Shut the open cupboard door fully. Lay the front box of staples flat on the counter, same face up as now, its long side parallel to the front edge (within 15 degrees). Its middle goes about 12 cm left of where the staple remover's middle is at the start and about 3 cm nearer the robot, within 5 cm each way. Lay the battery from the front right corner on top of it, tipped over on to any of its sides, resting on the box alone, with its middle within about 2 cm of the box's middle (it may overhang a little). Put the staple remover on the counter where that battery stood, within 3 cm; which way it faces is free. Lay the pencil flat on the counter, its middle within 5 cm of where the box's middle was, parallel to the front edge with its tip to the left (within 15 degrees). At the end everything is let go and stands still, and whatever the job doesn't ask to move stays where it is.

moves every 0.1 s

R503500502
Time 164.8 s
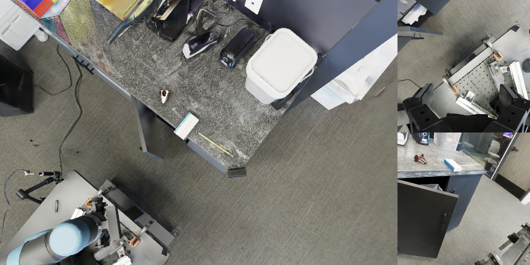C582 R426755212500600500519500402085

R512500509500497500500
R525500520500494500500
R541502535500490500500
R557506550500486500500
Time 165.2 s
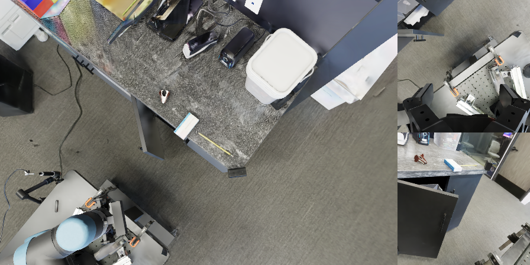C582 R432755216501600500523500403085

R571513566500482500500
R582523581500479500500
R589536595500476500500
R570532577500481501500
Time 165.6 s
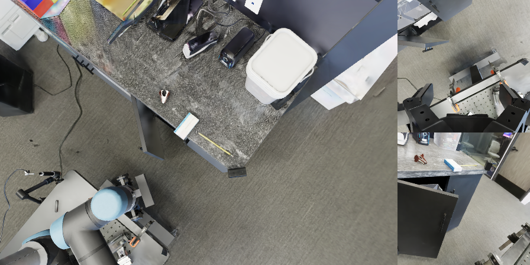C582 R451759234501600500538500408085

R571544585500480501500
R570558592500479501500
R554550575500483500500
R556564584500481500500
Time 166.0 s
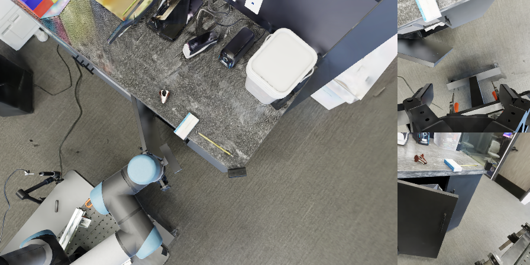C582 R467770254500600500553500415085

R554577590500480500500
R541565572499484500500
R540577578499482500500
R535585578499482501500
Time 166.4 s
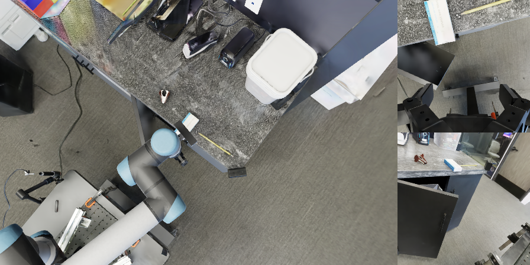C582 R479786273501600500565500424085

R532592579499481501500
R526593575500482501500
R519584564500485500500
R512566547500488500500
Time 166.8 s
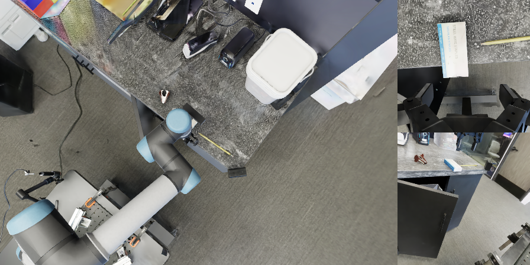C582 R486807291500600500575500434085

R507545531500492500500
R503527518500495500500
R501515509
R500509504
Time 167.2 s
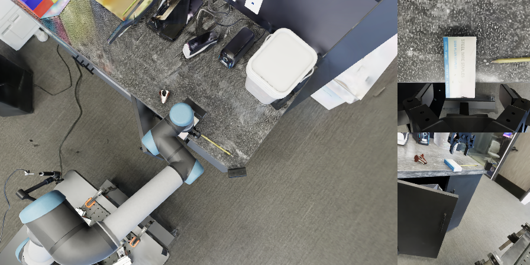C582 R487814297501600500578500438085

R499506502
R499504501
R499503501
R499502500
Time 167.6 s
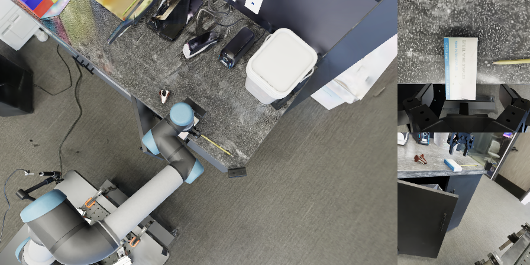C582 R487815297500600500579500438085

hold
hold
hold
hold
R500504501500501500487
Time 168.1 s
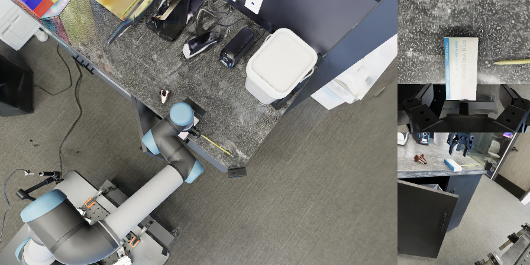C582 R487816297500600500579500438085

R500509503500501500487
R500514505500501500487
R500518506
R500519507500500500495
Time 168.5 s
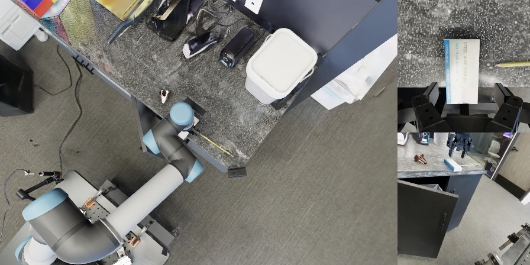C582 R487818298500600500578500438072

R500520507
R500520507
R500520508
R501520506
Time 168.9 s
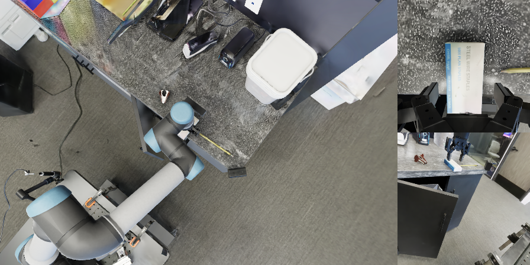C582 R487823300500600500579500438072

R501520505
R501518503
R501517502
R500514501
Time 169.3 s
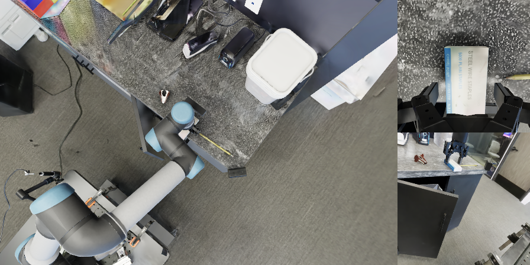C582 R487828301500600500579500438072

R500511500
R499508500
R499506500
R499504499499501501460
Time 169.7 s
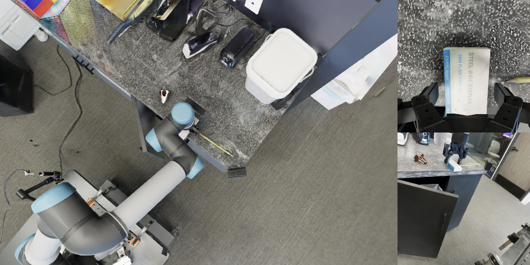C582 R487829301501600500579500438072

R499503499499501501460
R499502499499500501460
hold
R500501500500500500460
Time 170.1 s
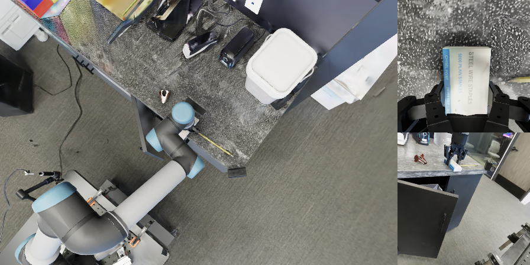C582 R487830301500600500578500438051

R500501500500500500460
R500496500500500500460
R500491500500500500460
R500486500
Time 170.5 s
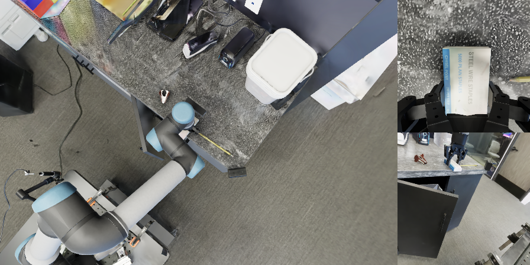C582 R487830300500600499578500438051

R500481500
R501477501
R501474501
R501473501
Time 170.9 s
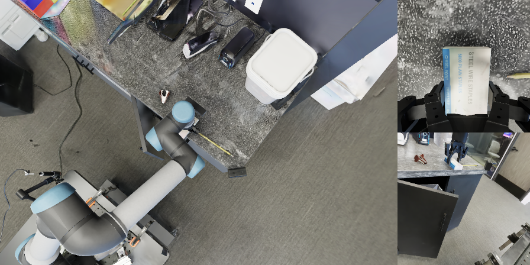C582 R487827300499600499578500438051

R501472501
R502471501
R502471501
R502476501
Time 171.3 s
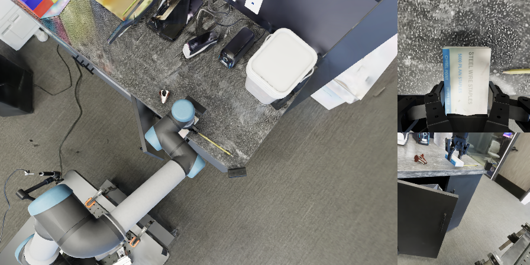C582 R487822300499600499578500438051

R501481501
R501486501
R501489501
R501490501
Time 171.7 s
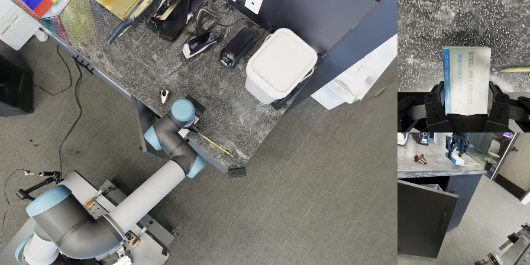C582 R487820300499600499578500438051

R501491501
R501492501
R501494501
R501496501
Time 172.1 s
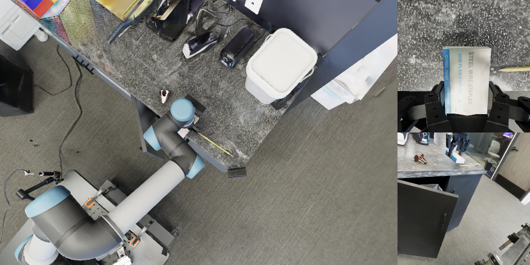C582 R487818300500600500578500438051

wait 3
R500502500
R500502499
R500502499
R500502499
R500502499
R500502499
R500502499
R499502500
R497502502500502500490
R495502506500505500490
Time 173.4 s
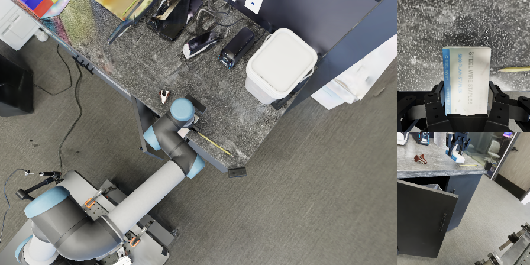C582 R487817301500600500578500438051

R492502510500509500490
R488502515500512500490
R485501520500516500490
R481500524500519500490
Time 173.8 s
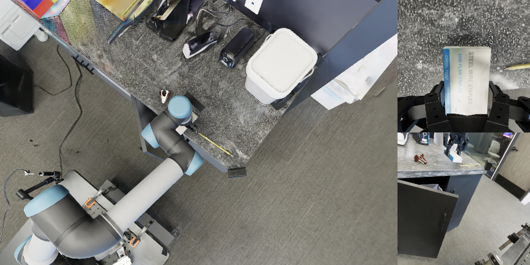C582 R485818304500600500572500431051

R477500528500523500490
R474500531500525500490
R471500534500528500490
R468500536500530500490
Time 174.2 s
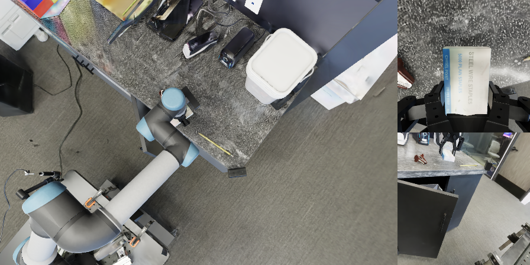C582 R479817311500600500556500417051

R465500538500532500490
R462500539500534500490
R460500540500535500490
R458500540500536500490
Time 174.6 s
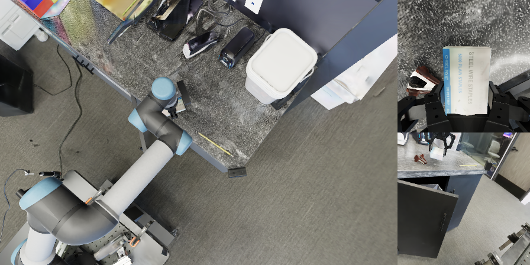C582 R470817320500600500531500405051

R456500540500536500490
R455500540500536500490
R454500539500536500490
R453501538500536500490
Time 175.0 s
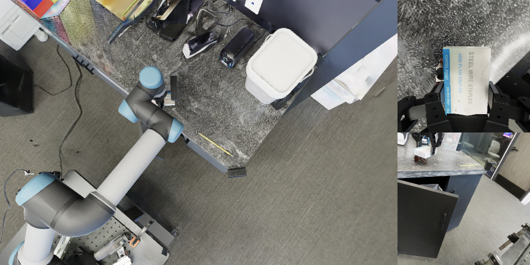C582 R460817329500600500502500400051

R453501536500536500490
R454501534500535500490
R455501532500533500490
R456501530500531500490
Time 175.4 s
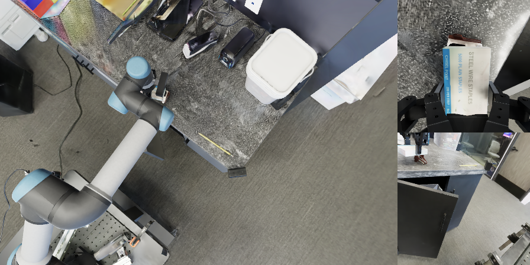C582 R449817337500600500472499404051

R458501527500529500490
R461501525500527500490
R465501522500524500490
R469501519500521500490
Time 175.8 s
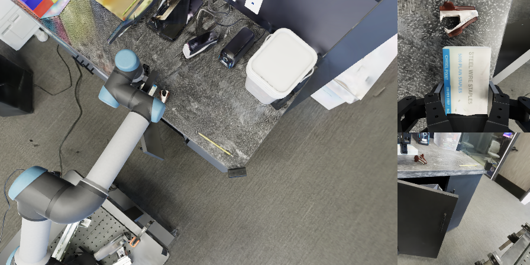C582 R439817343500600499451499413051

R473500516500518500490
R478500513500514500490
R484500509500510500490
R489501506500507500490
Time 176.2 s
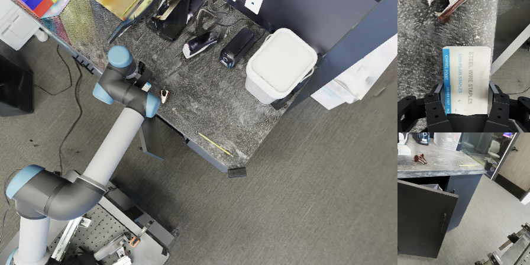C582 R434817346500600499440499420051

R494501504500504500490
R496501503
R498501502
R499501502
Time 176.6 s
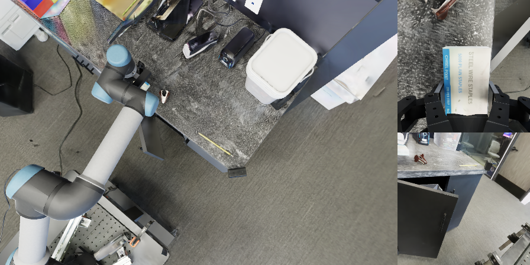C582 R433817347500600499438499421051

hold
hold
hold
hold
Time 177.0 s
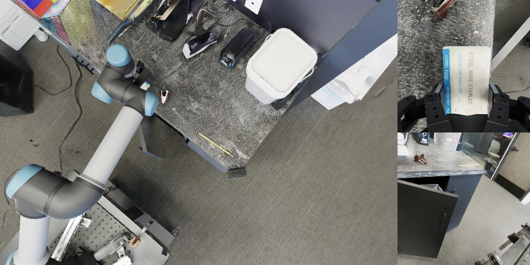C582 R433818347500600499438499421051

hold
R500505499
R500510499
R500515499
R500518499
R500520499
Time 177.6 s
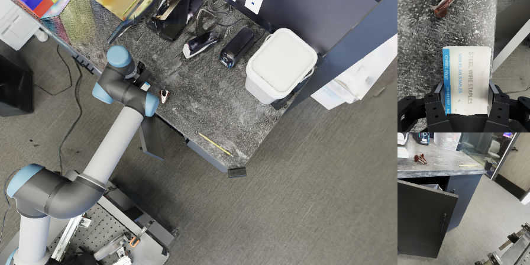C582 R433820347500600500438499421051

R500521499
R500522499
R500523499
R500521499
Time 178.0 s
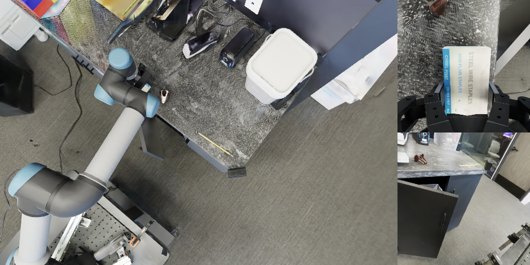C582 R433825347500600500438500421051

R500519499
R500515499
R500512499
R500509499
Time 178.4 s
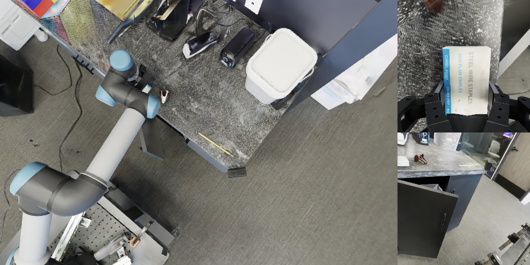C582 R433829347500600500438500421051

R500506499
R500505499
R500503499
R500502499500500500534
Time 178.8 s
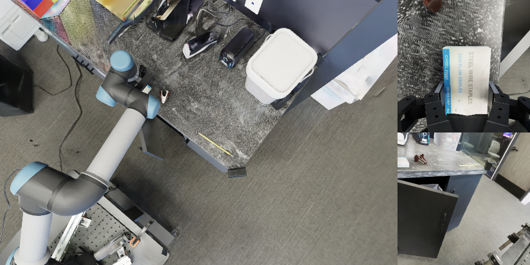C582 R433830347500600499438499421051

R500501500500500500534
R500500500500500500534
R500499500500500500534
R500494500500500500533
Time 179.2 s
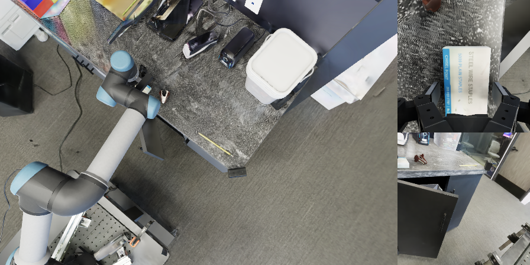C582 R433830347500600499438499421076

R500489500500500500517
R500485500
R500480501
R501476501
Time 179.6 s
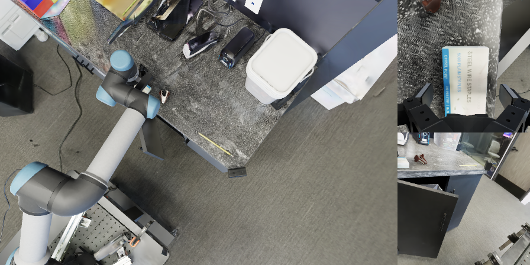C582 R433829347499600499438499421085

R501473501
R501472501
R501471501
R501476501
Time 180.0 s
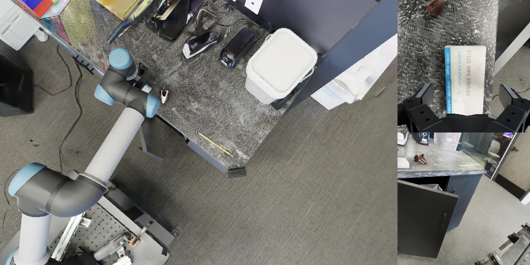C582 R433824347499600499438499421085

R501481501
R501485502
R501488502
R501491501
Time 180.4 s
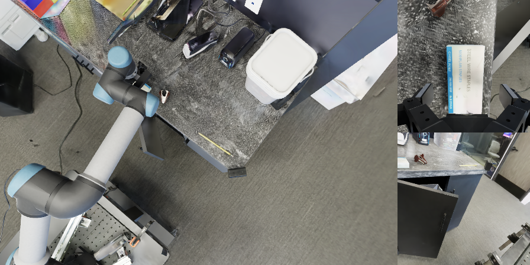C582 R433821347500600499438499421085

R500494501
R500497500
hold
hold
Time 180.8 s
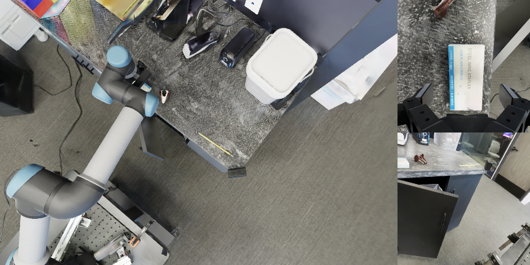C582 R433819347500600500438500421085

R500503500
R500503500
R500503500
R500503500
R500503500
R500503500
R500503500
R507503497500501501500
R527503489502504503500
R558503475504509506500
R594503458507515510500
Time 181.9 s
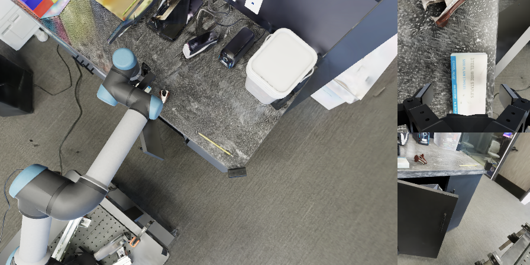C582 R439821345497600501436499423085

R628499437510521513500
R608497445509518510500
R626494428512522512500
R593494444510517508500
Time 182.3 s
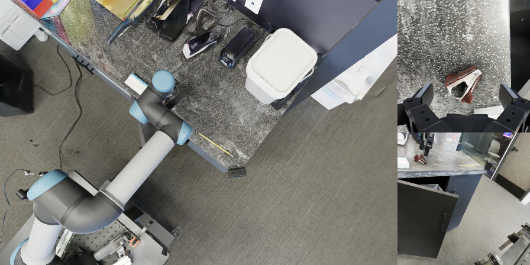C582 R467822331488599509424497435085

R613492423513521510500
R586492439510516507500
R607489414514521508500
R582490432511516506500
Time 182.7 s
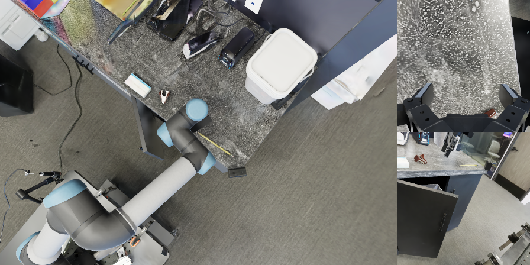C582 R491821314483596521415497447085

R600487406515521507500
R576489426512516505500
R590486402515521505500
R567488424512516503500
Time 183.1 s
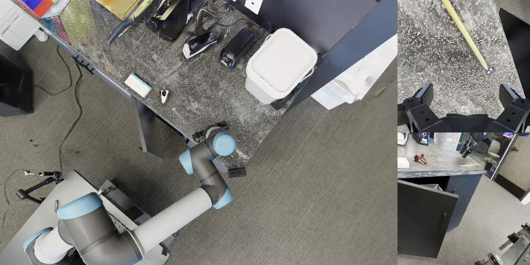C582 R512819294483592534408497461085

R577485404515519503500
R579483391516521503500
R563485410513517502500
R560484406513518501500
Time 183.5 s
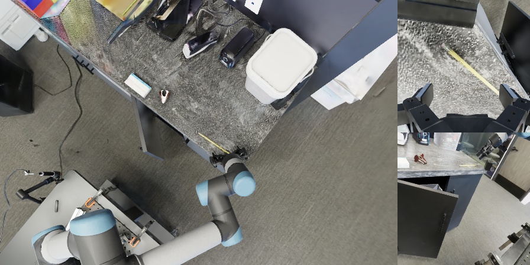C582 R529817272486587547403498476085

R551484414512516500500
R540486429510513500500
R528488449507509499500
R516491469505505499500
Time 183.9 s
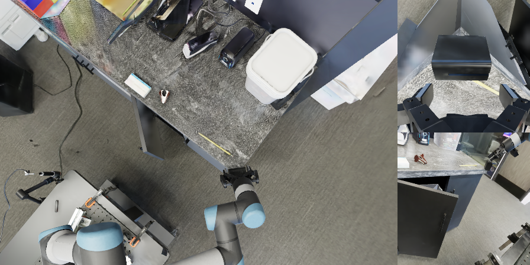C582 R539815254492583555401499487085

R509493483503503499500
R504494492
R502495496
R501495498
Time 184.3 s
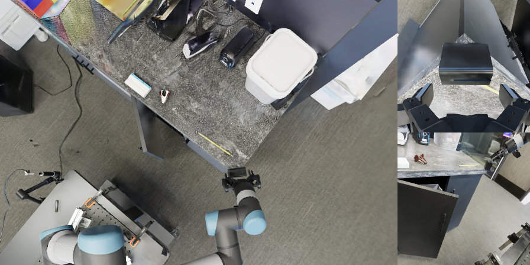C582 R541814251493582557401499489085

R501495499
R500496499
R500498500
hold
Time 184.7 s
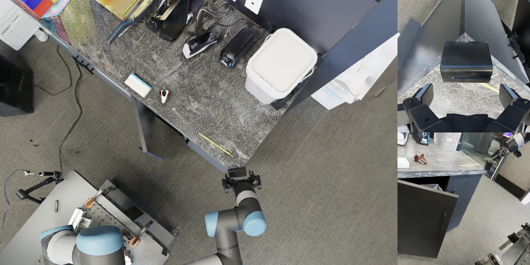C582 R541813251494582557401500489085

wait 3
R500506501
R500511502
R500517502
R499522502
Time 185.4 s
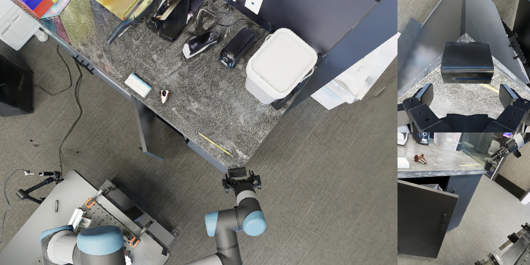C582 R541814251494582557401500489085

R499525502
R499526501
R499527501
R499527501
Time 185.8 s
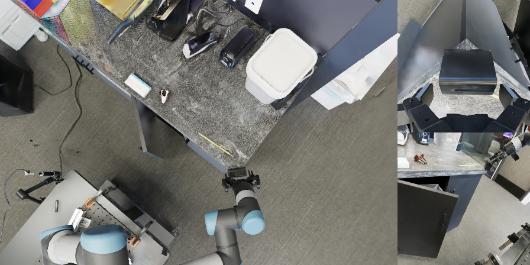C582 R541819251494582557401501489085

R498525501
R498523501
R498519501
R498516501
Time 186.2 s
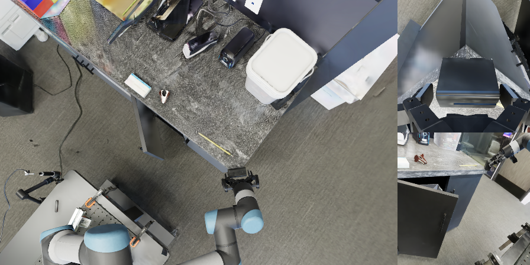C582 R541823251494582557401501489085

R498513501
R499511501
R499509501
R499508501
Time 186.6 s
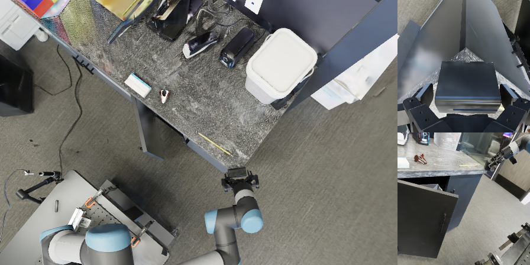C582 R541824251494582557401501489085

R499507501499500501460
R499506501499500501460
R499505501499500501460
R499503501
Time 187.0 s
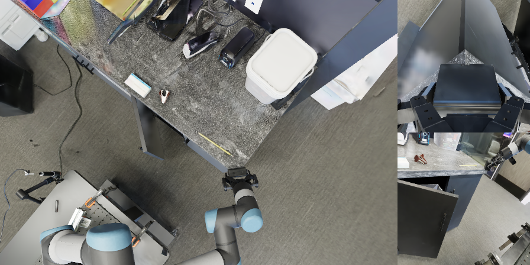C582 R541826252494582557401500489071

R499502500500500500460
R499501500500500500460
R499496500499500500460
R500491500499500500460
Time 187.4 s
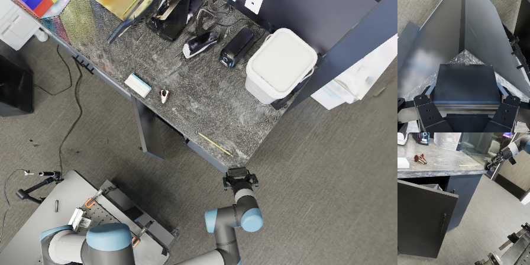C582 R541826252494582557401500489068

R500488500494500500490
R501484501489500499490
R503482501482500498490
R504479502477500497490
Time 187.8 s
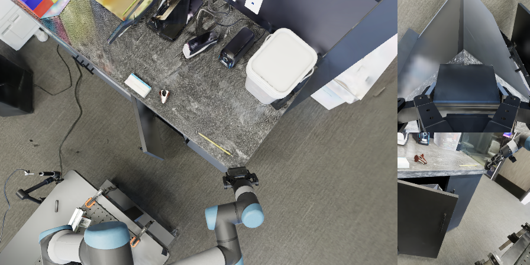C582 R541825252493587549401498489068

R505478502474500496490
R505477502472500495490
R506477502472500495490
R506477503471500495490
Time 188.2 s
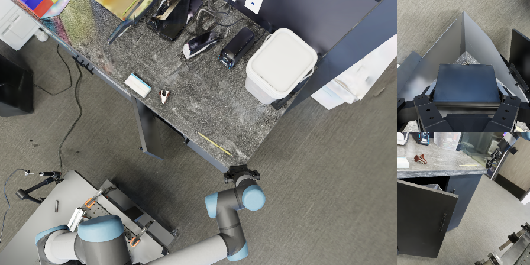C582 R542821252496596528401499489068

R506479503471500495490
R505480503471500496490
R504484502478500497490
R503488501485500498490
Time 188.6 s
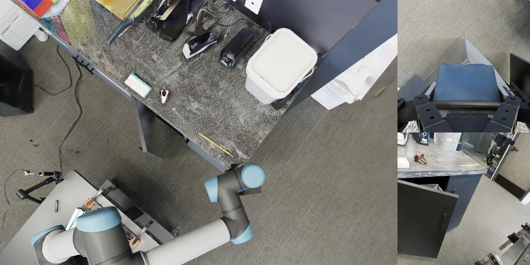C582 R543817253498600505401499489068

R502491501492500498490
R501494500496500499490
R501495500
R501496500
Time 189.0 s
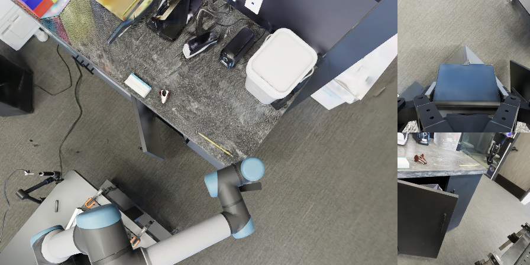C582 R543816253499600500401499489068

R501497500
R501497500
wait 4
R499500502500498500490
R494499509500495499490
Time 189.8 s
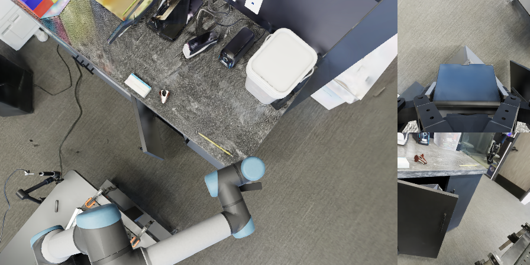C582 R543815253499600500401499489068

R488499519500489499490
R479499533500482498490
R469498547500474498490
R459497560500466497490
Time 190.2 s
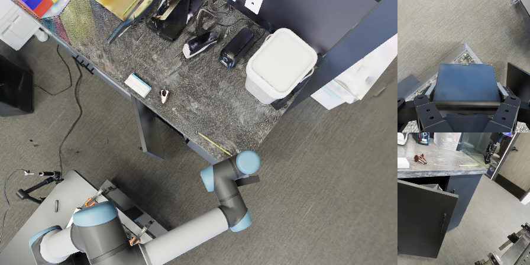C582 R539816260500600500403500476068

R449496571500460497490
R439495580500453496490
R428495587500448496490
R419494592500444495490
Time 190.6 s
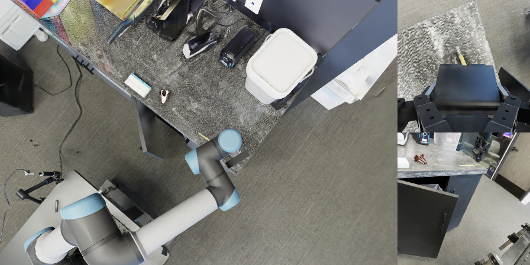C582 R525815279503600501418503442068

R409494595500440495490
R428495572500453495490
R422495572500451495490
R415494572500449495490
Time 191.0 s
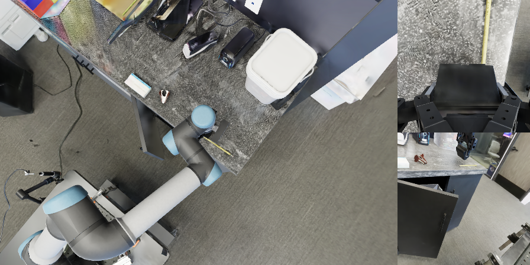C582 R506815299506600503451505413068

R403494577500443494490
R421494561500455495490
R414494561500452495490
R408494559499451494490
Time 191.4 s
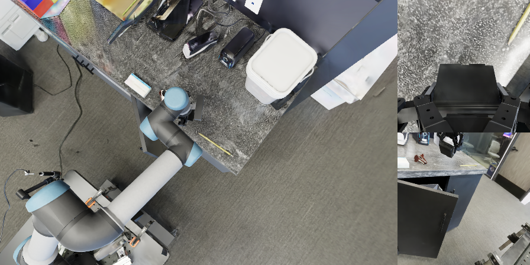C582 R485814315508600505491506401068

R398494560499446494490
R391494560499444493490
R389494555499444493490
R393494549499447493490
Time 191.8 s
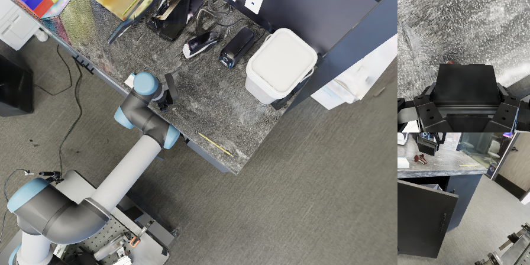C582 R460813329510599509536504407068

R400494542499451494490
R410494535500456494490
R422494528500463495490
R437495521500470496490
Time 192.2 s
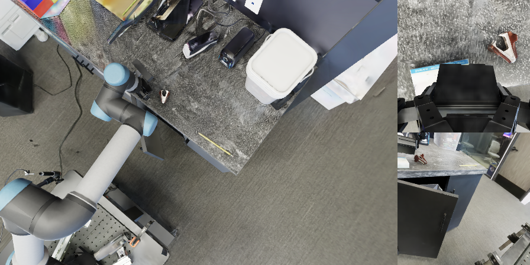C582 R438813339510599512568502427068

R454495514500479497490
R471496509500486497490
R483496504500492498490
R491497502500496499490
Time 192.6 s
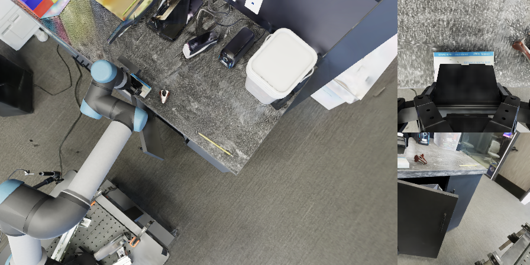C582 R430812341510599513578500437068

R496497501
R498497500
R499497500
R499497500
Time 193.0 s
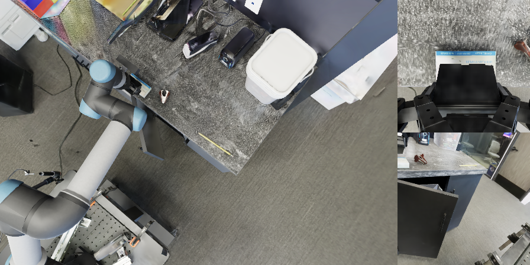C582 R429812341510599513578500438068

R499498500
hold
hold
hold
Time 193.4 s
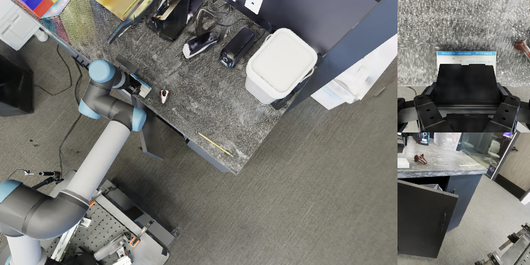C582 R429811342510599513579500438068

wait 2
R502504502507500495490
R504506504513500490490
R506508507520500485490
R507509508524500481490
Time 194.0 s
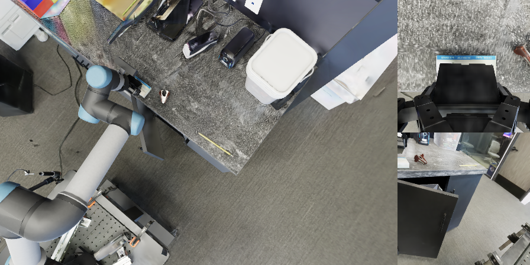C582 R430813342517596522579500438068

R507509509526500480490
R507509509527500479490
R507509508527500479490
R507509508527500479490
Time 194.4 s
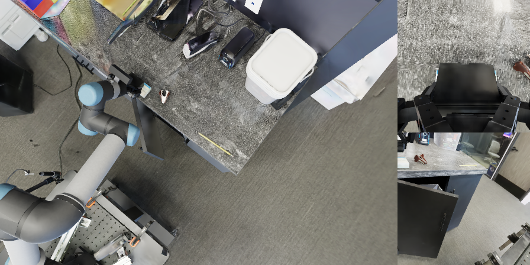C582 R432815345533584542579500438068

R506511508527500479490
R506513507527500479490
R505516506523500482490
R504519504519500485490
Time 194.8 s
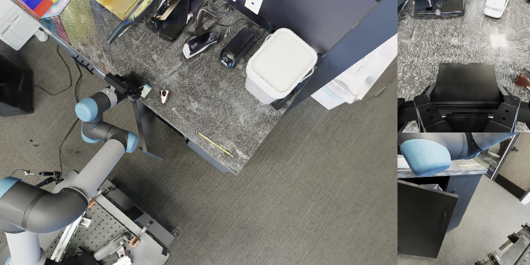C582 R433817347546566559579500438068

R502520502513500490490
R501520501507500494490
R500518500504500497490
R500515500
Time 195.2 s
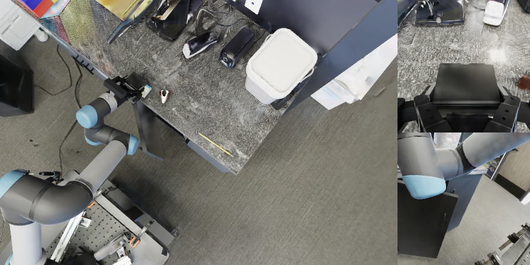C582 R434820348550558564579500438068

R500513500
R500511500
R500509500
R500508500
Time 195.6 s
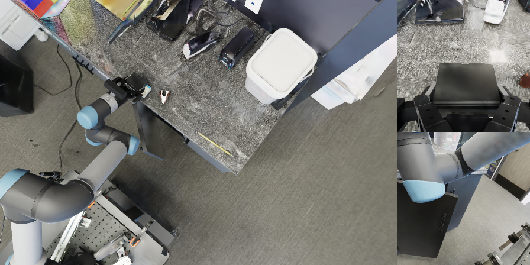C582 R434822348550557565579501438068

R500506500499500500517
R500505500499500500517
R500503500500500500517
R500501500500500500517
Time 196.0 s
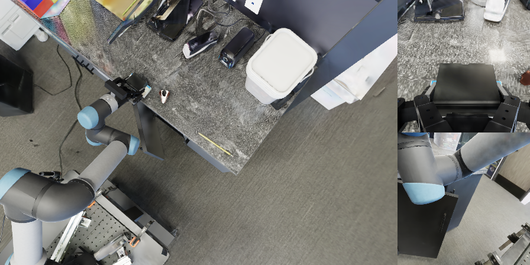C582 R434823347550558564579500438075

R500495500500500500517
R500489500
R500486500496500503500
R500482500493500506500
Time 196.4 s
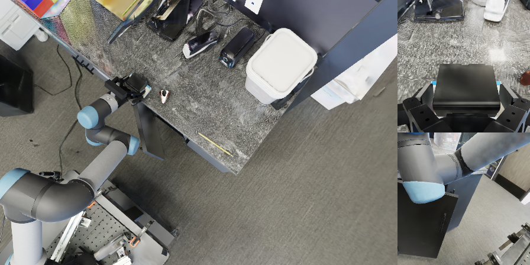C582 R434823347550559564579500438085

R500481499487500510500
R500481499484500513500
R500481498481500515500
R500481498479500517500
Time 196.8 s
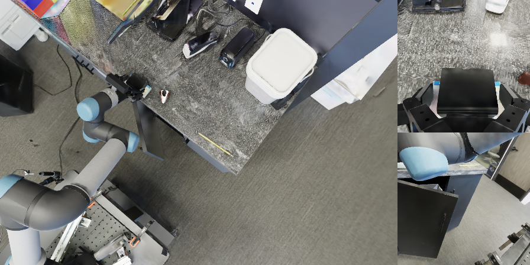C582 R433820348543571555579500439085

R500481498478500517500
R500480497478500518500
R500480497478501518500
R499480496478501518500
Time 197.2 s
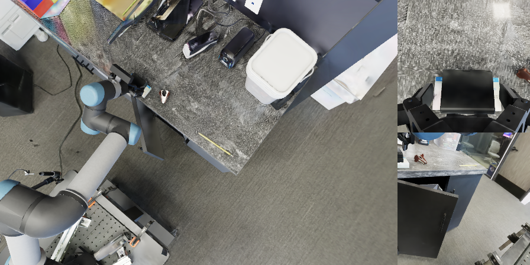C582 R433817347532586540579499439085

R500483497483501514500
R500485497489501509500
R501488498494501505500
R501491498497500503500
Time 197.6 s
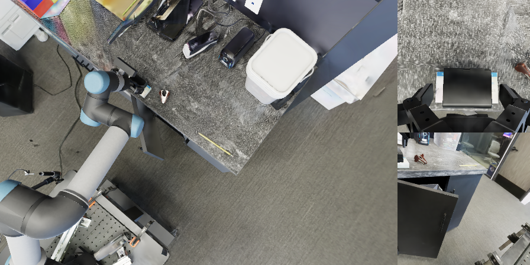C582 R433814347524592530579499439085

R501493499
R501495499
R501495499
R501496499
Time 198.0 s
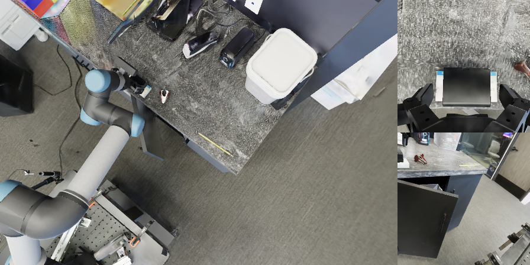C582 R433813347523593529579500439085

R501497500
hold
hold
hold
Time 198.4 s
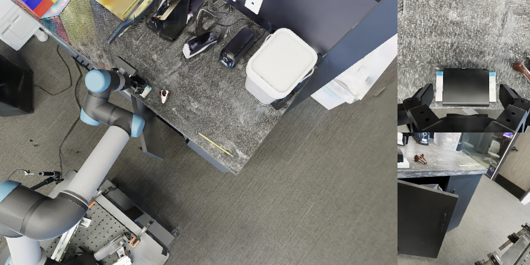C582 R433812347523593529579500439085

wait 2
R505502498500502500500
R520503492500508502500
R542506482499517506500
R568509469498528510500
R593511455498539513500
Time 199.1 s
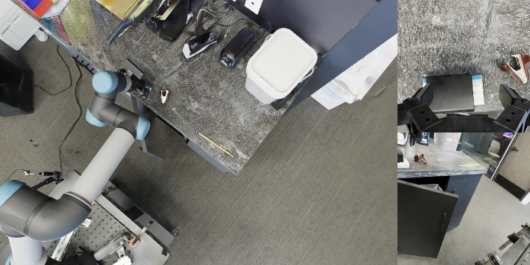C582 R442813343523594526571503430085

R613514440497549516500
R592513450497541513500
R601514438497546515500
R607514427497551516500
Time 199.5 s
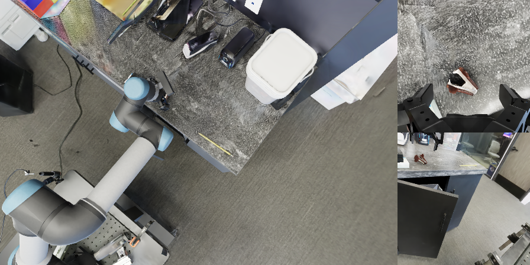C582 R466815330519597517540508409085

R585512439497542513500
R593513427497548514500
R595513417497551514500
R575511432497541512500
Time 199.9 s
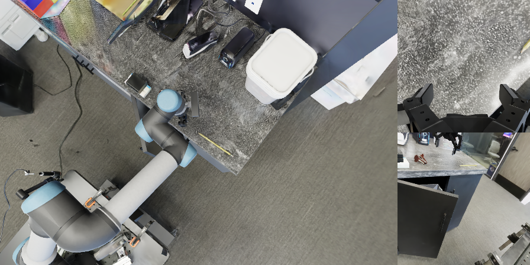C582 R489816313513599508500509400085

R577511424497544512500
R573510421497545512500
R570509419496545512500
R562508425496541511500
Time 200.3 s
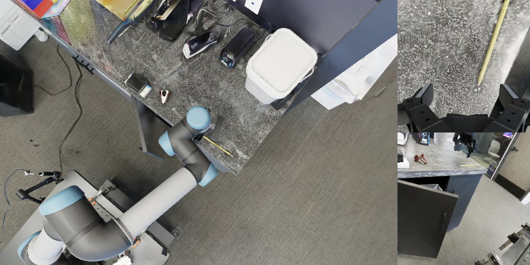C582 R508818295506600503464505407085

R547507441497532509500
R530507460498521506500
R517506476499513504500
R508506488499507502500
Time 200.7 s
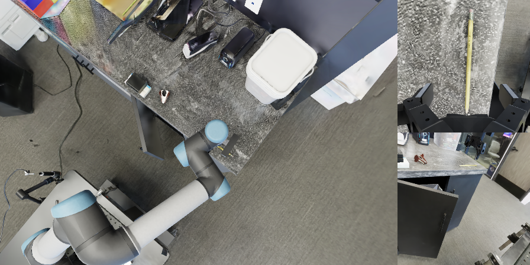C582 R517818284501600500445501417085

R503506494499503502500
R501505497
R500505498
R500505499
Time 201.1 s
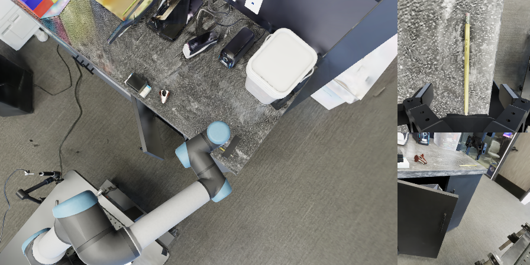C582 R517819282500600500443500418085

R500504500
R500502500
hold
hold
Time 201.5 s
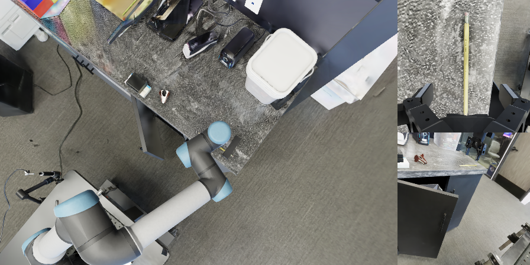C582 R517820282499600499443499418085

hold
hold
R502504499500500499460
R504509497500500499460
R506514496500500499460
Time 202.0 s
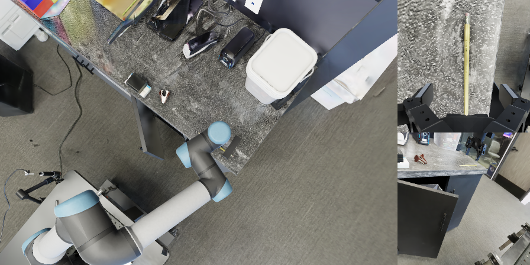C582 R518820282500600500443500418080

R507518495
R506516495500500500460
R504517496500500500468
R503516497500500500481
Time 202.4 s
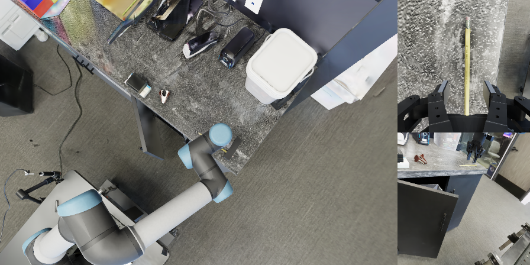C582 R519823281500600500443500418045

R501517497500500500481
R501513498500500500488
R500513498
R500512499
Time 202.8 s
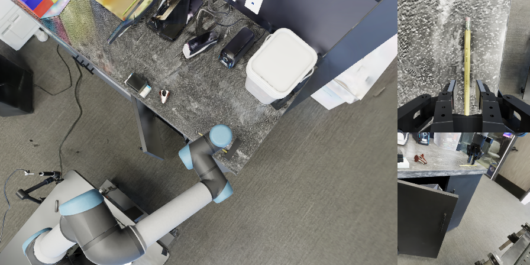C582 R520827281500600500443500418026

R499510499
R499509499
R499508499
R499507499
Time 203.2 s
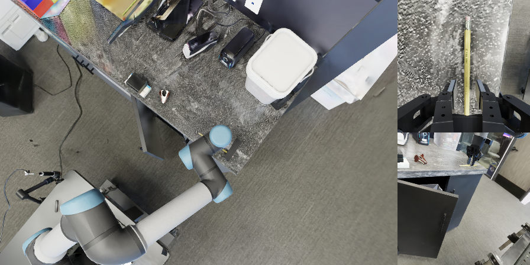C582 R520828281500600500443500418026

R499506499
R499505500
R499504500
R499503500
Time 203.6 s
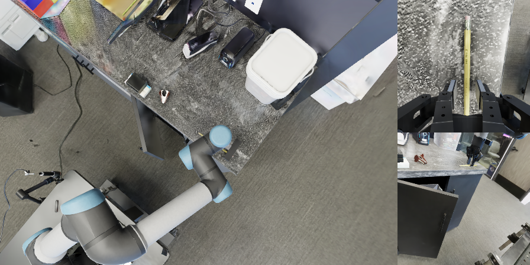C582 R520829281500600500443500418026

R499502500
R500502500500500500474
R500501500500500500474
R500500500500500500474
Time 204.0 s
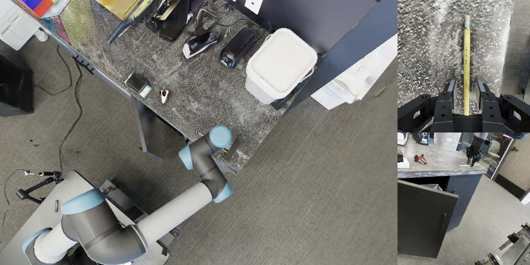C582 R519830281500600500443500418021

hold
R500500500500500500485
R500500500500500500493
R500495500500500500493
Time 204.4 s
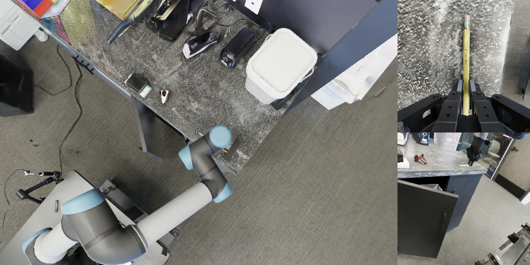C582 R519830281500600500443500418007

R500490500500500500493
R500485500
R500480500
R501481500
R501483501
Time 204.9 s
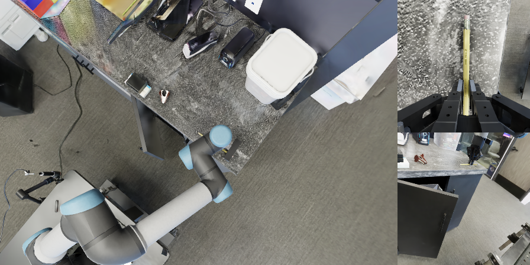C582 R519828281499600499443499418007

R501487501
R502489501
R502491501
R502491501
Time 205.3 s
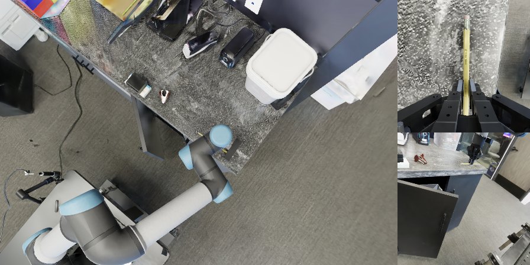C582 R519827281499600499443499418007

R502492501
R501494501
R501497500
hold
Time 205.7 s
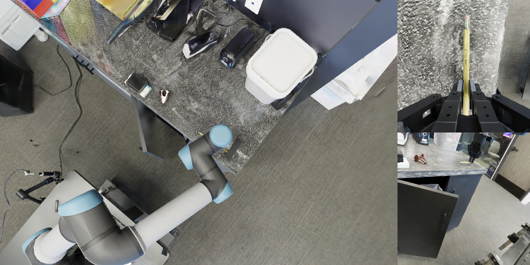C582 R519825281500600500443500418007

hold
hold
hold
hold
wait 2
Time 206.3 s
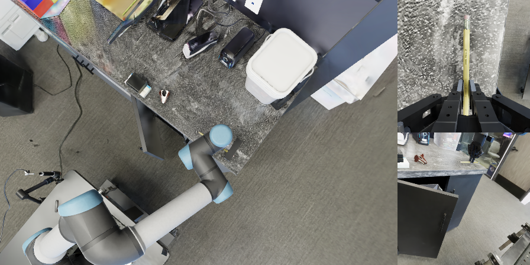C582 R520824281500600500443500418007

hold
hold
hold
hold
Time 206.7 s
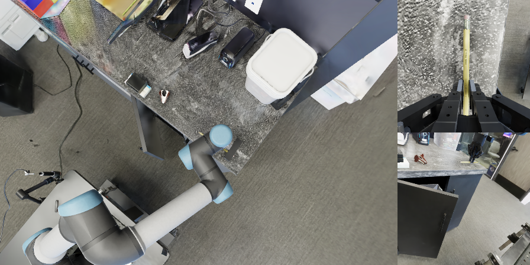C582 R520825281500600500443500418007

hold
hold
hold
hold
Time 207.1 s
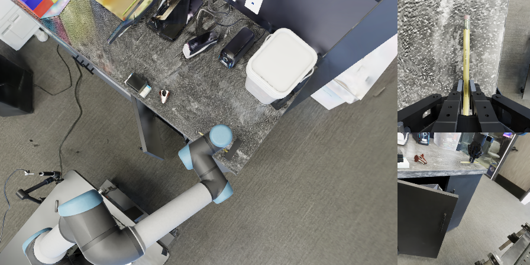C582 R520825281500600500443500418007

hold
R480501514500501501493
R438500543500504501493
R394500568500506500493
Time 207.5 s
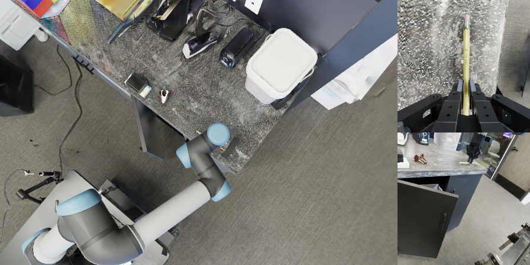C582 R514826284500600500442499419007

R403497562500505500493
R404496557500505499493
R434495538500503499493
R458494524
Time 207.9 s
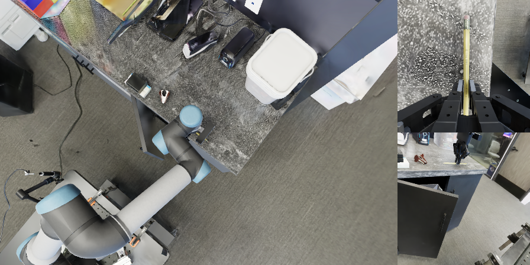C582 R492826298499600499439499421007

R476494514
R488494507
R494494504
R497494503
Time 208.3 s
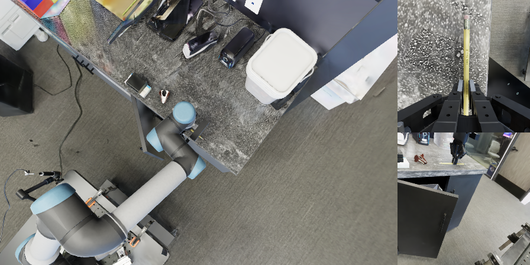C582 R488826300499600499438499421006

R499494502
R500495501
R501497500
hold
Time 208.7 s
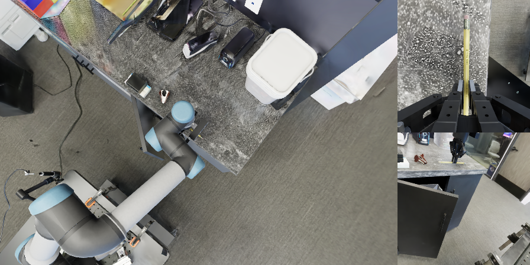C582 R488825301500600499438500421006

hold
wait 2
R501506500
R501511500
R501511500
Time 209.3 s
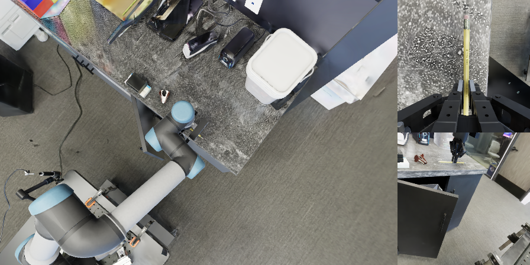C582 R488825301501600500438500421006

R500514499
R500516499
R499515499
R499515499
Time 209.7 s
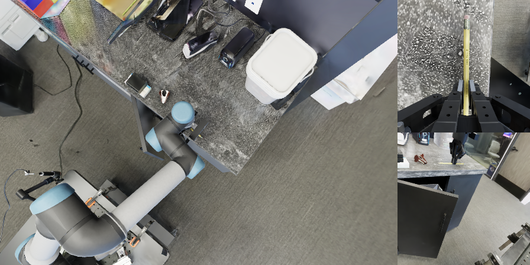C582 R488827301501600500438501421006

R499513499
R499511498
R499509498
R499508498
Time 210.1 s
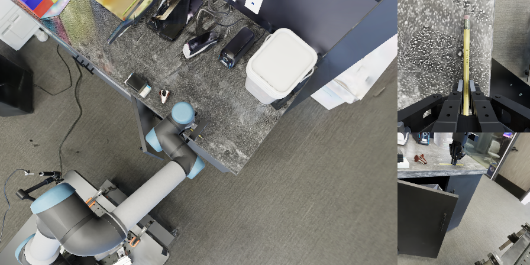C582 R488828301501600500438501421006

R499508499500500501518
R500507499500500501518
R500506499500500501518
R500504499500500501518
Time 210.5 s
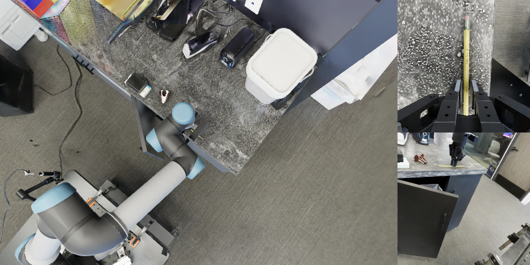C582 R488829301500600500438500421018

R500498499500500501512
R500491500
R500485500500500500540
R500481501500500500540
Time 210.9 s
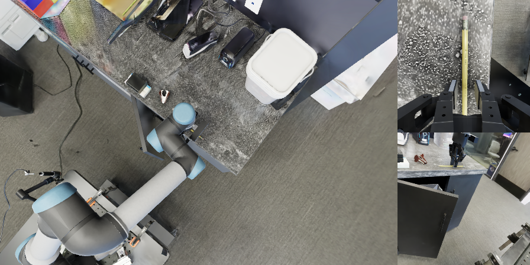C582 R488829300499600500438499421024

R500476501500500499540
R501473501500500499540
R501476502500500499537
R501480502501500499522
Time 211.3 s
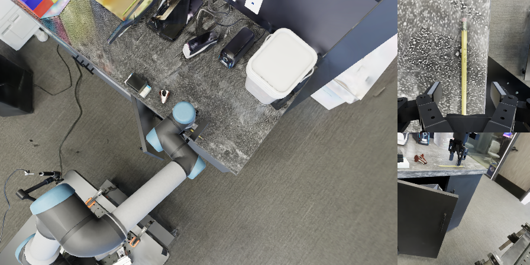C582 R488826300499600499438499421064

R501485502501500499508
R501488502501500499508
R501489502
R501490502
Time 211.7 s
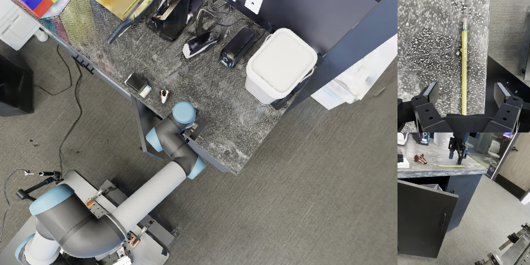C582 R488824300499600499438499421072

R501491502
R500493501
R500495501
R499498500
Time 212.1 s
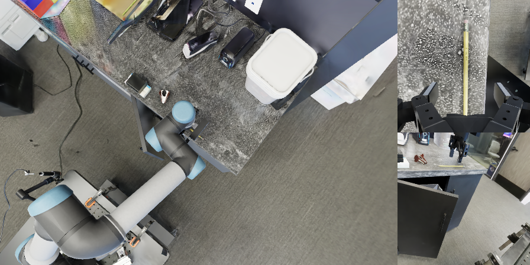C582 R488822300500600500438500421072

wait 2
R499503500
R499503500
R500503500
R500503500
R500503499
R500503499
R500503499
R500502500
R499502502500497500500
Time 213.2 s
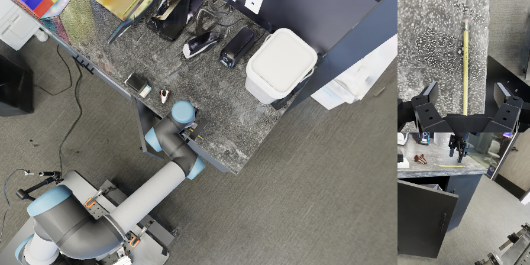C582 R488822301500600500438500421072

R498501505500493500500
R496500509500487500500
R494498513500481500500
R492497517500476500500
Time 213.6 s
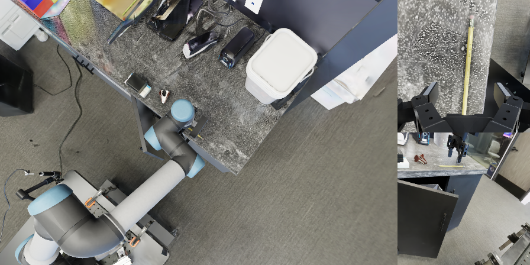C582 R487822302500600500446500416072

R489496520500471500500
R487496523500467500500
R486496526500462500500
R484496528500459500500
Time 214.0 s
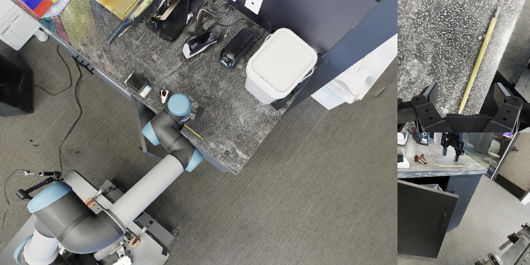C582 R484822307500600500470500405072

R482496530500456500500
R481495531500453500500
R479495532500451500500
R478495532500450500500
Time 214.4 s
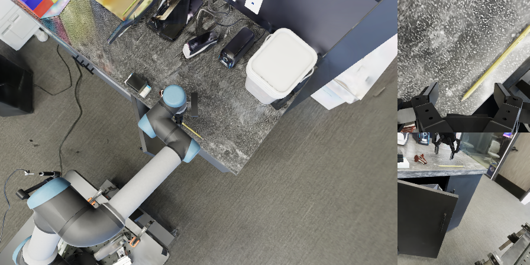C582 R479821314500600500508500400072

R477495532500450500500
R476495532500449500500
R476495532500450500500
R476496531500451500500
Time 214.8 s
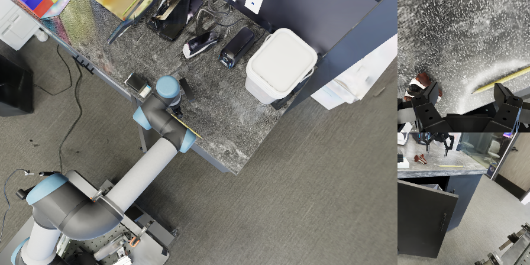C582 R474820322500600500548500412072

R476496530500452500500
R476496528500454500500
R477496526500457500500
R478496524500460500500
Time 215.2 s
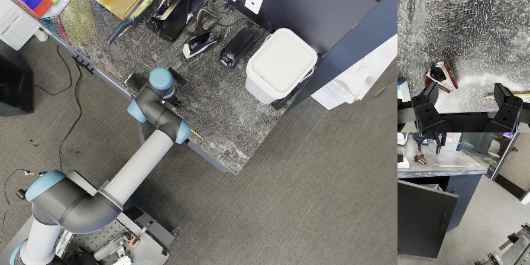C582 R468820328500600500578500437072

R480496522500464500500
R482497519500468500500
R485497516500473500500
R488497513500478500500
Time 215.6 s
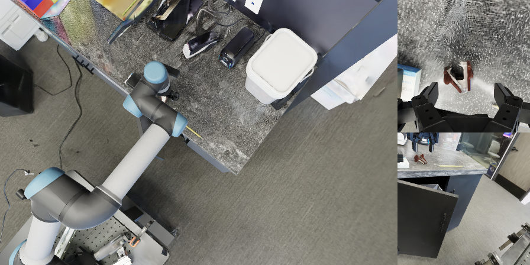C582 R464819333500600500592500460072

R491498509500484500500
R494498506500490500500
R497498504500494500500
R498498502
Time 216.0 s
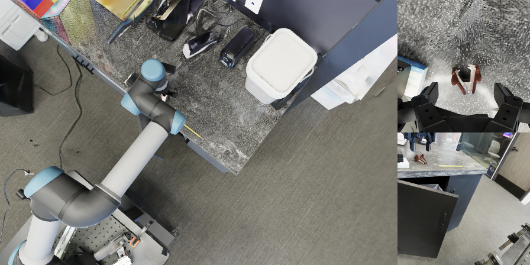C582 R462819335500600500595500470072

R499498501
hold
hold
hold
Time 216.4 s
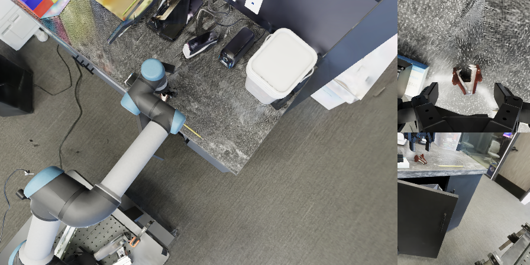C582 R462819335500600499596500471072

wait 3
R501505501500496500492
R501511503500492500492
R501516503500492500492
R501519503501492500490
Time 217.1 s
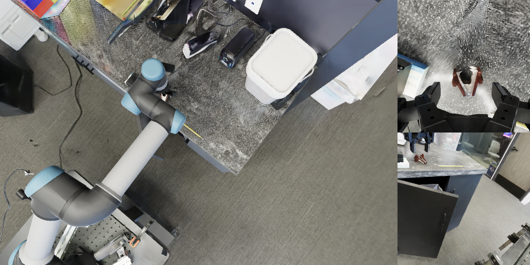C582 R462821335500600499597500476065

R501517502501495500500
R501517501500497500500
R500517500
R500518500
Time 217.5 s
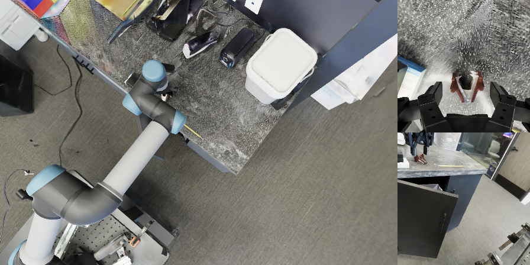C582 R463824336500600500598500479062

R500515499
R500514499
R500514499
R500511499
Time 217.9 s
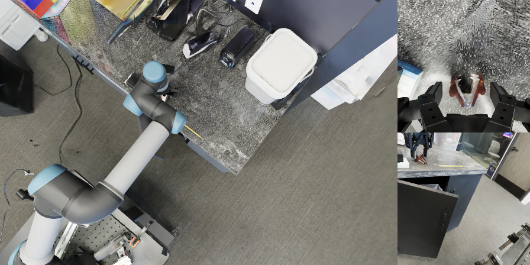C582 R463827336500600500598500479062

R500510499
R500509499
R500508499
R500507499
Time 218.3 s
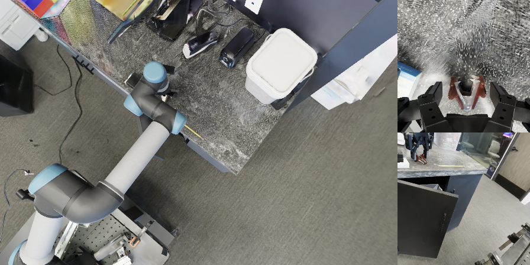C582 R463828336500600500598500479062

R500506499500500500460
R500506499500500500460
R500504499500500500460
R500503499
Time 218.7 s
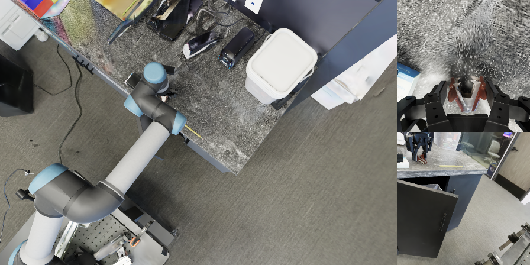C582 R463829336500600500598500479044

R500501499500500500460
R500501499500500500464
R500500499500500500473
R500500499500500500474
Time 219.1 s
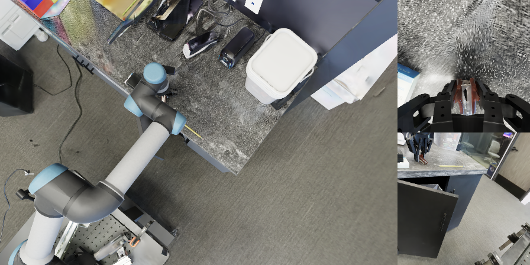C582 R463830336500600500598500479027

R500495499500500500474
R500490499
R499485499
R500480499
R500481500
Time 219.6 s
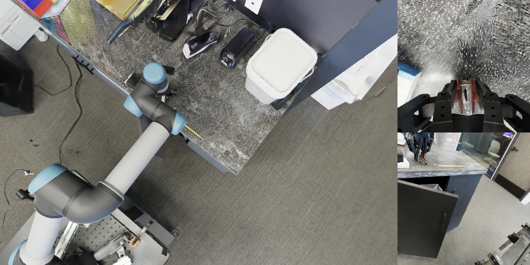C582 R462829335500600499598500479027

R501482501
R501485501
R501487502
R501488502
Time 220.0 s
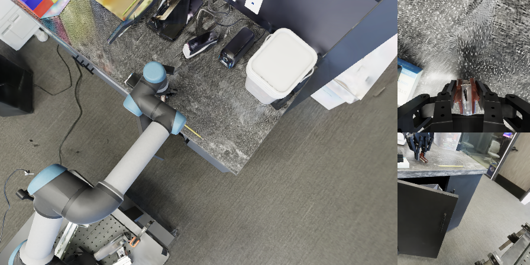C582 R462827335500600499598500479027

R501489502
R501490502
R501492501
R501495501
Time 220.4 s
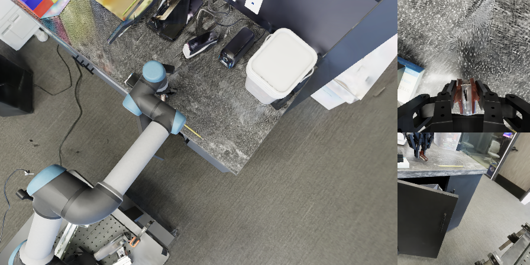C582 R462825336500600500598500479027

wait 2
R500502499
R500503499
R500503499
R500503499
R500503499
R500502499
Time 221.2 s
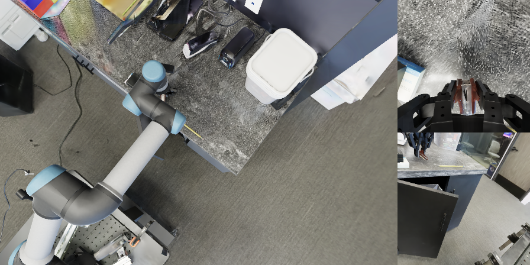C582 R463824336500600500598500479027

hold
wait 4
R511500494
R541500476500499500490
R583500448500498500490
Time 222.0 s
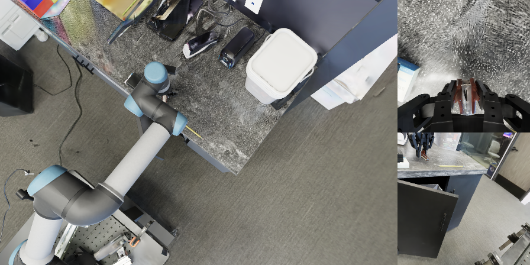C582 R466825333500600500598500479027

R626499412500497500490
R611498422
R583498439
R598498417500498500490
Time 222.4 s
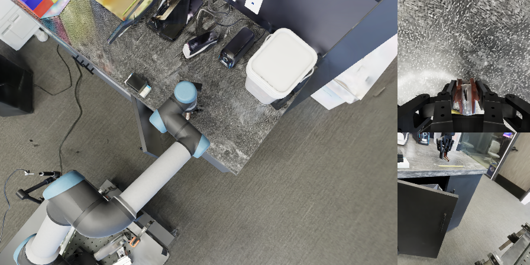C582 R492825316500600500598500481027

R618498386500497500490
R601498399
R576498421
R581497403500497500490
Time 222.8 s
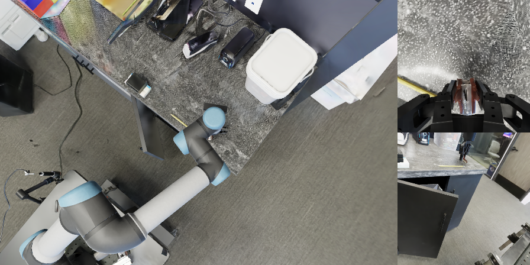C582 R516825293500600500599500483027

R587497385
R572497402
R569498397500498500490
R553498416
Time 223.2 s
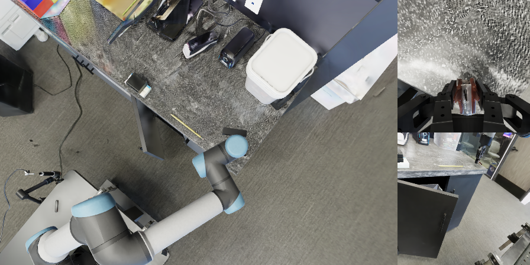C582 R534825268500600500599500485027

R536498440
R522498462
R512498480
R506498491
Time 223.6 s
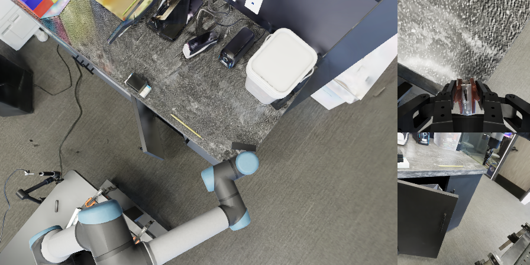C582 R541825257500600500599500486027

R503498496
R501498499
hold
hold
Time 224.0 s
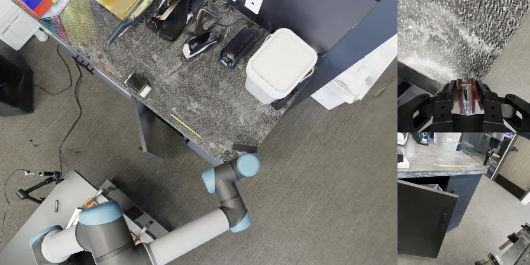C582 R542825256500600500599500486027

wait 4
R499506501
R499511501
R500514500
R500516500
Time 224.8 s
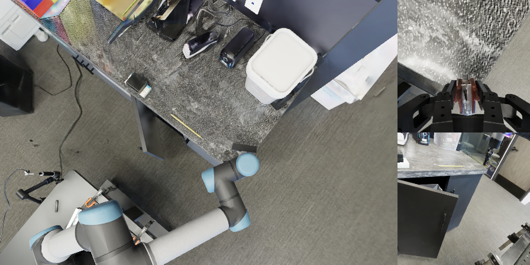C582 R541825256500600500599500486027

R500516500
R499515500
R499512499
R499511499
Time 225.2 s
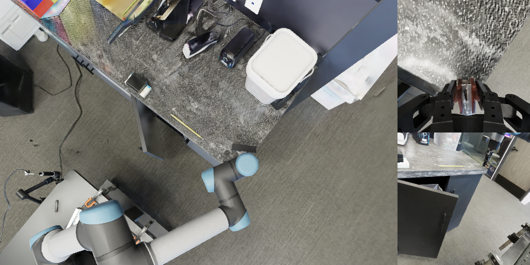C582 R542827256501600500599499486027

R499509499
R499509499
R499508499500499501536
R499507499500499501536
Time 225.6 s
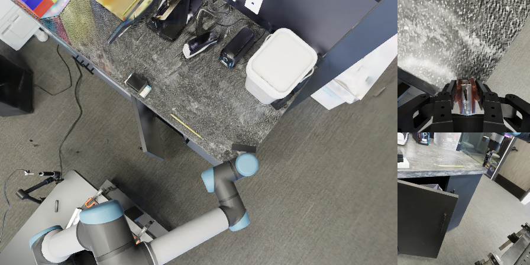C582 R541828256501600500599499486027

R499506499500499501536
R499505500500500501536
R500503500500500500532
R500501500500500500517
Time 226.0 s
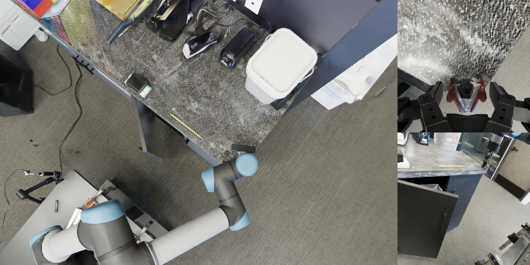C582 R541830256500600500599500487062

R501494500
R501489500
R501484500
R501479500
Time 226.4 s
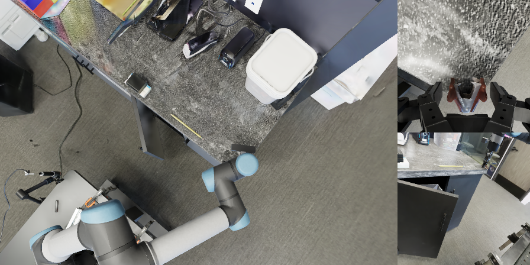C582 R541829256499600500599501487062

R501475500
R501472500
R502471500
R502470500
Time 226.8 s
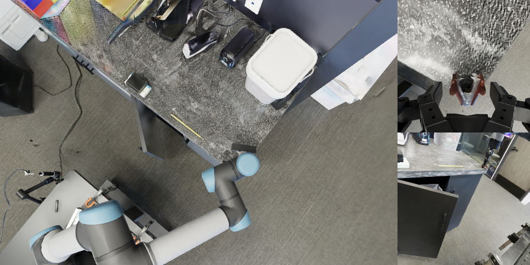C582 R541825256499600499599501487062

R502470500
R502470500
R502475500
R502480501
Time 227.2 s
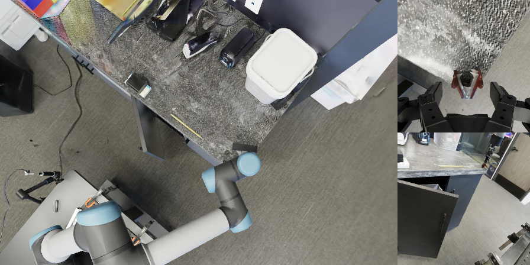C582 R541821256499600499599501487062

R502484501
R502487501
R502488501
R502489500
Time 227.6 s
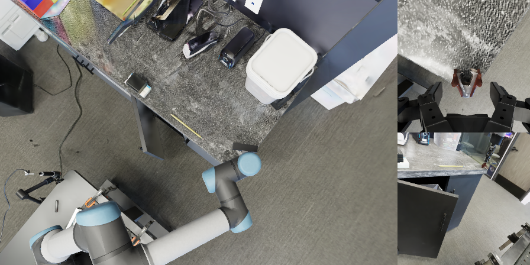C582 R541819256499600500599501487062

R501490500
R501493500
R501496500
hold
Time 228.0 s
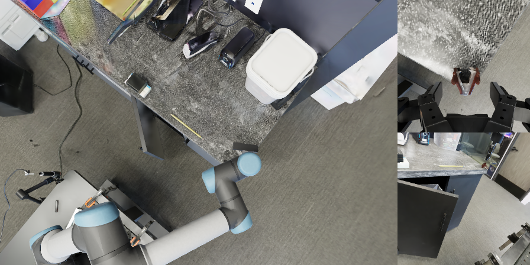C582 R541817256500600500599500487062

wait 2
R500502500
R499502500
R499502500
R499502500
R499502500
R499502500
R499502500
R497503502
R491504509500502500500
R480506519500505499500
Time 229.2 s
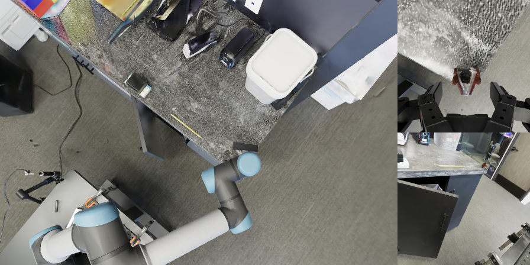C582 R541817257500600500599500486062

R467507532500508498500
R452509544500511497500
R436510554501514497500
R422511562501517496500
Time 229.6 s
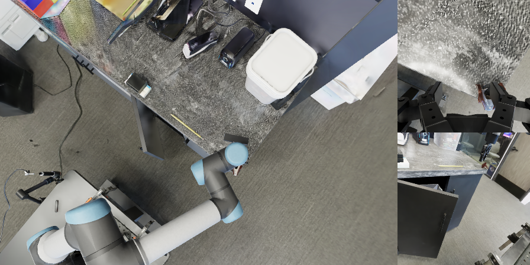C582 R530820266501600500597499477062

R408513566502520496500
R395514568503522495500
R384515567503524495500
R408511550503518496500
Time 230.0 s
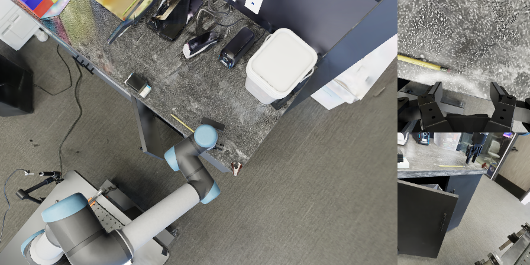C582 R507824282505600501592496460062

R401511546503519496500
R395512542504520496500
R382513540505522496500
R405510530504518497500
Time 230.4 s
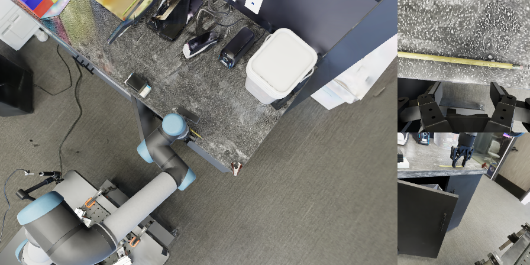C582 R482828293508600502584494445062

R400510526505518497500
R397510521506519497500
R390511517507520497500
R387511512507521497500
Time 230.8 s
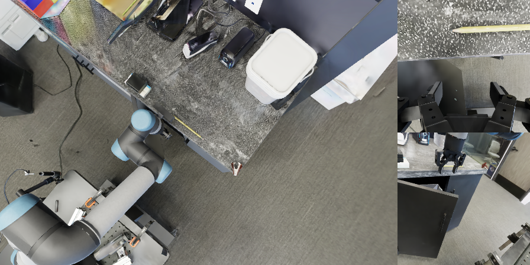C582 R457831298511599505574495432062

R392510506507520498500
R401509501507518499500
R415507498506515499500
R431505497505512499500
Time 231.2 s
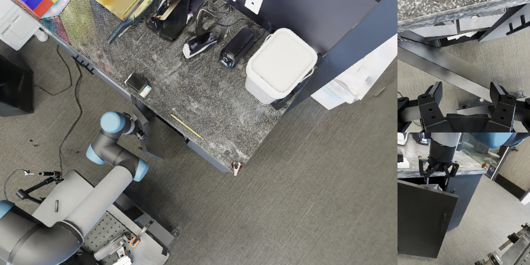C582 R433834299513599508562498422062

R450503497504509499500
R468501498503506500500
R482499499502503500500
R491498500
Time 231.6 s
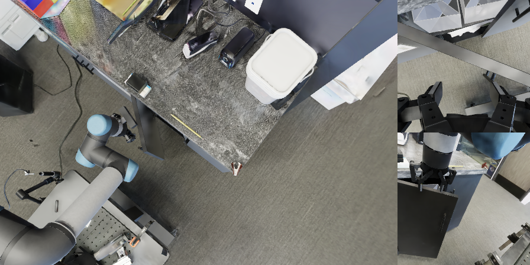C582 R423835298514599509557500418062

R495498500
R497497501
R498497501
R499498501
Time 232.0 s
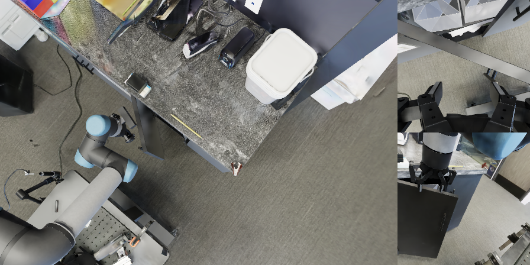C582 R423835298514599510557500418062

R499498501
hold
hold
hold
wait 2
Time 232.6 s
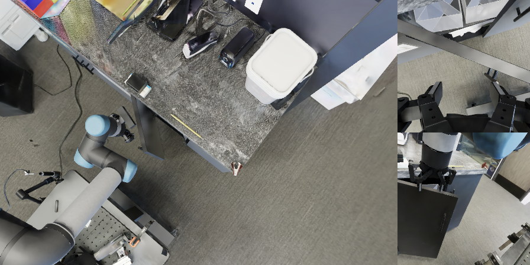C582 R422834298514598510557500418062

R501506500501499497460
R502512500503498495460
R503518500505496493460
R503522499506495492490
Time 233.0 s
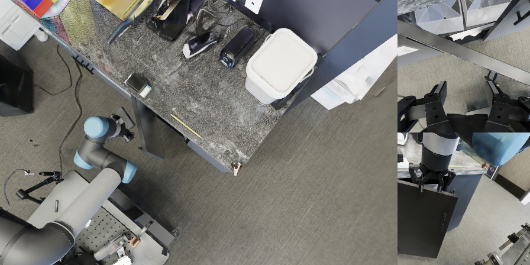C582 R423836299517598513558500419043

R503525499506495491460
R503526499506495491465
R503527499506495491478
R504527499506495491478
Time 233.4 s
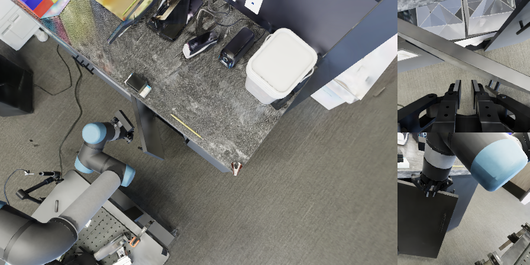C582 R424841299524595519562501421010

R505527500506495491485
R507526500507494491500
R510523501506494492500
R514520502506495492500
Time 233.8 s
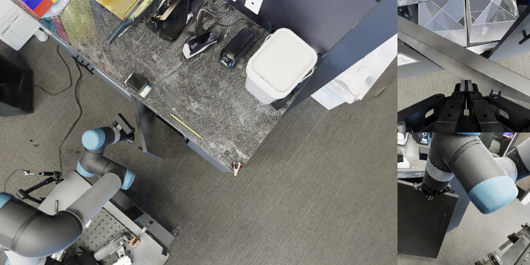C582 R425846299530592527565501424002

R518515502505495493500
R521511502505496494499
R523507503504497495499
R524506503504497495499
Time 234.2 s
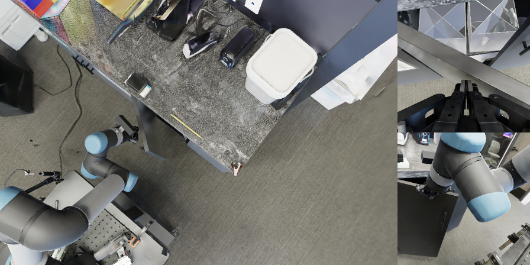C582 R429848300534589532568501427002

R525505504504497495499
R525504504504497495499
R525504506505496494499
R525503506505496494499
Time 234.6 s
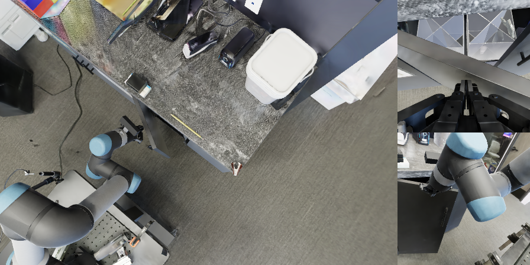C582 R435848302536586536570500429002

R525503507506496494499
R525503508506496494499
R525503509506496494499
R524502509506496494499
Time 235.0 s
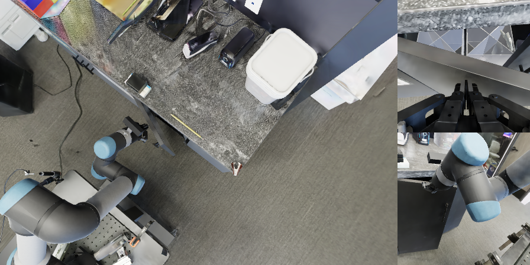C582 R440849304539582542573500432002

R519502507505497495499
R518502507505497495499
R517502507504497496499
R517502507504498496499
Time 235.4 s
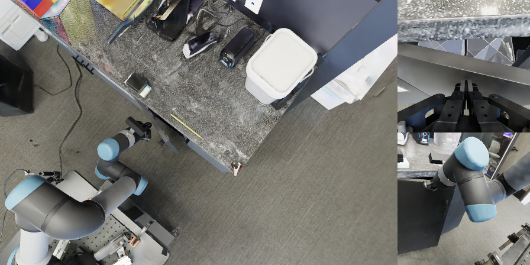C582 R443849305541579546575500434002

R517502507504498496499
R516502507504498497499
R515502507503498497499
R514502506503498497499
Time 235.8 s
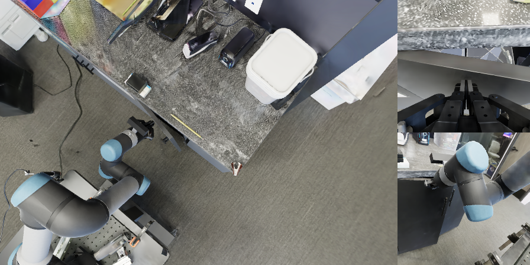C582 R447849308542576550577500436002

R513502506502499497499
R512502505502499498499
R511502505
R510502505502499499499
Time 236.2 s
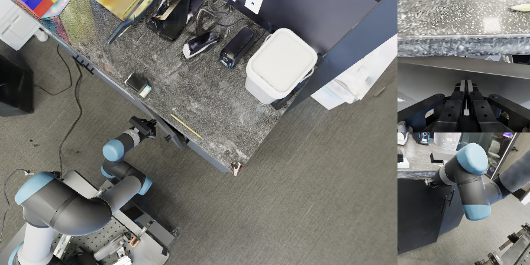C582 R449848309543574552577500437002

R509503504
R508503504
R507503503501500499499
R506503503
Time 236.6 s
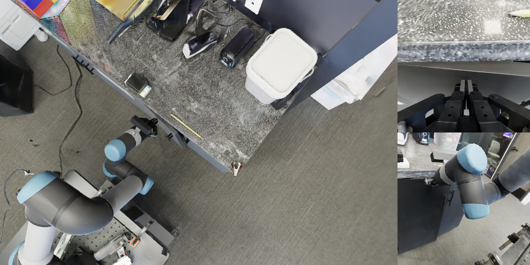C582 R451848310543573554578501437002

R506503502
R506504502500500499499
R506504502
R506504502500499499499
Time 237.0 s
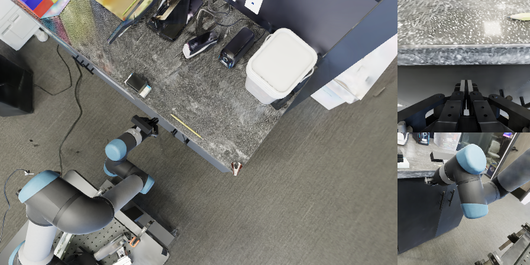C582 R452848311543572554578500437002

R505504502
R505503501
R505503501501500499499
R505503501
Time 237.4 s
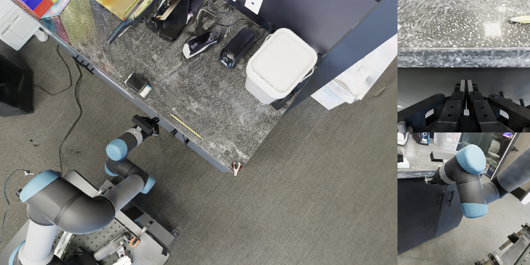C582 R452848311543572555578500438002

R505504502
R505504502
R505504502
R504504501
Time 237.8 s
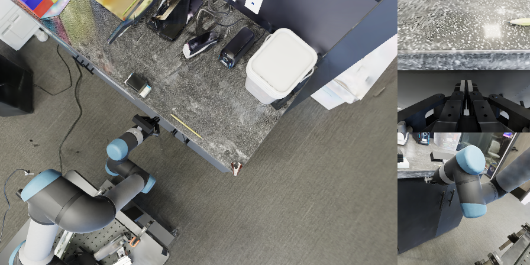C582 R453848312544571555578500438002

R504504500
R503504499
R502504499
R502504499
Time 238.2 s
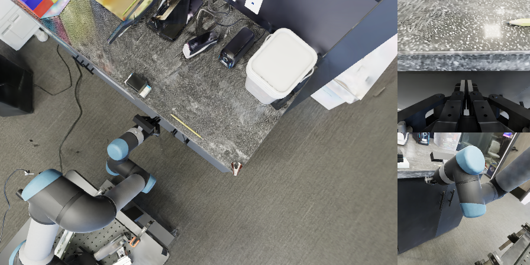C582 R454848312544571555578500438002

R501503499
hold
hold
hold
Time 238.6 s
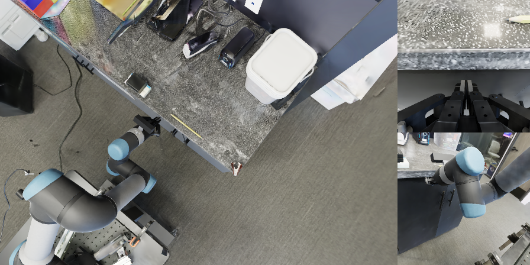C582 R454849312544571555578500437002

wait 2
R497497497
R494495493
R491492490501499500540
R490488488501499500540
R489485487501499499540
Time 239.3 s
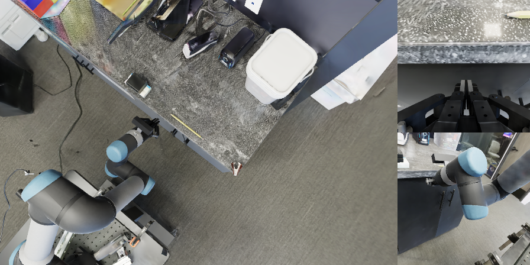C582 R452849310544571555578500438006

R490483487501500499540
R490481488500500499540
R491480489500500500540
R491480489500500500540
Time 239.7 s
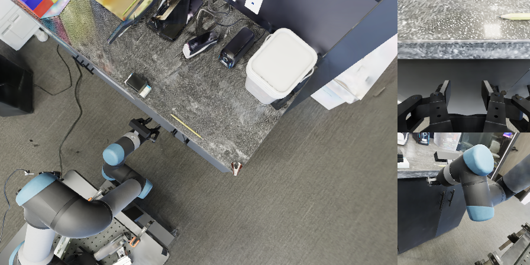C582 R450845307544571555578500438044

R491480490500500500540
R491480490500500500537
R491480490501500500525
R492484492501500500509
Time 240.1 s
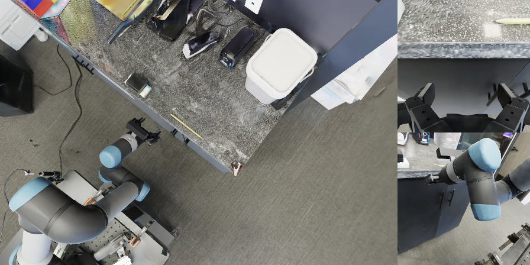C582 R448841304544571555578500438082

R494488495
R496491497
R497494499
R498495500
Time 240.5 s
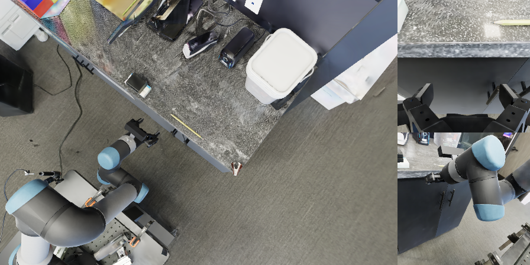C582 R447839303544571555578500438085

R498496500
R499496500
R499497500
hold
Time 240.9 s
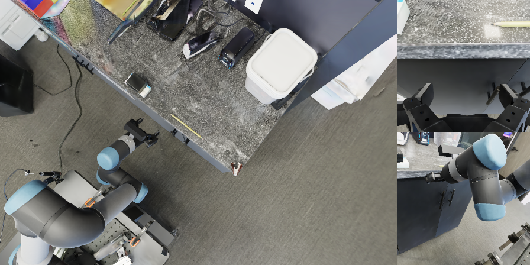C582 R447838303544571556578500438085

hold
hold
hold
hold
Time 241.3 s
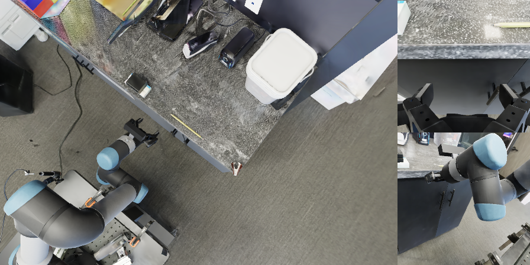C582 R447838303544571556578501438085

hold
hold
hold
hold
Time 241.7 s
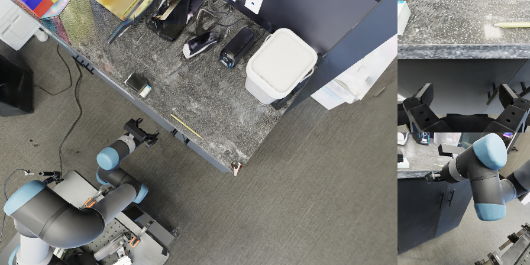C582 R447838303544571556578501438085

hold
hold
hold
hold
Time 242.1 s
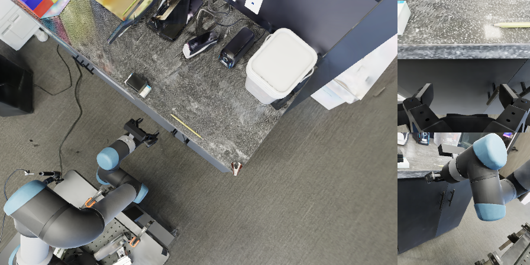C582 R447838303544571556578501438085

done
